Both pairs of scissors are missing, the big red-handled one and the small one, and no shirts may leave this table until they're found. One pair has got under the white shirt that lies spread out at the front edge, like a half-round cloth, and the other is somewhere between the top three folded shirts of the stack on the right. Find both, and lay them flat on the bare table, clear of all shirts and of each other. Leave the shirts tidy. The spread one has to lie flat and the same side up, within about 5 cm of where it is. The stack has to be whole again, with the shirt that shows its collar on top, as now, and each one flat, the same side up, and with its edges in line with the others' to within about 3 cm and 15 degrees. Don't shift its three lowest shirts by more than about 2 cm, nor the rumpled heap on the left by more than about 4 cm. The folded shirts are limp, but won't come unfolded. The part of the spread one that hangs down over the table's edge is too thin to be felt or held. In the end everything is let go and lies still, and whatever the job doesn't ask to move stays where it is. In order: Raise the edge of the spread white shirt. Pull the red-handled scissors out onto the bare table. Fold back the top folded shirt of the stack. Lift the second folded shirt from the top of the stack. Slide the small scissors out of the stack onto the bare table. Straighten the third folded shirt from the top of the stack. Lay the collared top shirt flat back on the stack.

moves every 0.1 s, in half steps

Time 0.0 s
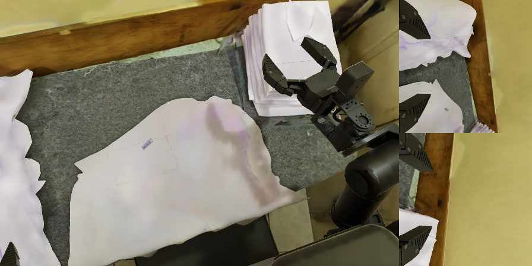C575 R572648341455528585589503546108e625674225 L429652237507560580600496494108e475653138

R481518494498486493460
R463534490494472485460
R459544489493468483460
R459540491495468484460e575476548
R459542491494468481465e573470553
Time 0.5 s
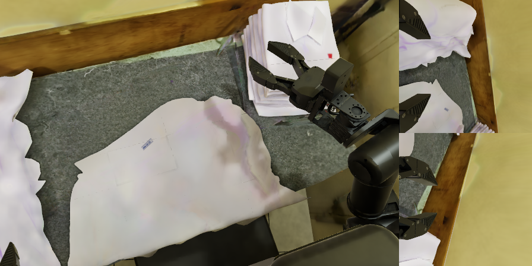C575 R562657337439538569574496567055e637671233 L429652237507560580600496494108e475653138

R465542493494470479475
R459540491495468482487
R457542490495468484500
R459542491495468484500
R459540489495468484500
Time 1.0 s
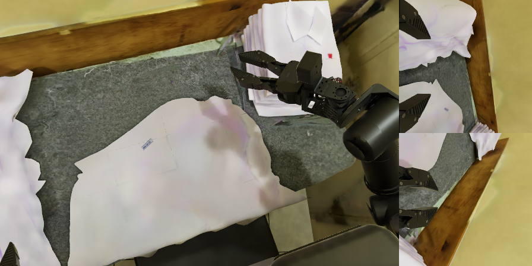C575 R551668334429552547550491586036e648662248 L429652237507560580600496494108e475653138

R459540491494468481500
R457540490494468481500
R458538493495468484500
R461540491495468484500
R460540493495468482500
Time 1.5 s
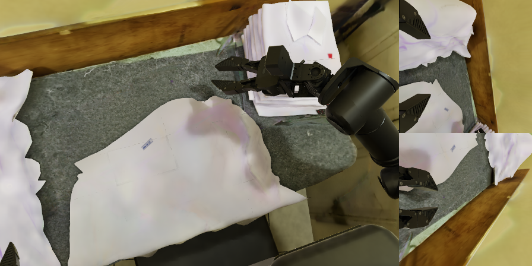C575 R540679330427565521521491597036e649652264 L429652237507560580600496494108e475653138

R458538493495468482500
R458538493495468482500
R460538493495468484500
R475520498499482491500
R477518499499484491500
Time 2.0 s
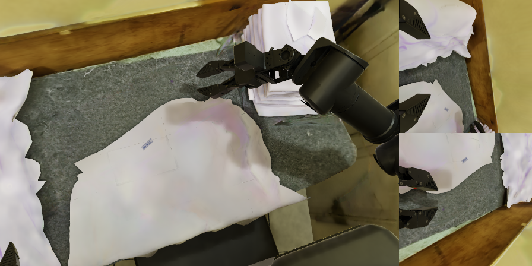C575 R532688327434575501495494600036e642645277 L429652237507560580600496494108e475653138

R472524495497480489500
R472524497497480491500
R484512499499488496500
R489510501499492496500
R487510496498490493500
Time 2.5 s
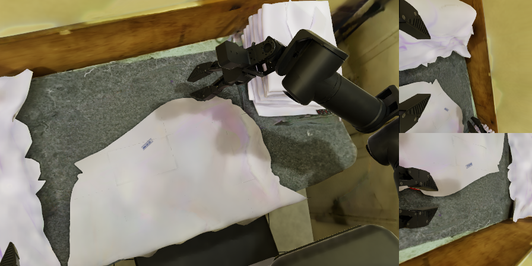C575 R527693326440579491482498598036e636643282 L429652237507560580600496494108e475653138

R484510497499490496500
R485508499499492496500
R490510499499492496500
R488508498499492496500
R490510499499492496500
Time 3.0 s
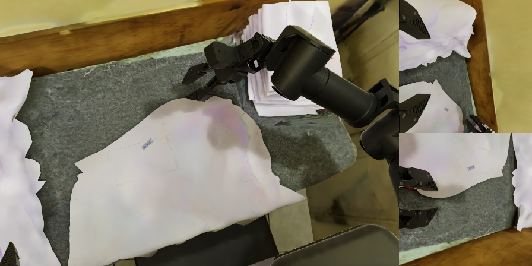C575 R524695325444581485474500597036e631641285 L429652237507560580600496494108e475653138

R492506499499494497500
R496502501
hold
hold
hold
L499500502e496498501
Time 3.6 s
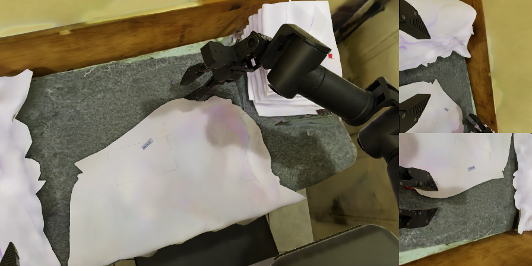C575 R523696325445582484472500596036e630641286 L429652237507559580600496494108e474652138

L498496508499504502500e485492499
L496494518496510505500e468482500
L497492528496514507500e453474503
L498490537496518507500e443466507
L498490544493522508500e431456511
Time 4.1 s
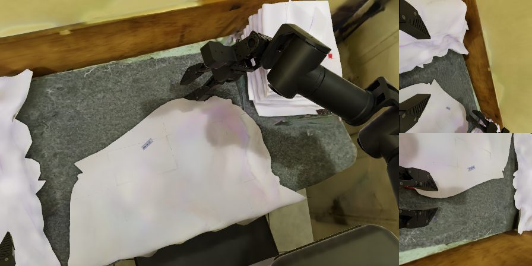C575 R523696325445582484472500596036e630641286 L428650243513562577598501482108e464646140

L500490552491526510500e423446517
L503490560490528511500e418438526
L510494566488530511500e417432536
L516498573486530510500e415426546
L523500577486532510500e420420558
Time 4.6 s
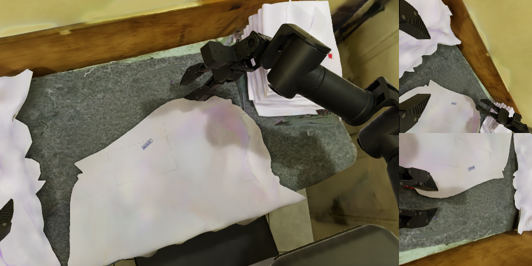C575 R523696325445582484472500596036e630641286 L431647261525571565590508456108e443629149

L533506580486534510500e425416568
L538512582484532510500e433414581
L545518582482532509500e442416593
L553524583484532510500e454418603
L558530580484530510500e467422607
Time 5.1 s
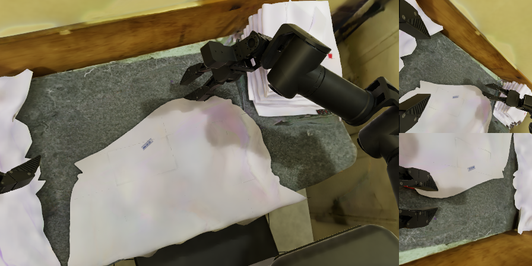C575 R523696325445582484472500596036e630641286 L443649283535581546572508431108e428608172

L564536574484528510500e478430613
L569536573485528508500e491436617
L569538565485526508500e502440616
L567540560488524511500e512450611
L569544554489522509500e520460606
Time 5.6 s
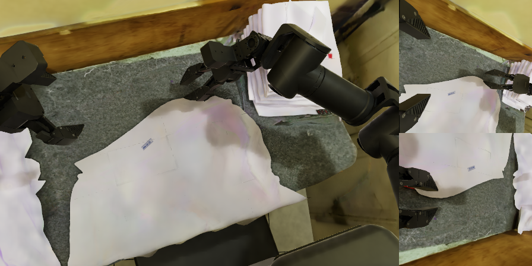C575 R523696325445582484472500596036e630641286 L462658301538589527552504415108e427592201

L569544546489520507500e527468597
L563542540491518508500e530474588
L558538534494516506500e532480576
L550534527494514504500e529486564
L540528519494510504500e526490550
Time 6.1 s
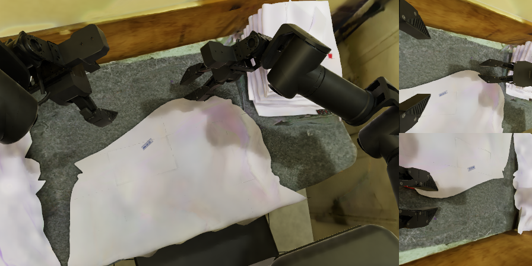C575 R523696325445582484472500596036e630641286 L477667310536592515538501407108e435586221

L529522514497506503500e520494536
L516512508e512498521
L503506503e504500508
hold
hold
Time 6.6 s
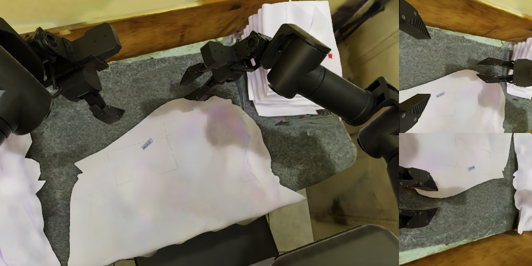C575 R523696325445582484472500596036e629641286 L480669312535593514536500407108e437585225

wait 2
R488516492
R477528486
R475534479
R482528484
R485522487
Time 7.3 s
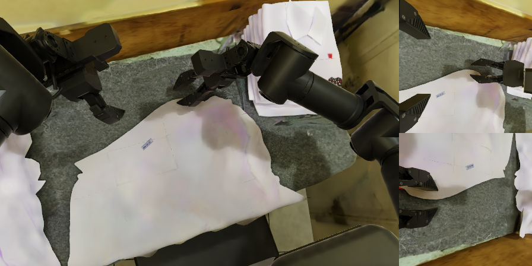C575 R518701322445582484472500596036e626644285 L480669312535593514536500407108e437585225

R490520491
R494520494
R497520495
R497518495
R497518495
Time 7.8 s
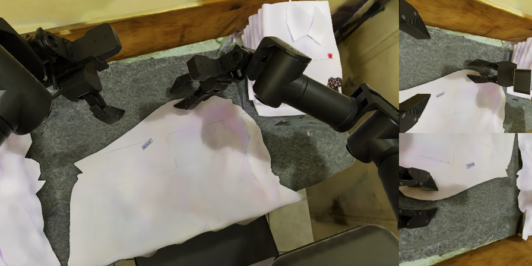C575 R517705321445582484472500596036e625645284 L480669312535593514536500407108e437585225

R497518495
R499512496500500500464
R501510496500500500464
R503510497499500497475
R506510496499500497491
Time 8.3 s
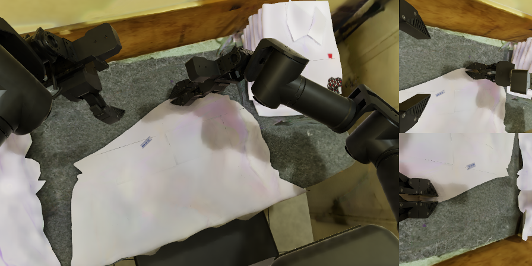C575 R516706321444582484472499596010e624646284 L480669312535593514536500407108e437585225

R505508497499502497491
R505506497498502499491
R503506497
R503504497
R503504499
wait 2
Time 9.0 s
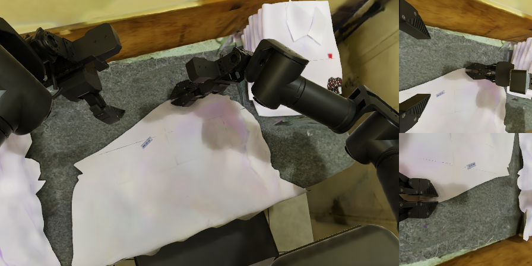C575 R516706321444582484472500596010e625646284 L480669312535593514536500407108e437585225

R505472491
R508442484
R504424476
R500418475
R504426463
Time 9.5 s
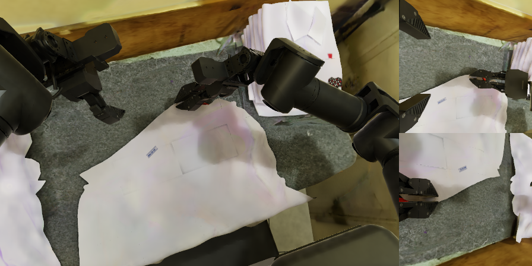C575 R520695314446582483473502596009e628644284 L480669312535593514536500407108e437585225

R506432456503498505491
R506434456502500507491
R507436458502500507491
R505428466502500507491
R502422473503500505491
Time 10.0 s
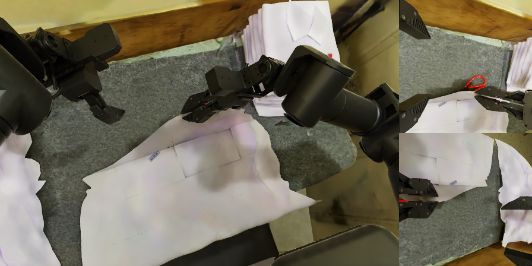C575 R523680302443581482474503596009e632643284 L480669312535593514536500407108e437585225

R502422473504500506491
R502422469504500508491
R505430460504498508491
R507434454504498508491
R507444446502500507491
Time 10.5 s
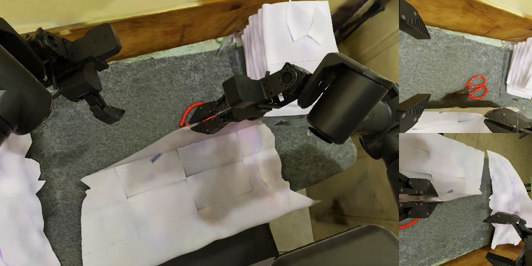C575 R526665291441579482474502596009e632641285 L480669312535593514536500407108e437585225

R509450442502500507491
R503468465503498505491
R508450482505500504491e522438530
R507434479504502506491
R505418485504502506491
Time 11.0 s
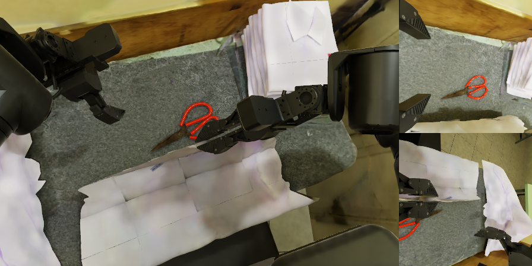C575 R529656279440578480472503596009e634632289 L480669312535593514536500407108e437585225

R504414487504502506491e503420535
R503420484505502504491
R505428472
R501454485e515442511
R496480505e514470502
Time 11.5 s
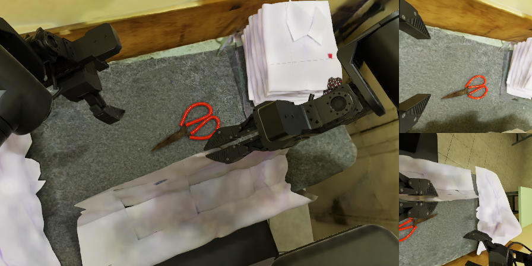C575 R530642274439577481473502596009e636617295 L480669312535593514536500407108e437585225

R498492506
R496492501
R496490501
R496490501
R497494503
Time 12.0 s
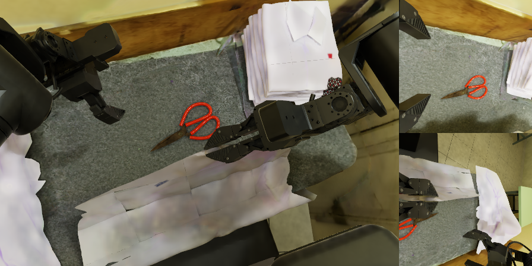C575 R530642274439577482473501596009e636616295 L480669312535593514536500407108e437585225

hold
hold
hold
hold
hold
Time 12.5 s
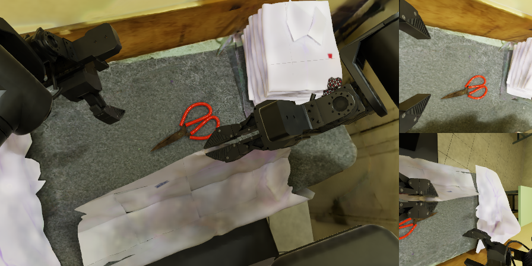C575 R530641274439577482473501596009e636616295 L480669312535593514536500407108e437585225

hold
hold
hold
hold
hold
hold
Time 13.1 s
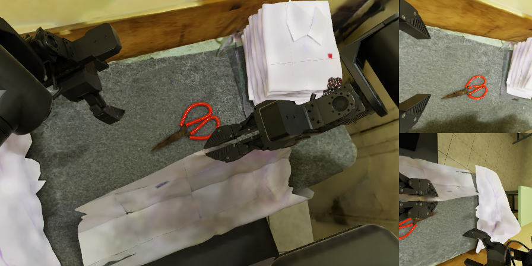C575 R530641274439577482473501596009e636616295 L480669312535593514536500407108e437585225

hold
hold
hold
hold
hold
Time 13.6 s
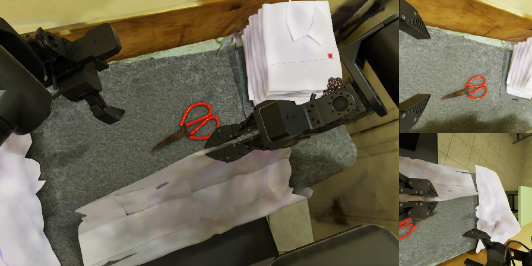C575 R530641274439577482473501596009e636616295 L480669312535593514536500407108e437585225

hold
hold
hold
hold
hold
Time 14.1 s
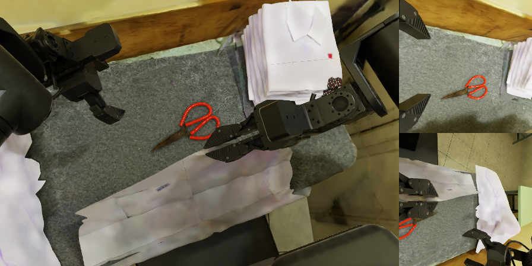C575 R530641274439577482473501596009e636616295 L480669312535593514536500407108e437585226

hold
hold
L505502504e503500505
L518508514502496501500e510502516
L537518529502490501500e516504528
L557526538502488501500e526510542
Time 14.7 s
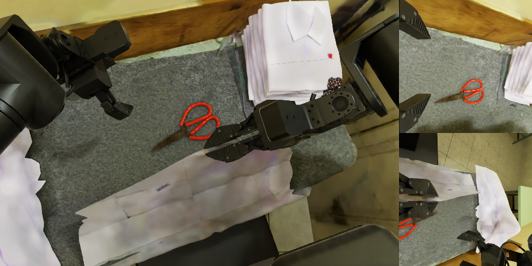C575 R530641274439577482473501596009e636616295 L486672316534592517541501409108e440586230

L571536540501486503500e532514550
L582544533501484504500e538520557
L594552522499484504500e544526559
L601558508494484504500e550532560
L602562489493488508500e556536560
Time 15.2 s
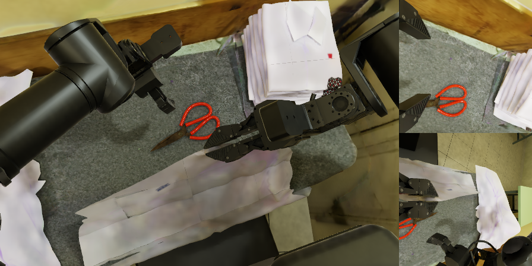C575 R530641274439577482473501596009e636616295 L508685322527594521555503416108e451592245

L602560472491492510500e558538555
L598556458488496511500e560540549
L590548452488500511500e556540541
L581538447491502510500e550538533
L567528450491502508500e541532524
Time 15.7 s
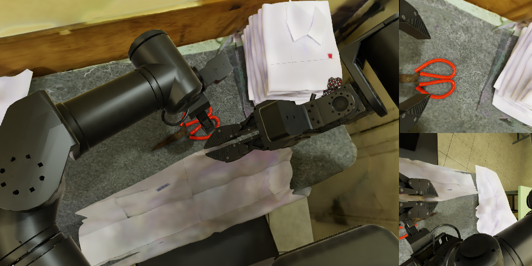C575 R530641274439577482473501596009e636616295 L531698311516598512557501418108e465601256

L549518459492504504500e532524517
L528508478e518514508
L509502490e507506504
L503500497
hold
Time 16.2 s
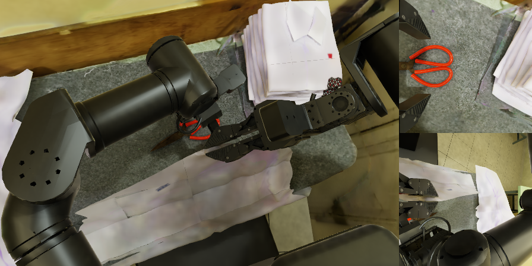C575 R530641274439577482473501596009e636616295 L536700307515598510556500417108e468604258

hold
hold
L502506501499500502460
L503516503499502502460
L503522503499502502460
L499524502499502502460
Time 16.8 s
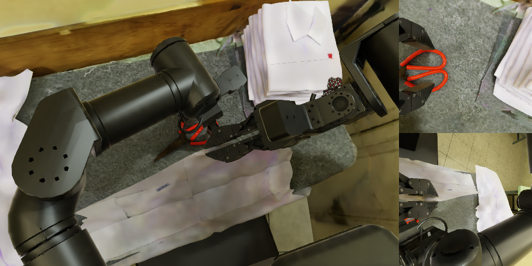C575 R530641274439577482473501596009e636616295 L536703307514599510555500416067e470606258

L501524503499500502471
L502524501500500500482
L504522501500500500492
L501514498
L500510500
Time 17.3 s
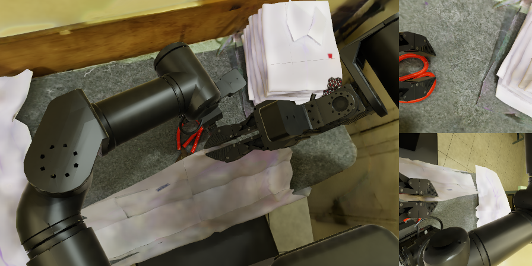C575 R530641274439577482473501596009e636616295 L537708307514599510554501416045e472608259

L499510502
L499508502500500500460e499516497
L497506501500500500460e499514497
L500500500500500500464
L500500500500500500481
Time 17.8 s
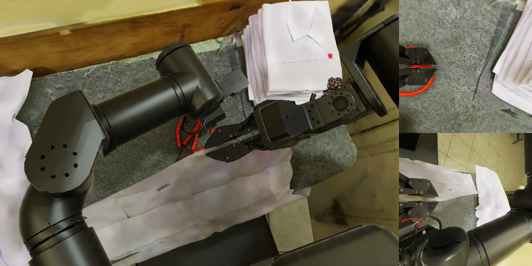C575 R530641274439577482473501596009e636616295 L540707307516598509554499416002e472609259

L495502503502500501495
L494504500
L494504500
L494504500
L494504500
L494492500499498502500
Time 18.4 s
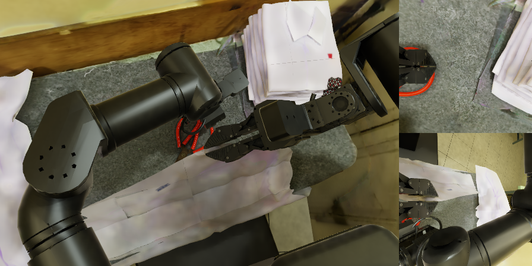C575 R530641274439577482473501596009e636616295 L539707307516598509554500416000e471609259

L492480498499496502500
L496480499
L496482499499488502540
L491486489497478503540
L494488494497482501540
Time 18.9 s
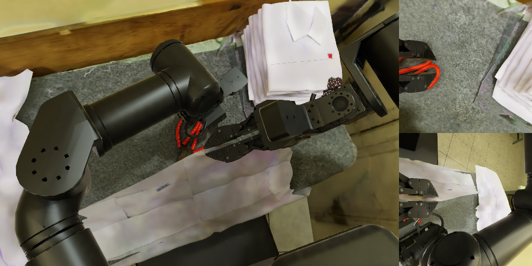C575 R530641274439577482473501596009e636616295 L537704305512599509563500422031e470609258

L492492493498484499540
L492494491497482501538
L492496491497482501526
L496494494500484500513
L492496493499484502505
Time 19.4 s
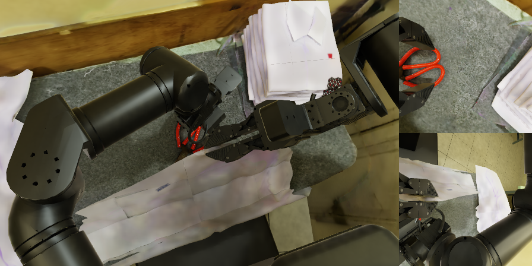C575 R530641274439577482473501596009e636616295 L535702303509599509574500433074e467610257

L492498491497486501500
L494498494497488501500
L493498496499488502500
L497496497500490500500
L495496496500492500500
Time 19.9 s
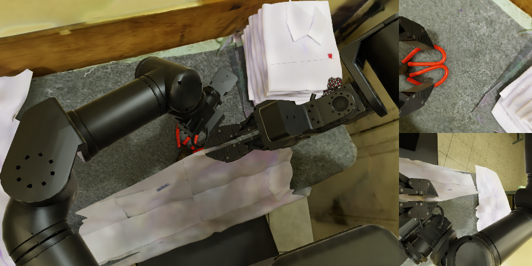C575 R530641274439577482473501596009e636616295 L533702301507599509581500441074e465611256

L496496499500494500500
L499496497500494500500
L496496499500492500500
L497496497499492502500
L496496499499494502500
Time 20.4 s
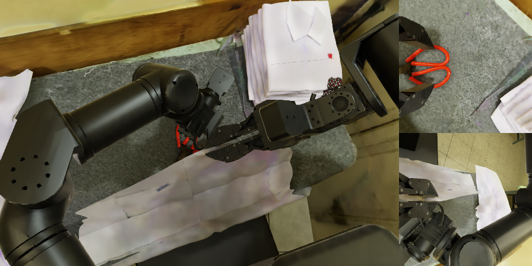C575 R530641274439577482473501596009e636616295 L532702300505600508584500446074e464611255

L499496497500494500500
L499496497500492500500
L497496497500492500500
L497496497500494500500
L496496499500494500500
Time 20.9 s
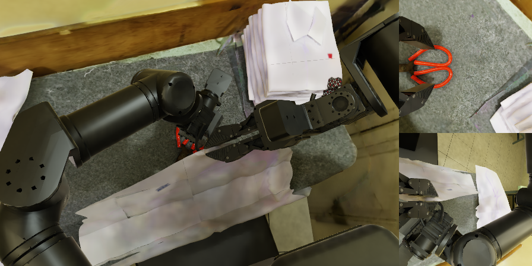C575 R530641274439577482473501596009e636616295 L531702298504600508587500451074e463610254

L496496499499492502500
L496496499499494502500
hold
hold
hold
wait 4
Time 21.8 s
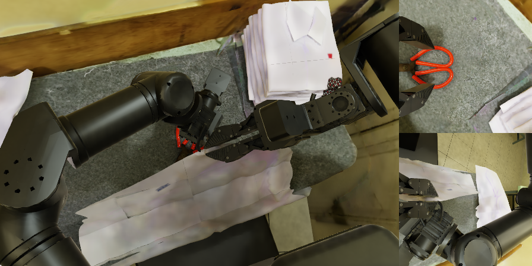C575 R530641274439577482473501596009e636616295 L531701298503600508589501454074e462610254

L504506501501498498469
L506514502501498498469
L506518500499498497476
L508518502499496497491
L506520502
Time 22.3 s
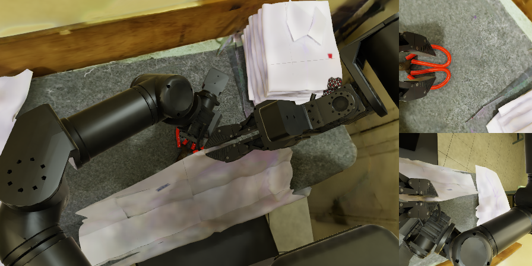C575 R530641274439577482473501596009e636616295 L531704299504600508590500457045e462612254

L504524499
L504524499
L505516497
L503510497
L503510499
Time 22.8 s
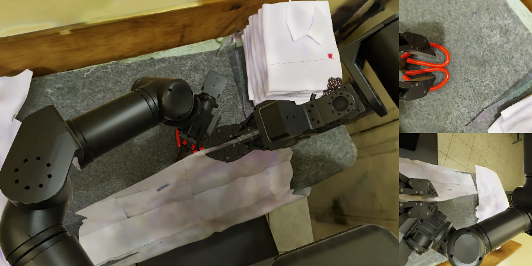C575 R530641274439577482473501596009e636616295 L532708299504600508590500457045e463614254

L503508499500500500460
L504504499500500500460
L504502499500502500466
L503502499500502500476
L503502499500500500476
L503502499498500499476
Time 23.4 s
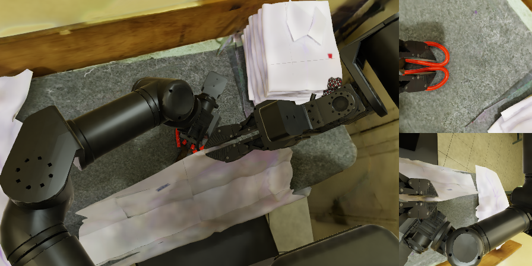C575 R530641274439577482473501596009e636616295 L532709299504600508590500457024e463614254

L503490499
L501478498
L500474500
L499470504
L499468504
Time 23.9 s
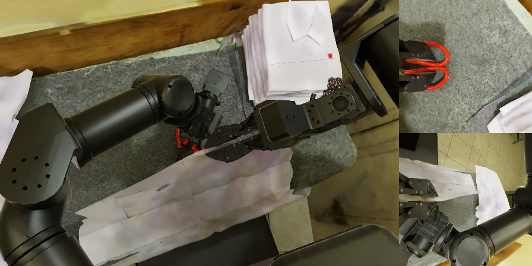C575 R530641274439577482473501596009e636616295 L532704299504600507590499457024e463612254

L501470504
L501482503
L499490502
L499494502
L499496502
L499496502
L499496502
L499496502
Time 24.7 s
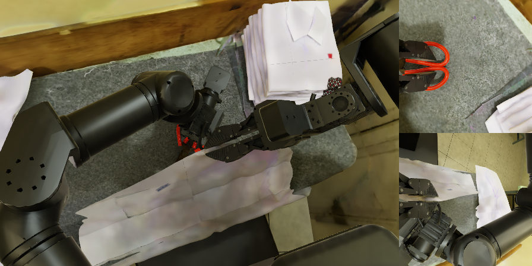C575 R530641274439577482473501596009e636616295 L532701299504600507590499457024e463610254

hold
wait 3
L499500502e500500500
L499500510503502499490e498498499
L496502520505504497490e496498499
L491502529506504496490e494496498
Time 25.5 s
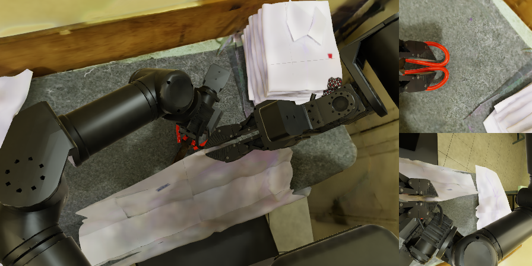C575 R530641274439577482473501596009e636616295 L532701302506599510589499455024e462610254

L484500535508504494490e493494496
L478500541508506494490e491492495
L472500541508508494490e493490496
L464498545508508496490e491490495
L454500544507510498490e491490495
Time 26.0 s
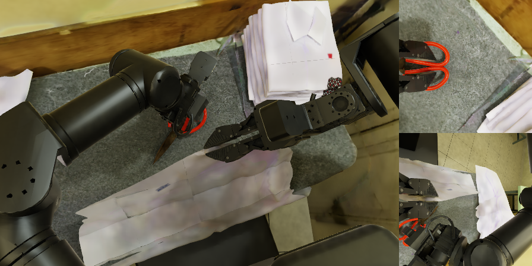C575 R530641274439577482473501596009e636616295 L525702313512598516585498448024e460608253

L450498543505510497490e491490495
L439494539503508499490e491490495
L431494536501508503490e491490495
L426490534501508503490e491488495
L424488528497506503490e491488495
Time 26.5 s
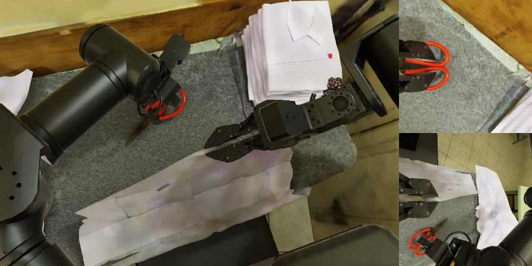C575 R530641274439577482473501596009e636616295 L508700322513598517580499440024e458605251

L415488523496502505490e491490495
L417486517496502505490e492490493
L416482512494500506490e492490493
L420482505492498506490e495492496
L429480504494496504490e493492496
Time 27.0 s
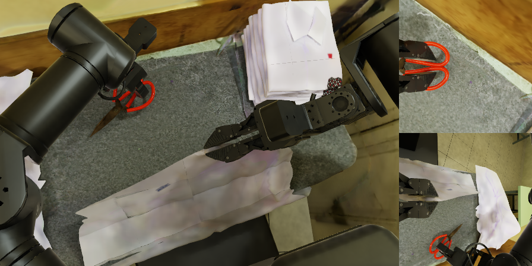C575 R530641274439577482473501596009e636616295 L487696325509599511579500439024e456603250

L434480503494496504490e493492496
L445480501494496504490e497494497
L456484500494496504490e497496497
L468488500e497496497
L483494501e497496497
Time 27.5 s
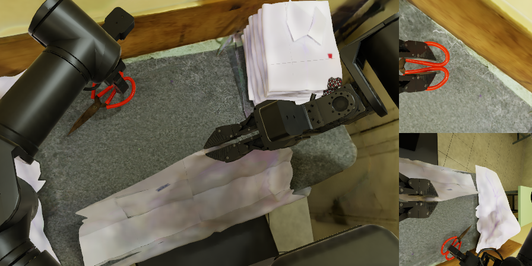C575 R530641274439577482473501596009e636616295 L475692325505600507581500441024e455601249

L492498499e498498499
L496500499
hold
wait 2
L498514499
L498526499
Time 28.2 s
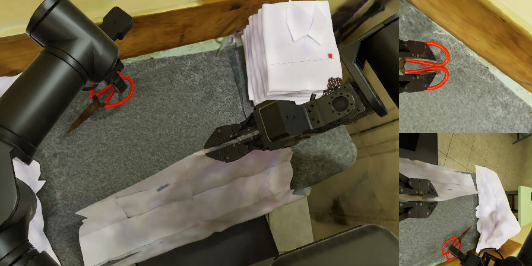C575 R530641274439577482473501596009e636616295 L475693325505600508580500441024e454602249

L499534497
L499532497
L500532500
L500528500
L501528498
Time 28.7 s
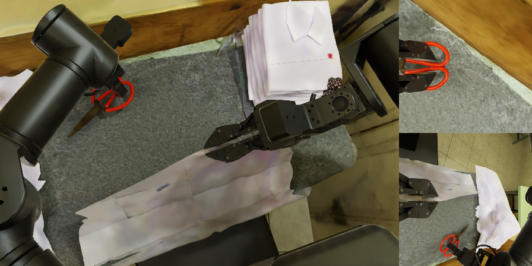C575 R530641274439577482473501596009e636616295 L474700325505600507581500441024e455606249

L500530500
L503532499499498502490
L503532499
L505532497e509508505
L502526501
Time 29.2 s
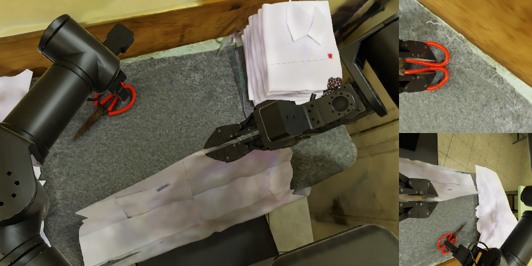C575 R530641274439577482473501596009e636616295 L475707325505600507581500442024e456609250

L496516499
L499512502
L502510501500500500520
L503506499498500499520
L501504498498500499517
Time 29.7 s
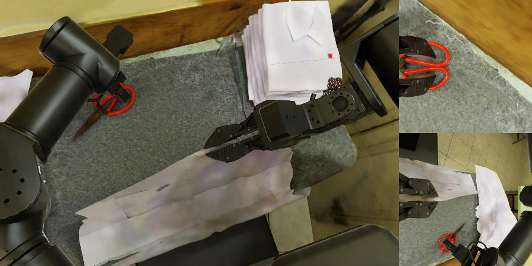C575 R530641274439577482473501596009e636616295 L474709325505600507581500442038e457610250

L503504499500502500508
L501502498
hold
hold
hold
L500488500
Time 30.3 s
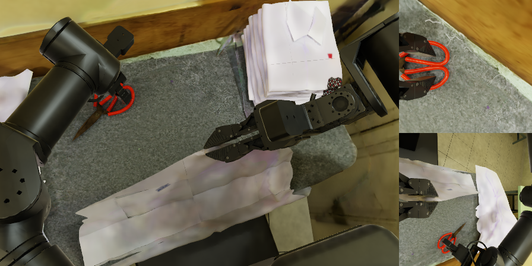C575 R530641274439577482473501596009e636616295 L474709325505600507581500441043e456609250

L499476502
L499474502
L502474501503510497540
L503470499504522493540
L500480500504516495540
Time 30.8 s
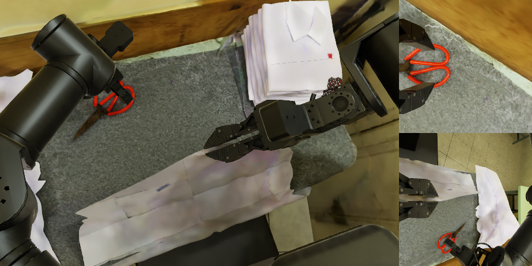C575 R530641274439577482473501596009e636616295 L474703325508599509576499435076e453605248

L501482498504518495537
L503476497505528491526
L498468499508530490515
L500470500508532490506
L501470498508532490500
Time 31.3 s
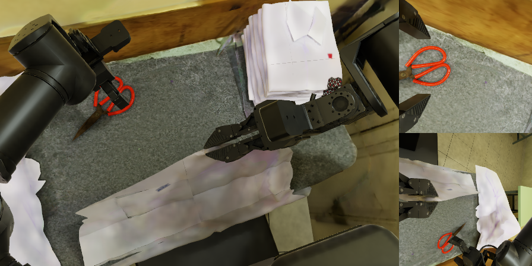C575 R530641274439577482473501596009e636616295 L475696325519598511556498417108e448602243

L501472498508530490500
L501472498508530490500
L500470500508532490500
L496482501504516495500
L496496501
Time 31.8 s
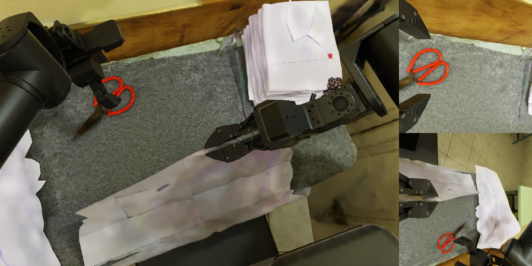C575 R530641274439577482473501596009e636616295 L475690325529595511536500407108e445601240

hold
hold
hold
R494524517501500503492
R487548534501502504492
R492540518e523532482
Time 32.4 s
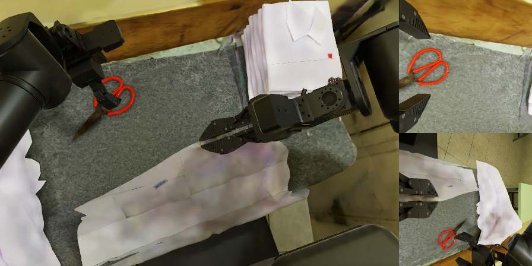C575 R528646278437576483474499596009e636623293 L475690325529595511537500407108e445601240

R494544511e539506483
R496560526
R500550513
R498546518e527498490
R489548539e524494491
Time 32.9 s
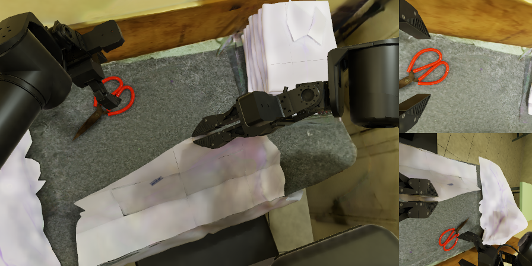C575 R526658284436575483473499596009e642624290 L475690325529595511537500407108e445601240

R491552554
R488544557
R493528542498504499492
R494532538
R489544547
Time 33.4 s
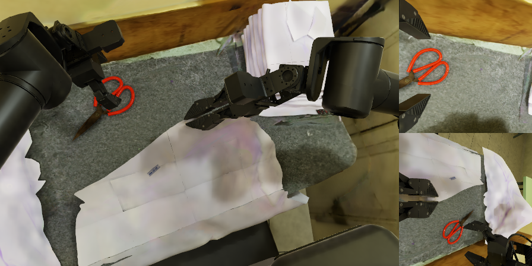C575 R522667296436575484474499597009e643625289 L475690325529595511537500407108e445601240

R493542534
R494546523
R491556527
R498550518
R496550518499502497492
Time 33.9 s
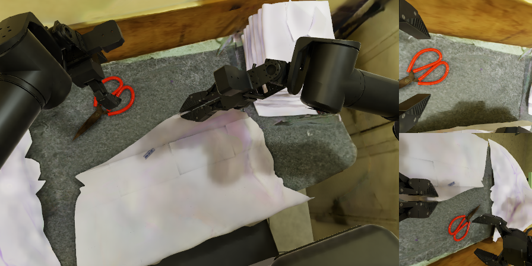C575 R521678304436575484475499597009e641628289 L475690325529595511537500407108e445601240

R491558529501504498492
R496548518
R494540523497504497492
R486542542499506496492
R491536533499504496492
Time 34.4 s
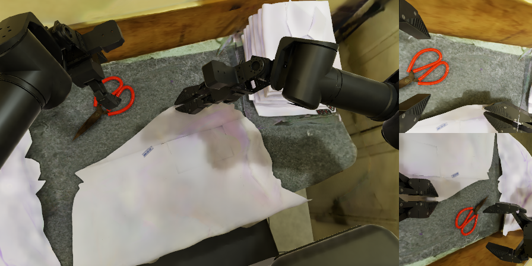C575 R518690312438577486479500598009e637632289 L475690325529595511537500407108e445601240

R491536527501502496492
R492540531502504494492e473518499
R493542527500504494492e473520499
R496524513
R498522508499502497492
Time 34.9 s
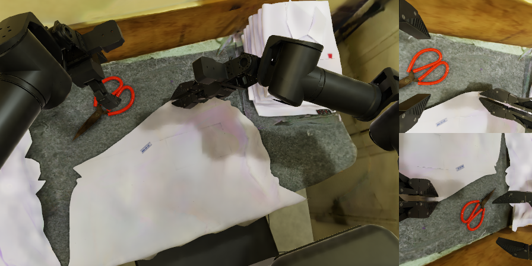C575 R516697318440579489481500598009e632635289 L475690325529595511537500407108e445601240

R498526506499502496492
R499528504
R499522504501500496492
R501520504
R501516504
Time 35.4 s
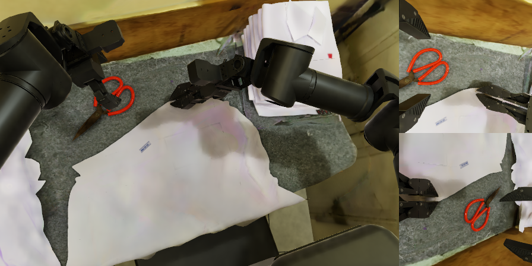C575 R516702319442581489482500598009e629636289 L475690325529595511537500407108e445601240

R500516506501502498492
R501518504
R501516503499502496492
R501510503
hold
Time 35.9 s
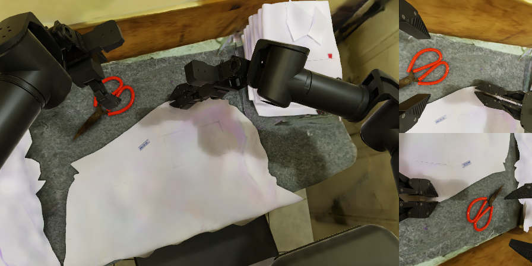C575 R515705319443582490483500598009e628637289 L475690325529595511537500407108e445601240

hold
hold
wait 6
R500500500500500500528
R500500500500500500528
R501500498500498500522
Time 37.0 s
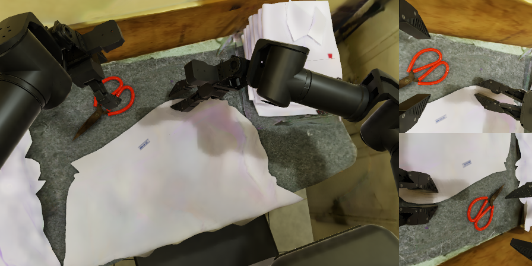C575 R516705320444582490483500599031e628636289 L475690325529595511537500407108e445601240

R501500498500498500508
hold
hold
hold
hold
R523464501502500501500
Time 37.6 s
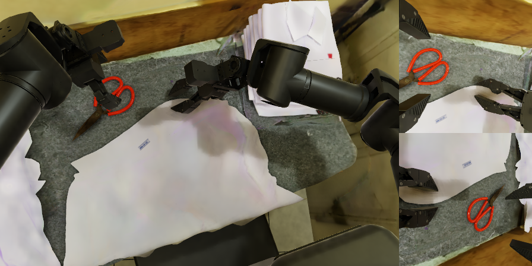C575 R517705319444582490482500598035e629635289 L475690325529595511537500407108e445601240

R546430500504502499500
R564422504510502495500
R571432500513502492500
R572452498516502490500
R566464498516502490500
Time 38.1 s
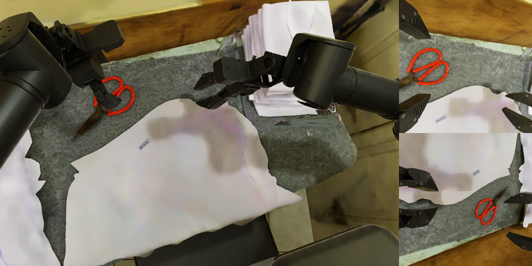C575 R534690319449586499484492598035e643627288 L475690325529595511537500407108e445601240

R563472495514502490500
R562472497516502490500
R564472496516502490500
R563472495513502492500
R564472496514502490500
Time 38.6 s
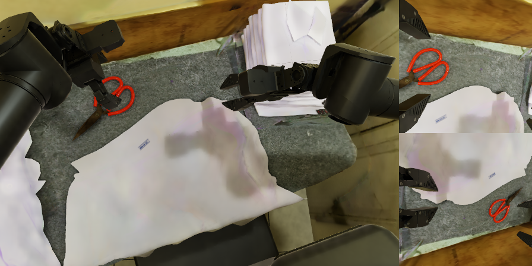C575 R551683319458590511485481597035e654620285 L475690325529595511537500407108e445601240

R566472497516502490500
R562472497516500490500
R566474498514502490500
R566474497514502490500
R564474496516502490500
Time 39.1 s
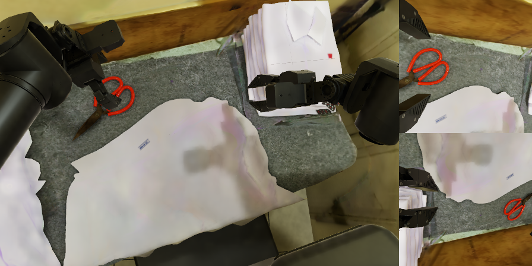C575 R568677318466591523485470594035e665612278 L475690325529595511537500407108e445601240

R565480500516502490500
R568486503514502490500
R567492501512502489500
R566500503511502491500
R568508503511502491500
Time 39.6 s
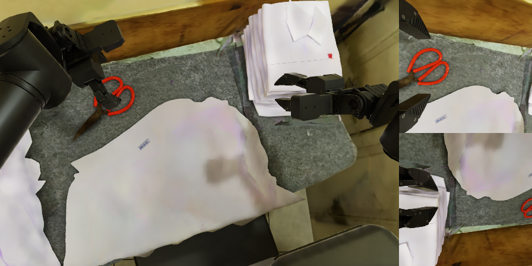C575 R585674320474590536484459590035e675605267 L475690325529595511537500407108e445601240

R570512504512502489500
R568516503511502491500
R570518504509502490500
R566518503508504490500
R541514497504502493500
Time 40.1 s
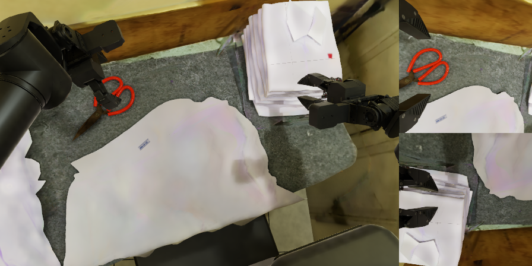C575 R602676323483587546483452586035e682598254 L475690325529595511537500407108e445601240

R532512498504500495500
R532510500506500496500
R534510500504502495500
R526508498
R521506501503500499500
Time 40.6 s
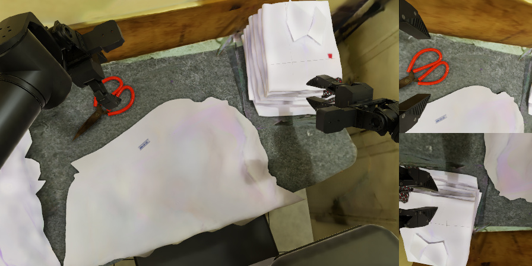C575 R608678323485586549481449584035e684594249 L475690325529595511537500407108e445601240

R520506502503502497500
R517508499
R515506501503500499500e500482494
R516506501e500482494
R517506499501500496500
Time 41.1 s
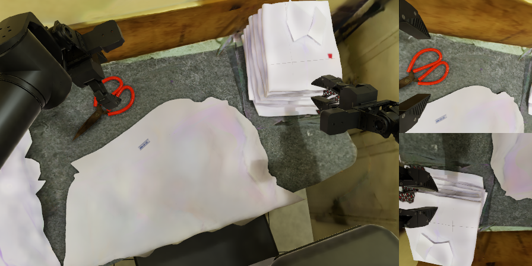C575 R612679324487585551481447583035e684592246 L475690325529595511537500407108e445601240

R509504499
R503504497
hold
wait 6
R498514508500510500500
R495528515500516500500
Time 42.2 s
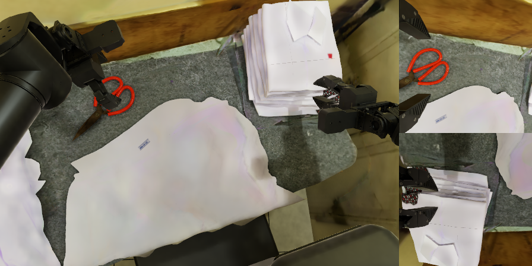C575 R614681325491585552484447583035e684594249 L475690325529595511537499407108e445601240

R482528515497514501500
R489520515500512500500
R489514513502510501500
R493512508499508502500
R494510511
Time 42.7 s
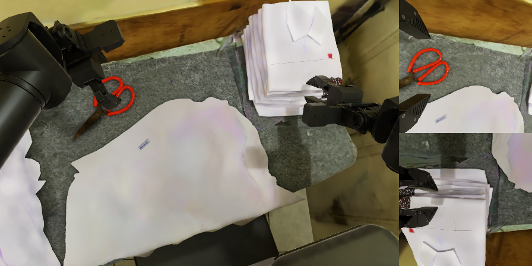C575 R612686327495585552492448585035e680602258 L475690325529595511537500407108e445601240

R498510514
R498512512
R498514508
R499508504500500500465
R499504502500500500465
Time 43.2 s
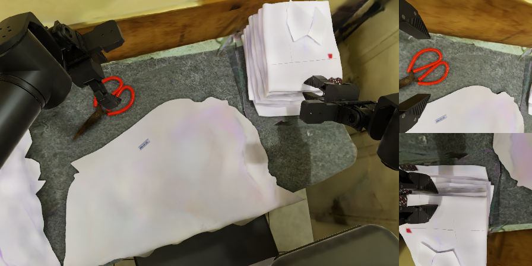C575 R612688329495585553493447584017e680604259 L475690325529595511537500407108e445601240

R499502502500500500475
R497502501500500500491
R498502499498500499491
R498500499500500500491
R499500502
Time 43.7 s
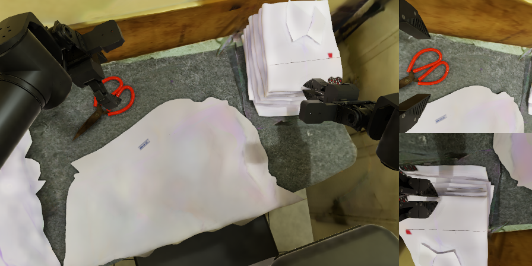C575 R612688329496585553493447585009e679604259 L475690325529595511537500407108e445601240

hold
hold
hold
R500472500510500501491
R500446500520500502491
R498432508525498502491
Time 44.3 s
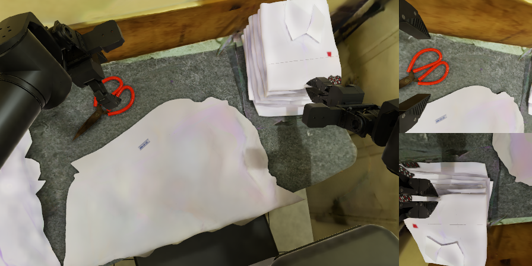C575 R612682329495580560493440579009e680602258 L475690325529595511537500407108e445601240

R496432518527498502491
R495436528528500503491
R495442534527500502491
R490450543528500503491
R488456551530500504491
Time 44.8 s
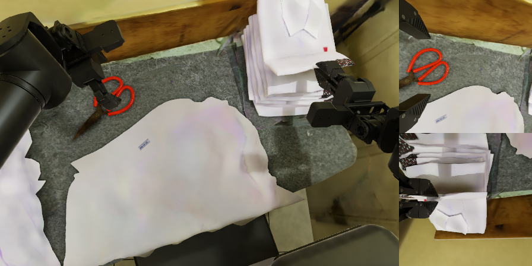C575 R611667339493561579495421561009e681600256 L475690325529595511537500407108e445601240

R490478530516500501491
R494500504
R497506495
R497506495
R497506495
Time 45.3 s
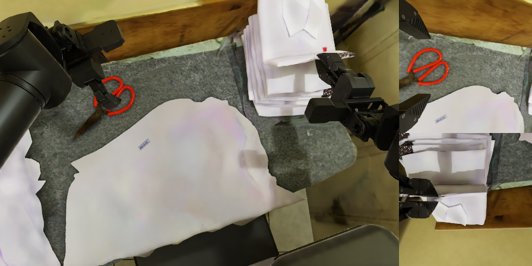C575 R610665341493557582495418557009e680602258 L475690325529595511537499407108e445602241

R497506495
R497506495
R499504497
R499504497
R497504497
R497504497
R499504497
R499504497
R499504497 L516502509504504499500e503504503
R499504497 L560510536514516496500e515520518
R499504497 L626518565527530490500e535540535
R499504497 L691520578536536480500e552560547
R499504497 L741512573542540469500e567578547
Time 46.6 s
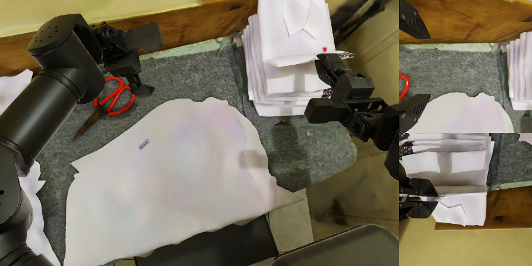C575 R610665341493557582495418557009e680602258 L505693340541588525516520403108e454610247

R499504497 L779494554545540458500e581590543
R499504497 L794470529545536447500e588598533
R499502497 L780446501540530442500e592598522
L741430484533520439500e588590508
R499504497 L689424476524512445500e578574498
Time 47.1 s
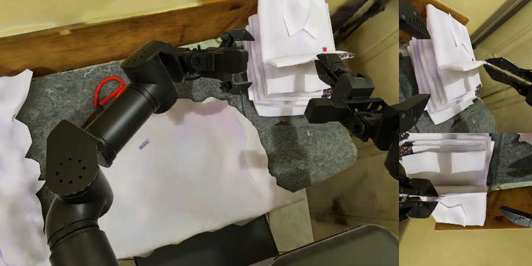C575 R610665341493557582495418557009e680602258 L575679343582545535508551415108e475632254

R499502497 L632434476516506457500e561556495
L572456486509502473500e536534493
L522484497504500489500e514514496
hold
hold
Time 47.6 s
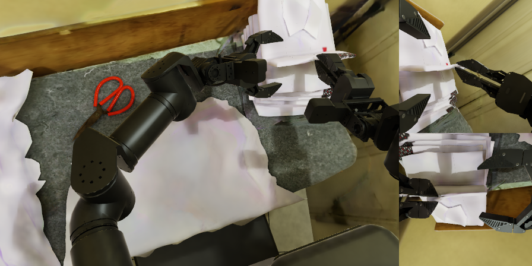C575 R610665341493558582495418557009e680602258 L588672341589529535515555418108e483639254

hold
hold
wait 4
L500500500500500500460
L500500500500500500460
L500500500500500500460
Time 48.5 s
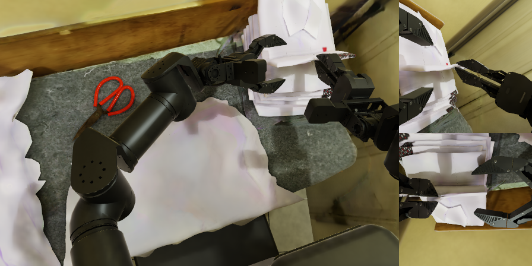C575 R610665341493558581495418557009e680602258 L588672341589528535515555418081e483639254

L500500500500500500460
L500500500500500500460
L500500500500500500460
L500500500500500500460
L500500500500500500464
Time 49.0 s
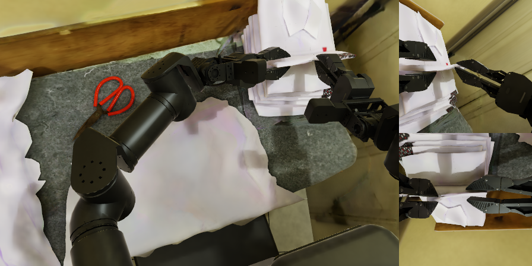C575 R610665341493558581495418557009e680602258 L588672341589529535515555418017e483639254

L500500500500500500476
L500500500500500500490
L500500500500500500491
L500500500500500500491
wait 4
R500502500500500500527
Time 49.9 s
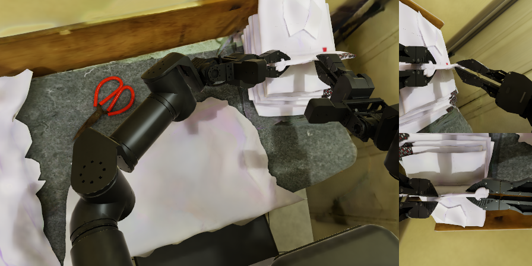C575 R610665341493558581495418557011e680602258 L588672341589529535515555418010e483639254

R500502500500500500527
R500502500500500500522
R501506496498500499510 L499496502
R501506496 L499496502
R501508496 L499496502
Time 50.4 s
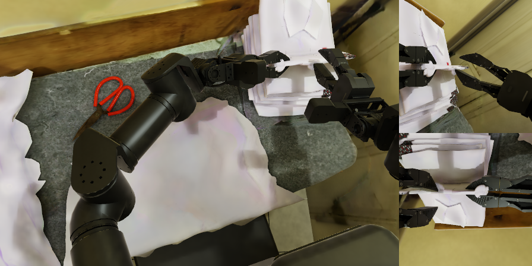C575 R609665341493558581495418558034e681601257 L588672341589529535515555418010e483639253

R503508497 L500496500
R503496505
R507488477498500499500
R511482449492500499500 L497504501
R507506452482498498500
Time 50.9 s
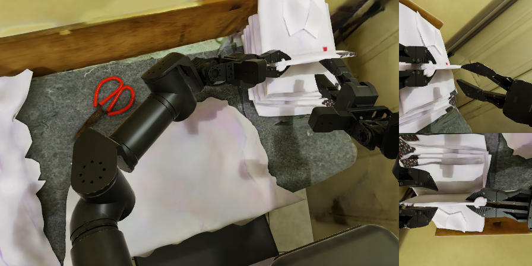C575 R610667333493564577494423564035e682599255 L589672341589528535515555418010e483639254

R506538468473498498500
R509558473470498496500
R510560476470498496500
R509536486482500498500
R508530494486500498500
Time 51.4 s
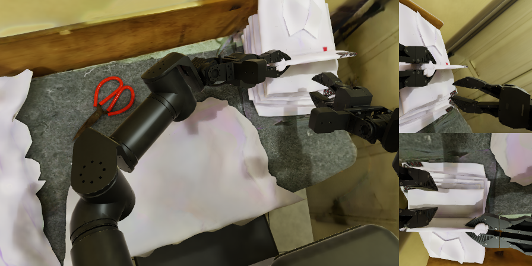C575 R612679327493580559491440580035e682598254 L588672341589528535515555418010e483639254

R504538493484498499500
R504536495486500498500
R503528503492500498500
R499524510
R501522509
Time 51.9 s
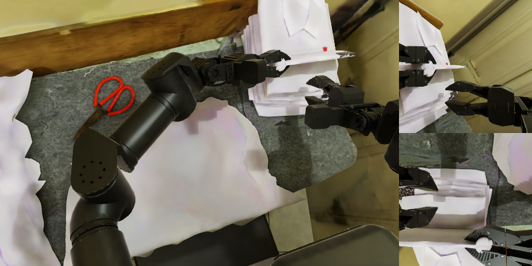C575 R612686327493585553490447584035e681601256 L588672341589528535515555418010e483639254

R501518509
R500510506
R500510506
R499510508
R501512509
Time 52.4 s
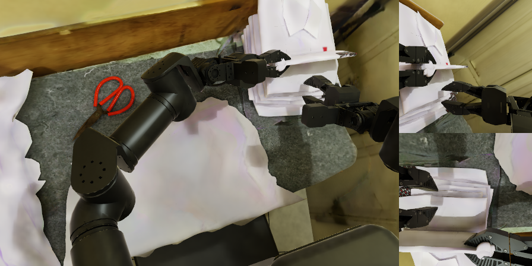C575 R612689328493585552490447584035e681602257 L588672341589528535515555418010e483639254

R499512508
R500508506500500500464
R501502503500500500464
R502500501500500500475
R500500500500500500491
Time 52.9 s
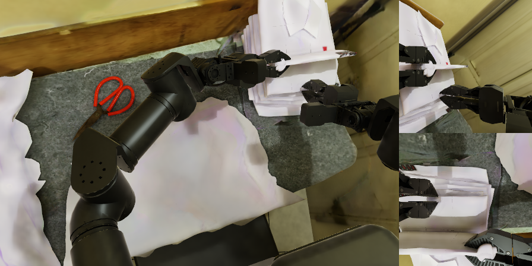C575 R612690329493585553490447584009e680603258 L588672341589528535515555418010e483639254

R500500500500500500491
R500500500500500500491
hold
hold
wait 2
R500488500504502501491
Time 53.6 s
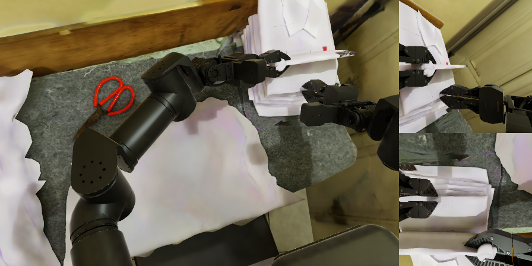C575 R612690329493585553490447584009e680603258 L588672341589528535515555418010e483639254

R501476498508502501491
R501472498510500501491
R500472500510500501491
R497468501512500502491
R497472501510500501491
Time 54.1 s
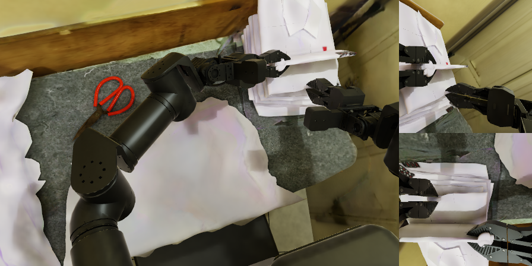C575 R612684329493580560491440579009e681600256 L588672341589528535515555418010e482639253

R497480503508500501491 L495502496506500502540
R496484505506498500491 L489502490510500501540
R496484505 L488500486513500500540
R497486503504500501491 L493496483515502501540
R496486505 L495496482515502501540
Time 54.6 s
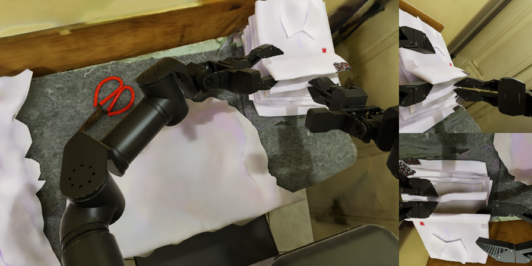C575 R612681329493578562491437577009e682600255 L584674339588527539514563424063e478640252

R498486506506500502491 L492496485513502500540
R500486506506500500491 L500496487507502498537
R499486508506500500491 L504496493503502499524
R499482510508500501491 L509494492501502498513
R496478511510500501491 L506492494501502498505
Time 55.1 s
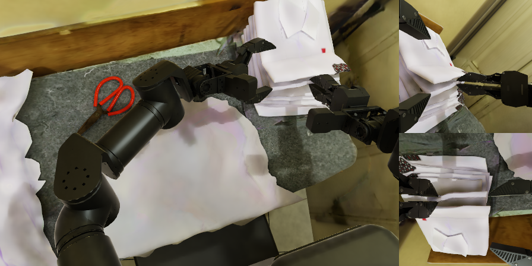C575 R612678330493575566491433574009e682599255 L583674338588526540514567427108e476640251

R497482510508500501491 L506492496
R497482510506500502491 L505494497
R497482510506500502491 L505494497
R496480511508500501491 L505494497
R496480511508498501491 L505496497
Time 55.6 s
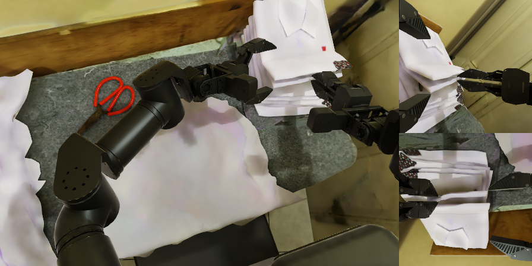C575 R612675332492571570492430571009e682599254 L584673338588526540514567427108e476640251

R496486507 L503498499
R498492506504500501491
R498492508
R498490508504500501491
R497488510506500500491
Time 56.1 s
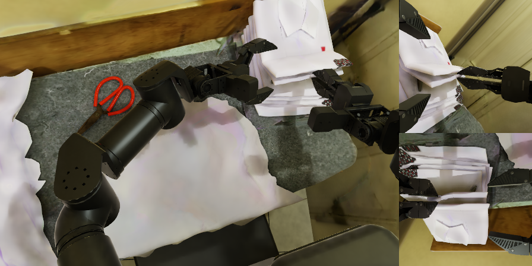C575 R611674333492570571492428569009e682598254 L584673337588526540514567427108e476640251

R497488510506500500491
R498490508
R498492506
R498492508504500501491
R498490508
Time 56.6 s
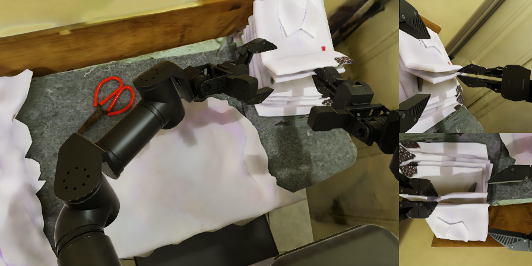C575 R611673334492568573492427567009e682599254 L584673337588526540514567427108e476640251

R498490508504500501491
R498490508
R498492508506500502491
R497490510
R498494506
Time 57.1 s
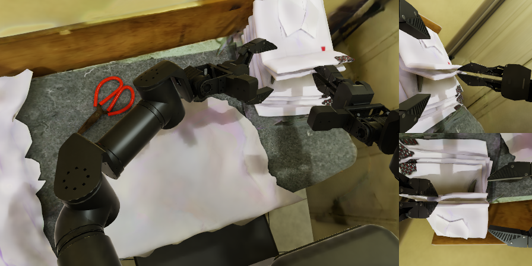C575 R611672335492566574493425566009e682599254 L584673337588526540514567427108e476640251

R498492508504500499491
R497490510
R498492506
R499494504
R499494504
R499494504
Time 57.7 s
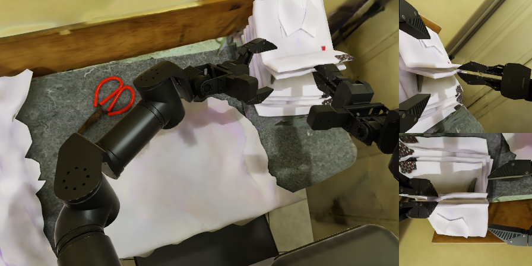C575 R611671336492565575492424565009e682599255 L584673337588525540514567427108e476640251

R499496504
R499496504
hold
hold
hold
hold
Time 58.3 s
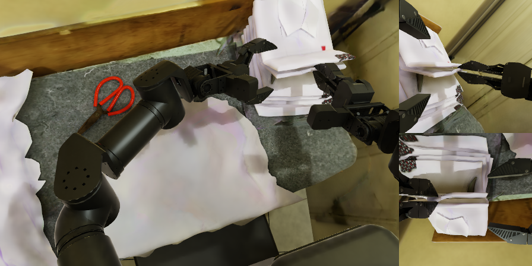C575 R611670336492565576492424564009e682599255 L584673337588525540514567427108e476640251

L509502505500500500460
L518504508500500500460
L524506510500500500460
L522510511500500500460
L513506506500500500461
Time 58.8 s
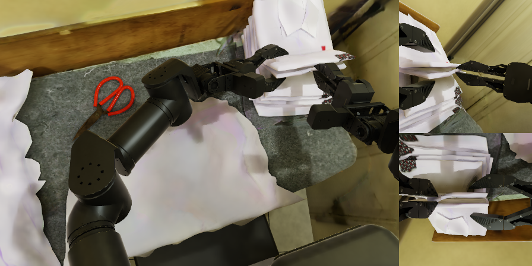C575 R611670336492565576492424564009e682599255 L589674339588525539514567427056e481640252

L501504503500500500472
L497502501501500503484
L499502502499500502494
R499504496500500500514
R499502496500500500513 L497500503
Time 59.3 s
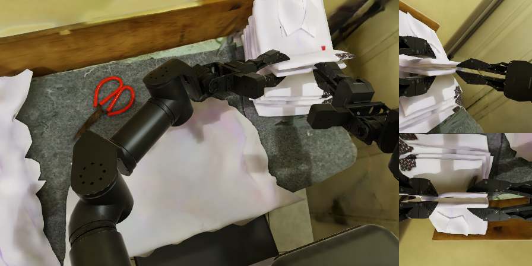C575 R611670337492564576493423564014e682599255 L589675339588525539513567427035e482640253

R499504496498500499511
hold
hold
hold
hold
hold
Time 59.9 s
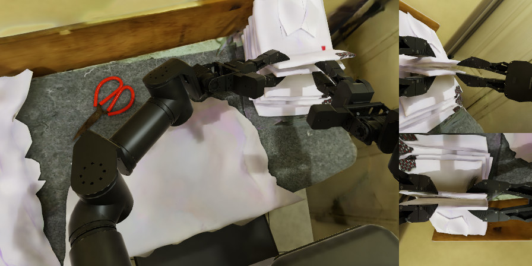C575 R610670336492564576492423564021e682599255 L589675339588526539513567427035e482640253

R502494492
R503488484
R502480486 L500500500500500500465
R504474489 L501502498500500500465
R503476490503502503500 L501502498500500500476
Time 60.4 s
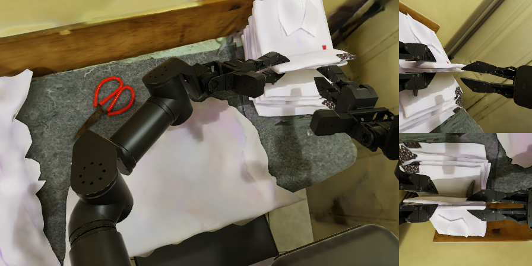C575 R611668331492566575493425566021e683598253 L588674340588525539514567427018e482640253

R502478492503504505500 L501502498500500500483
R501484498503508509500 L501492498498500499483
R500490500502512513500 L501482498494500498483
R500494506499516516500 L501474498492500498490
R496492511500518519500 L503468499494500498490
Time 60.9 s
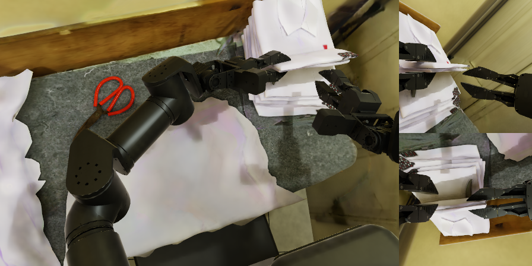C575 R611668329492567574508426567021e683597252 L588672340588526539514563424018e480639253

R498492512502518520500 L502468501494500498490
R499496510499518521500 L500468500494502498490
R501498509498520520500 L499470502496502499490
R503498509500520519500 L501468504496500499490
R499498508500520519500 L500468506
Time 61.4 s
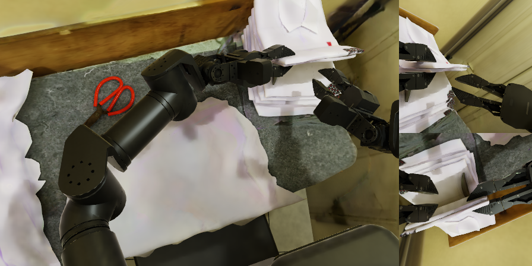C575 R610669329492567574533432565021e683598253 L588665340589528537515559421018e479636254

R502502507498520518500 L500468506
R501500509498520518500 L499470508498500499490
R502502507498520518500 L498470508
R499500508499520521500 L499470510498500499490
R500502506498520520500 L498472512
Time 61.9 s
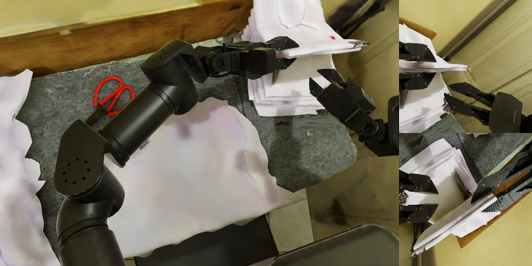C575 R608669330492568573556442560021e682599253 L588659342589528537515557419018e478633255

R499506508496520518528 L499474515
R494506511498520518528 L499474516498500499490
R488506511498520518520 L498476518
R488508511496520520507 L498474518
R486508512498518520500 L496476518e509478511
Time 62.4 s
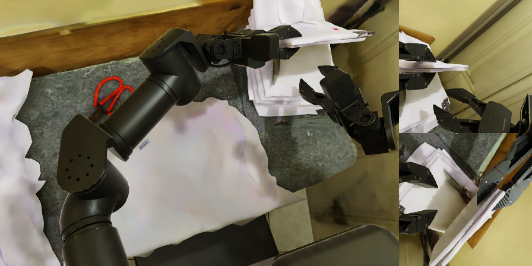C575 R605671331492569572575456550049e682600255 L587653346589528536515556419018e480630257

R487508513498520518500 L496476520e511476512
R487510508496520520500 L498482520500502500490
R486508510496520520500 L501484517
R490508511496520518500 L498482520498500499490
R487508513498520518500 L496478524
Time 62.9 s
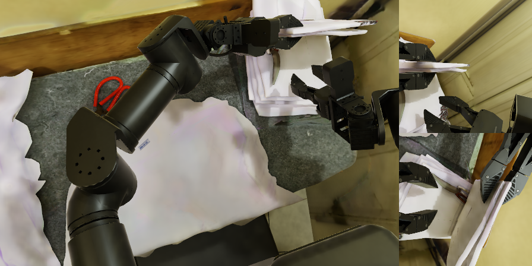C575 R600673333492570571589473537049e680603259 L587650351589529535514555417018e485627259

R486508512498520518500 L495478528
R484510511496518518500 L493480529
R493506508497510510500 L493484521
R495504509500508506500 L494484519
R491504514499510508500 L494484519
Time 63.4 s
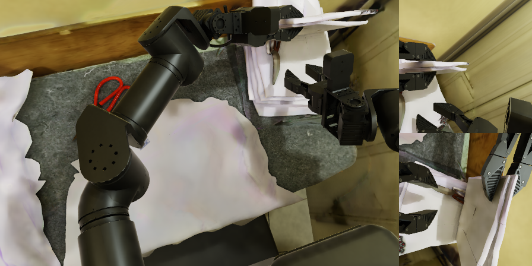C575 R597674335491571570595486526049e678605262 L586647355589529535514554417020e489625261

R490506511499510508500 L493484521
R494504511500508506500 L494490517
R495506509498506506500 L496494511
R494504511499506504500 L497494510
R494502511501506504500 L497492510
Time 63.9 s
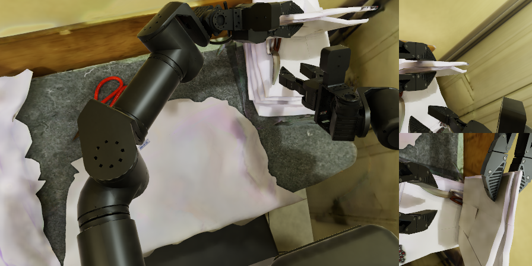C575 R594676337491571569597492521049e676607265 L586646356589529536515555418021e490622262

R494502511501506504500 L497492510
R497504510499506504500 L498494508
R498502508499506504500 L498498506
R499500508 L499498504
R499502508502504501500
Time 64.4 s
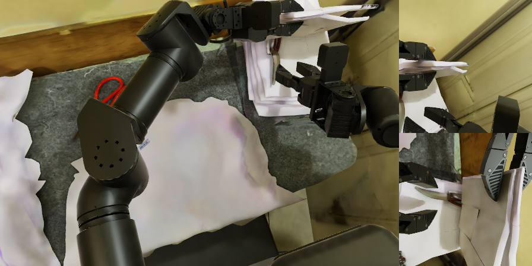C575 R592676339491572569598495518049e675609267 L585645357589529536516555418021e490622262

R499502508501504503500
R500502506
R500500506499504502500
R498500506
R499500508501504503500e498514499
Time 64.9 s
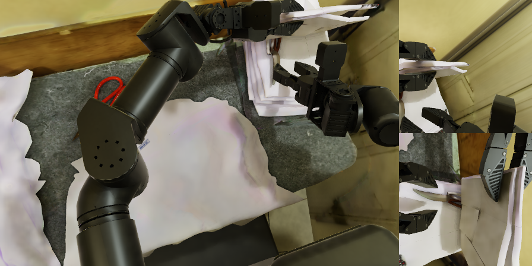C575 R590677339491572569599498516049e674610268 L585645357589529536516555418021e490621262

R499500508e498514499
R503504505499504502500
R500502506
R499498508501504503500
R499498508
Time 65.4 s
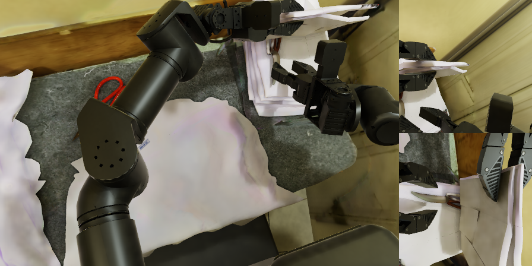C575 R589677340490572569599500514049e673612268 L585645357589529536516555418021e490621262

R502500507502504501500
R502500507
R503500505
R505500504
R505500504
R505500504
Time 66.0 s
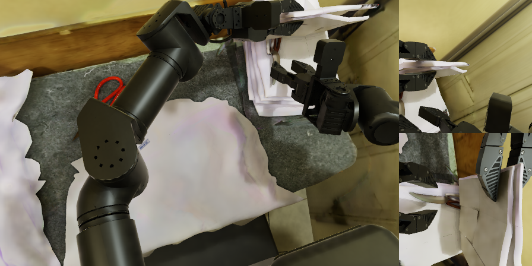C575 R589677341491571569599500513049e672613269 L585645357589529536516555418021e490621262

R503500503
hold
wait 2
R499516515497502501500 L500500500500500500490
R498530525
R498528518
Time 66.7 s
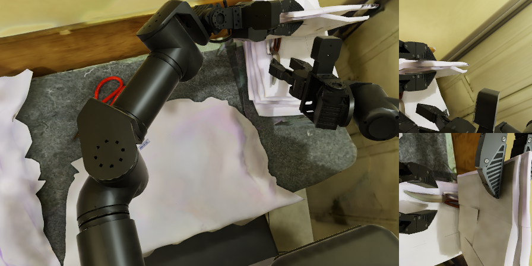C575 R589681344492572569599501511049e671614270 L585645357589529536516555418021e490621262

R498524514499500502500
R497522516
R498520514
R497516510
R498514508
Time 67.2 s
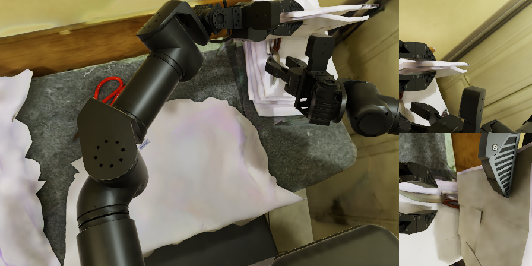C575 R589685348491572569599502511049e670616271 L585645357589529536516555418022e490621262

R499512508
R497512510
R498508508
R499508504
R499506504
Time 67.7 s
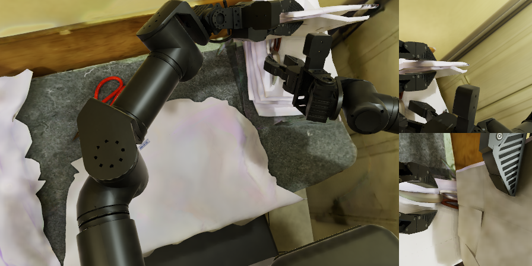C575 R589687350491572569599502511049e669617272 L585645357589529536516555418022e490621262

R497506501497500501460
R498502499497500501460
R500500500500500500461
R498498499500500500479
R498498499500500500481
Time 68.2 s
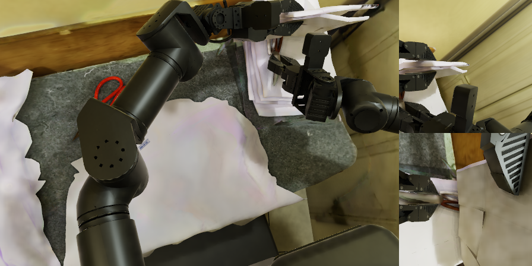C575 R589688350491572569599502511019e668617272 L585645357589529536516555418022e490621262

R500500500500500500481
R500500500500500500481
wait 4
R499498491
R497498482503498499490
R499500466
R503504453
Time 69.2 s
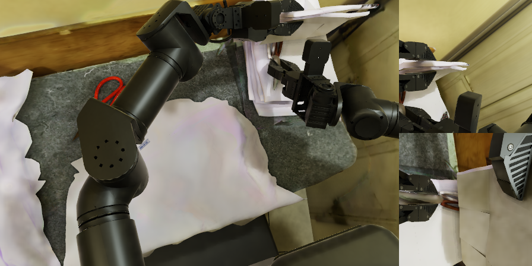C575 R588687345491571569599501511019e669617271 L585645357589529536516555418022e490621262

R504506442
R502508442
R502508450
R503506459
R505506466
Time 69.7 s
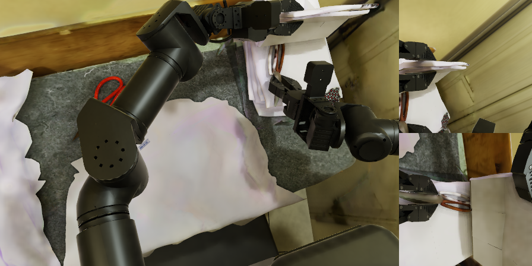C575 R589688333491571569599501511019e672617268 L585645357589529537516555418022e490621262

R503506472
R504504476
R502502482
R501502484
R501502484
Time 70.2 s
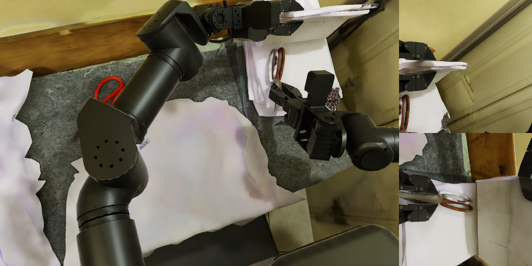C575 R589689328491571569599501512019e673617267 L585645357589529537516555418022e490621262

R504504482
R503504484
R503502490
hold
hold
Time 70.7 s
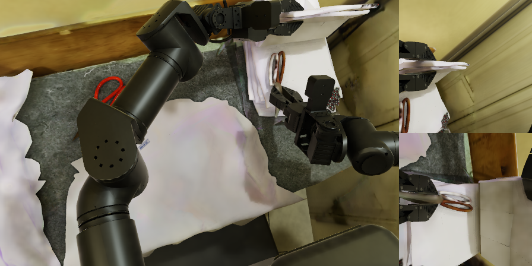C575 R589689326491572569599501512019e674616265 L585645357589529537516555418022e490621262

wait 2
R511494472498486499490
R522488446497472497490
R525492456497478495490
R529498463497476495490
R535500459496466494490
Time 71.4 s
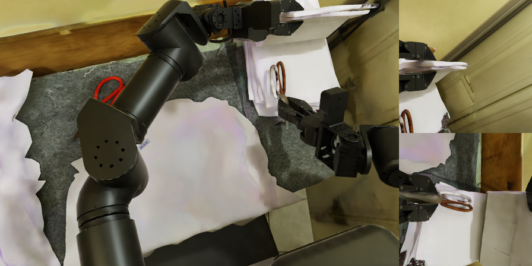C575 R593687316476573564594500534019e681603255 L585645357589529537516555418022e490621262

R552504462494466492490
R554504469496466492490
R556504470498464493490
R556506470496464492490
R562510472494466492490
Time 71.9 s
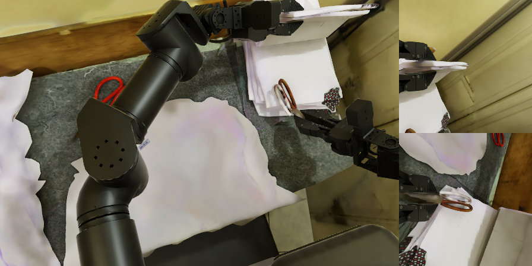C575 R604688306459577549575498566019e685583237 L585645357589529537516555418022e490621262

R559508473496466492490
R559508473496468492490e488448473
R557508473496466492490e487456483
R557510473496464492490
R555510474496466492490
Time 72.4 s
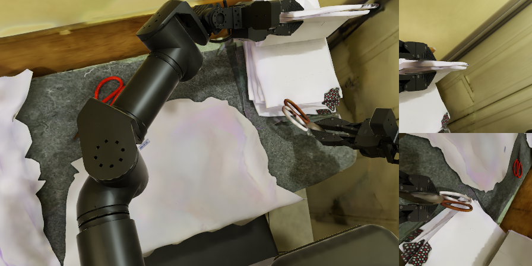C575 R616689298449581530548498588019e683572231 L585645357589529537516555418022e490621262

R549520474496466492490
R542526476496466494490
R535532476496466494490
R533536475496464494490
R529538476495466496490
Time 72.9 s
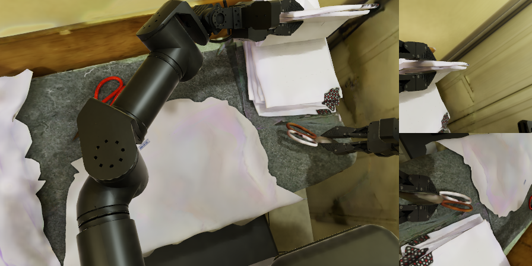C575 R625696291446584509516499599019e683574234 L585645357589529537516555418022e490621262

R527538482497470497490
R516540489499482497490
R508542494499494497490
R501532496
R503522499
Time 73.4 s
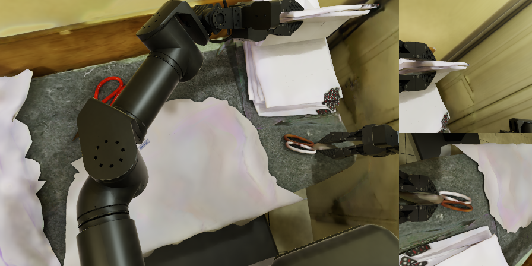C575 R628705289447585502504500600019e684581239 L585645357589529537516555418022e490621262

R504512501500500500519
R502504501500500500519
R502502501500500500516
R502502501500500500507
hold
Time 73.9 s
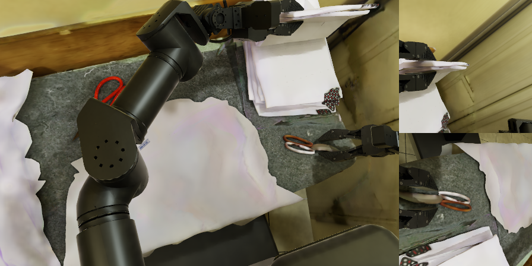C575 R628706289447585502504500600037e684581239 L585645357589529537516555418022e490621262

hold
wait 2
R500482500
R500464500
R501440503
R503424503
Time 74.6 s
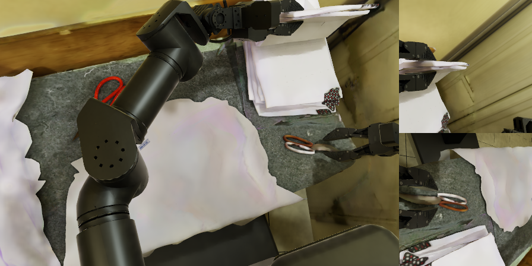C575 R629698288447585501504501600037e683576236 L585645357589529537516555418022e490621262

R506410506
R504404506
R502440507e483458480
R498480506e492482499
hold
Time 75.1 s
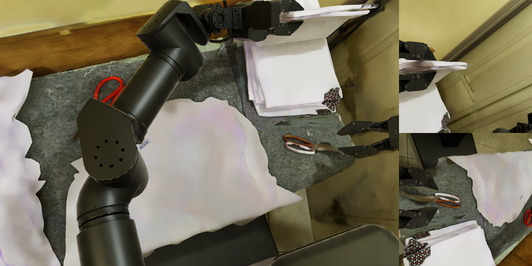C575 R629684289447585502504500600037e680566230 L585645357589529537516555418022e490621262

hold
hold
R487500519509500490500
R479504537521498482500
R469502538526494479500
R470504539526496479500
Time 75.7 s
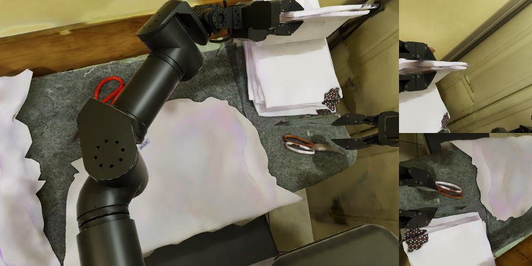C575 R626685297459590515503484599037e679565231 L585645357589529537516555418022e490621262

R469502538524496478500
R467502537524496478500
R465502537526496479500
R465504537524494478500
R466504533521494482500
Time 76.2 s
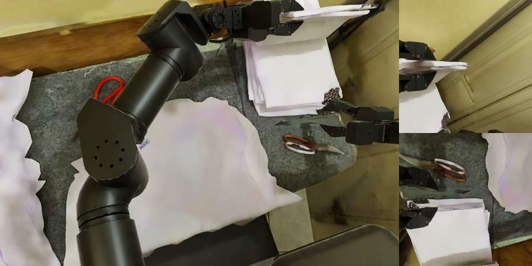C575 R621686308478591536495462593037e680569238 L585645357589529537516555418022e490621262

R467502529520496485500
R474502521514496488500
R480502510508496494500
R486500510506498496500
R490502511507500492500
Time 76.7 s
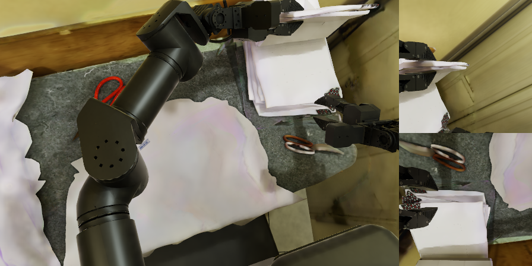C575 R617686313487588545490453588037e681578246 L585645357589529537516555418022e490621262

R485500514508498494500
R482502509508498496500e498524527
R490502511508498494500
R487504508506498494500
R489502507506498496500
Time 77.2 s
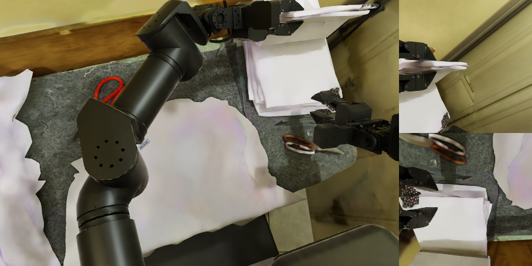C575 R615687316491585551486448584037e681585252 L585645357589529537516555418022e490621262

R489500501
hold
hold
hold
R497516510
R496528518
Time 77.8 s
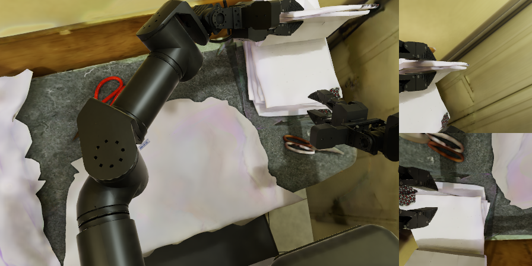C575 R613688318491585552485447583037e681588254 L585645357589529537516555418022e490621262

R499532515
R500526513
R501522511
R501518509498502499500
R503510505
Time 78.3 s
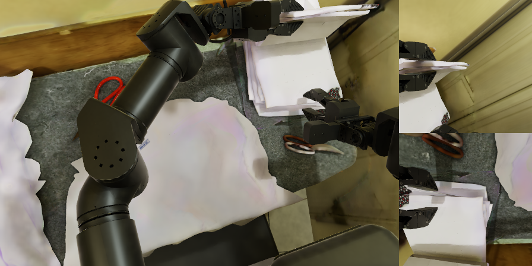C575 R613694320491585552486447584037e681595256 L585645357589529537516555418022e490621262

R500508506
R499510508
R500514506
R502514507
R503510505500502500462
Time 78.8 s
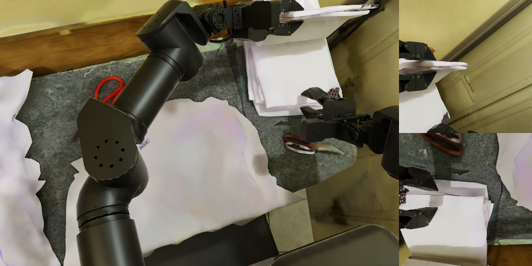C575 R613696322491585552486447584032e681598257 L585645357589529537516555418022e490621262

R502504501500502500462
R502502501500500500473
R500502500500500500492
R502502501500500500491
R502502501500500500491
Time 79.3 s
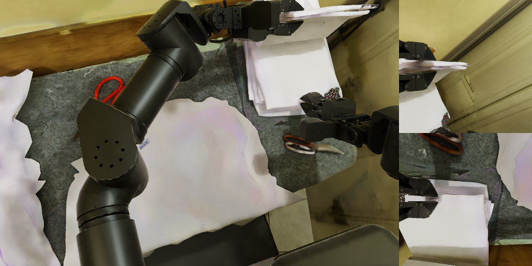C575 R613696322491585552486447584009e681598257 L585645357589529537516555418022e490621262

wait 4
R499494502
R499488504
R498486512500502500491
R498488518500506500491
R497492522502506501491
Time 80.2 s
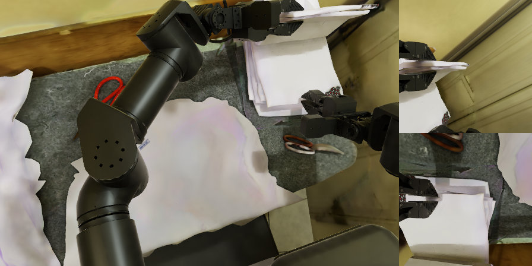C575 R613695324493585552488448585009e680599258 L585645357589529537516555418022e490621262

R494492523502506501491
R496492524
R494490523501506503491
R497498516
R495504509
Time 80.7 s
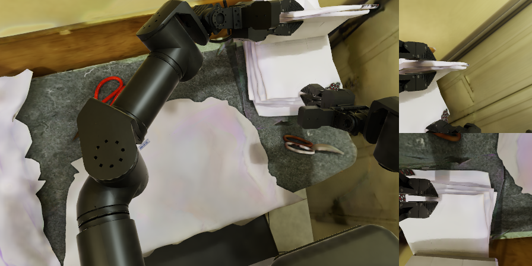C575 R613695328495585552492447585009e680604259 L585645357589529537516555418022e490621262

R499504504500500500527
R498502499500500500527
R499500497500500500522
R499502497500500500509
hold
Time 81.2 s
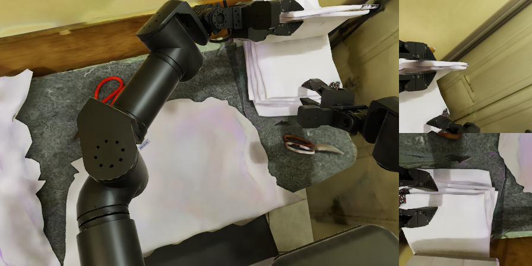C575 R613695329495585553492447585035e680605259 L585645357589529537516555418022e490621262

R497500497
hold
hold
R502468482
R504438461
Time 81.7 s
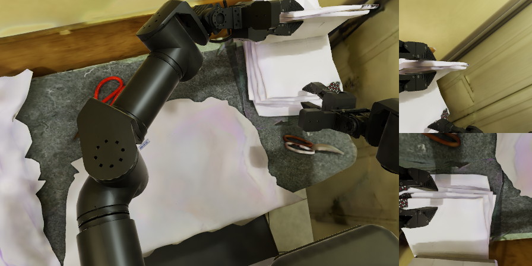C575 R613692324495586551492449586035e680600257 L585645357589529537516555418022e490621262

R515428454
R526438445
R535444440
R537446438e489370418
R524468466e488418448
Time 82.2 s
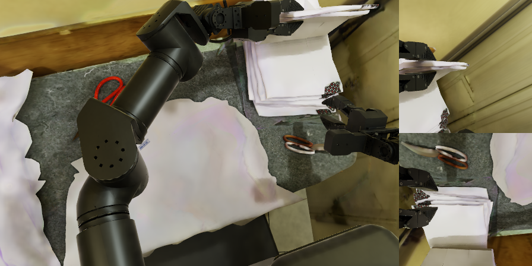C575 R619678310494585552492447585035e680574245 L585645357589529537516555418022e490621262

R515490492
hold
hold
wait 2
L503508490
L504516482
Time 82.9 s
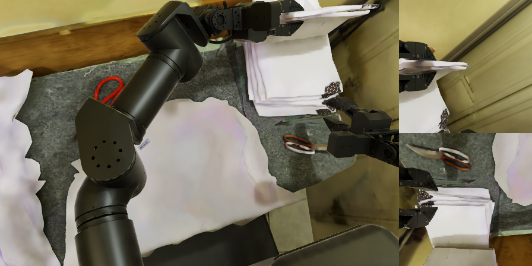C575 R620678309495585553492447585035e680571244 L585646356588528537517556419022e489622262

L504520480
L507520477
L510522476500504500490
L509522478
L510522476
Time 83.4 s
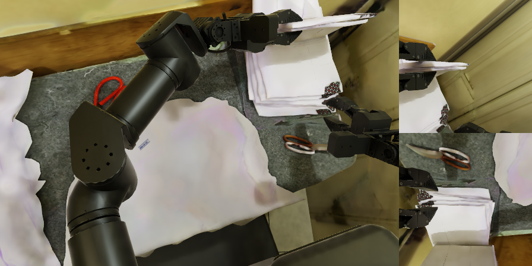C575 R620678309495585553492447585035e680571244 L586649352589527537516556419019e485624260

L509524473501502503490
L508524475
L509524473
L510526470501502503490
L512526470
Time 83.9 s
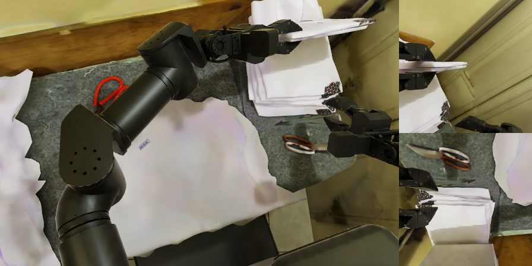C575 R620678309495585553492447585035e680571244 L587652348589527538516558420018e480625259

L512528470
L513530468501502503490
L509528471
L509532473501502503490
L508534475
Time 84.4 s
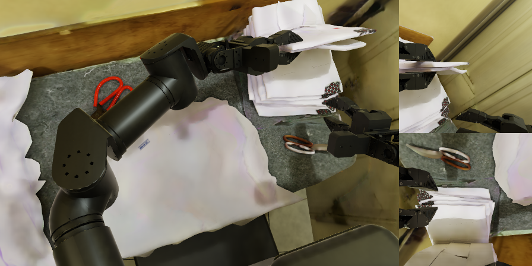C575 R620678309495585553492447585035e680571244 L588655343589526538516561422018e477627257

L508532475501502503490
L507530477
L508534475501502503490
L509532478
L508532482503502503490
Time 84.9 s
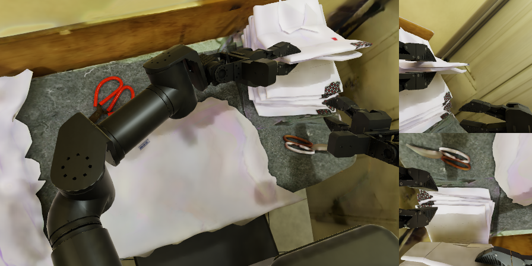C575 R620678309495585553492447585035e680571244 L590661339588526539515563424018e476629256

L508532484505502504490
L506530483
L505528485504502501490
L506530487506502500490
L506532489504502501490
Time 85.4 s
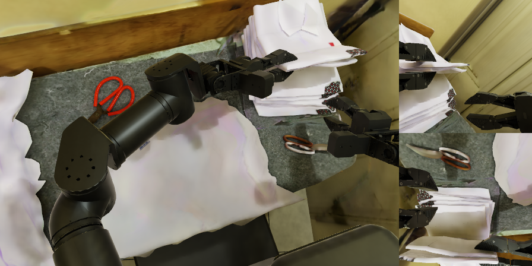C575 R620678309495585553492447585035e680571244 L590667337588525540514567427018e476632255

L508530490503500503490
L508524490504500501490
L508524488504502501490e508520494
L508522490504502501490
L508514494504502499490
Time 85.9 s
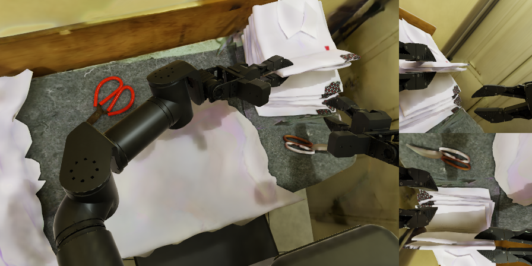C575 R620678309495585553492447585035e680571244 L590672337588524542513571431018e477635254

L509512497
L508514496504502501490
L508514496
L508514494504502501490
L508514494
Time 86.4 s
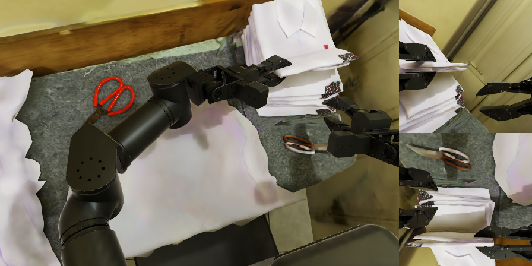C575 R620678309495585553492447585035e680571244 L590675338587523543513574434018e479636254

L507510492
L506508494502502501490
L508510494
L508510494
L508508494
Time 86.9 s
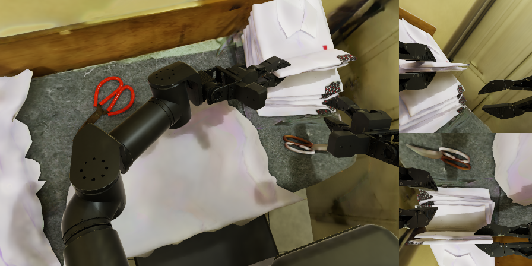C575 R620678309495585553492447585035e680571244 L590676338587523543513575435018e480637254

L506510496502502501490
L506510496
L506510496
L508510496e510514495
L508510496502502501490e510514495
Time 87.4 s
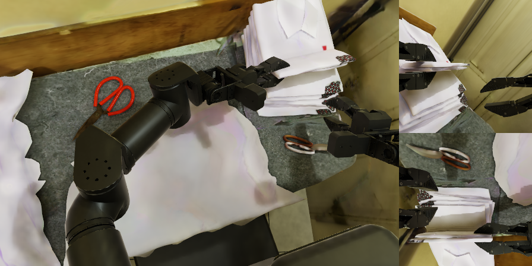C575 R620678309495585553492447585035e680571244 L590677339588522543512576436018e482638254

L505508497
L505508497
L505510497
L505508497
L505506497
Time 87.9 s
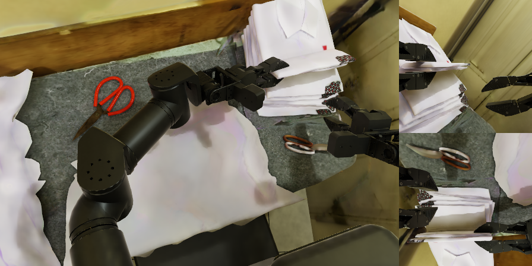C575 R620678309495585553492447585035e680571244 L590678339588521543512577437018e483639254

L506506496
L506506496
L506506496
L506504496
L504504495
L503504497
L503504497
L501502496
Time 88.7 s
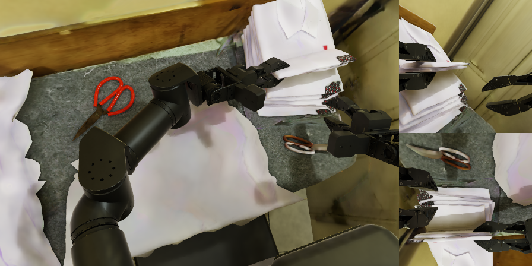C575 R620678309495585553492447585035e680571244 L590679339588522543512576437018e484639254

hold
hold
hold
hold
L500502500501500503540
L501502498503500505540
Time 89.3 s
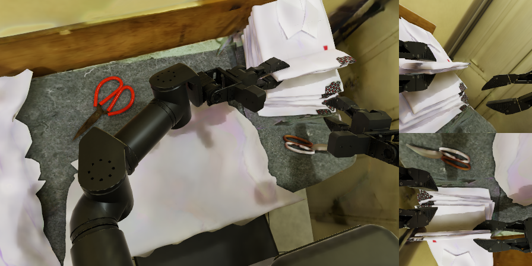C575 R620678309495585553492447585035e680571244 L591679338587523543511577437032e483639254

L503500499500500506540
L503498503499500508540
L504500501499500510540
L504500501499500510540
L506500500501500511530
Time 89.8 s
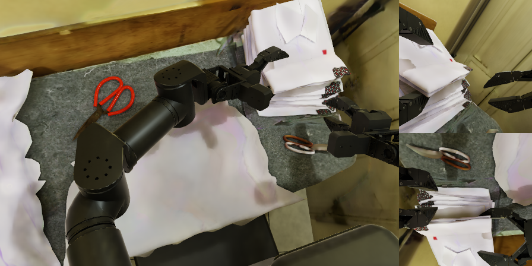C575 R620678309495585553492447585035e680571244 L591680339585530542505576436095e482637255

L506500500501500511517
L504500499499500510507
L504500501498500512500
L500500500499500510500
L496498499499500508500
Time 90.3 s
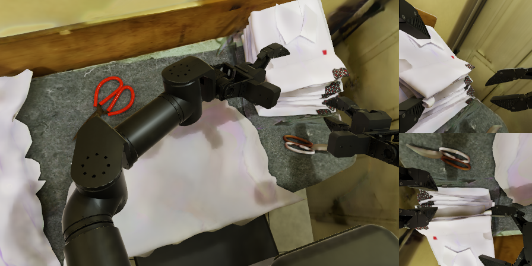C575 R620678309495585553492447585035e680571244 L592681339582538542498575434108e481633256

L484496497500500506500
L475488498
L473486498
L476486496
L478486497501500503500
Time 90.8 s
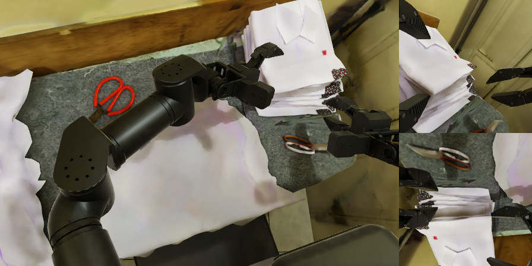C575 R620678309495585553492447585035e680571244 L586679337582540541496575434108e475631255

L484488499
L485482499e484502492
L484478499e482502492
L483472501
L484474499
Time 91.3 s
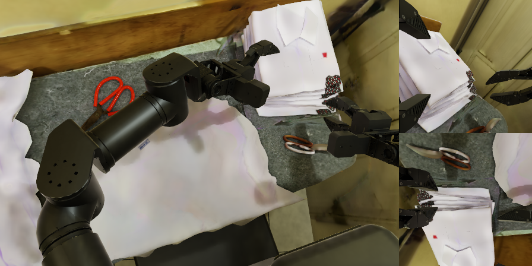C575 R620678309495585553492447585035e680571244 L581675336581541541496575434108e470630253

L482472498
L482474498
L482472498
L485476499
L493486502
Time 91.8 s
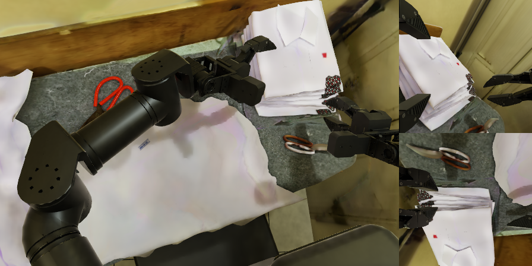C575 R620678309495585553492447585035e680571244 L577670336581541542496575434108e466628252

L499494502
L499496502
L499496502
L499496502
L499496502
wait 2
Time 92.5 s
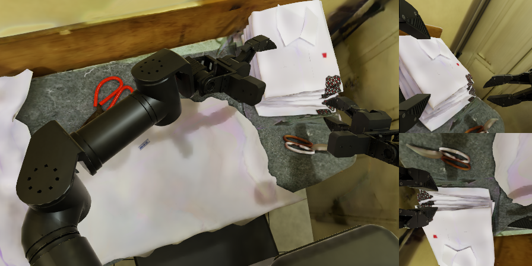C575 R620678309495585553492447585035e680571244 L577669336581541542496575434108e466628252

hold
hold
hold
hold
hold
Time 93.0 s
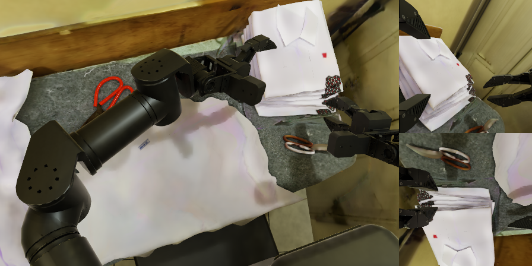C575 R620678309495585553492447585035e680571244 L577669336581541542496575435108e466628252

hold
hold
hold
hold
hold
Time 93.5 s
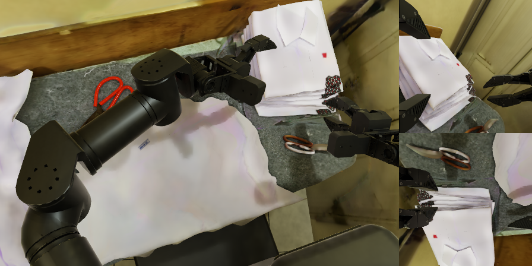C575 R620678309495585553492447585035e680571244 L577669336581541542496575435108e466628252

done
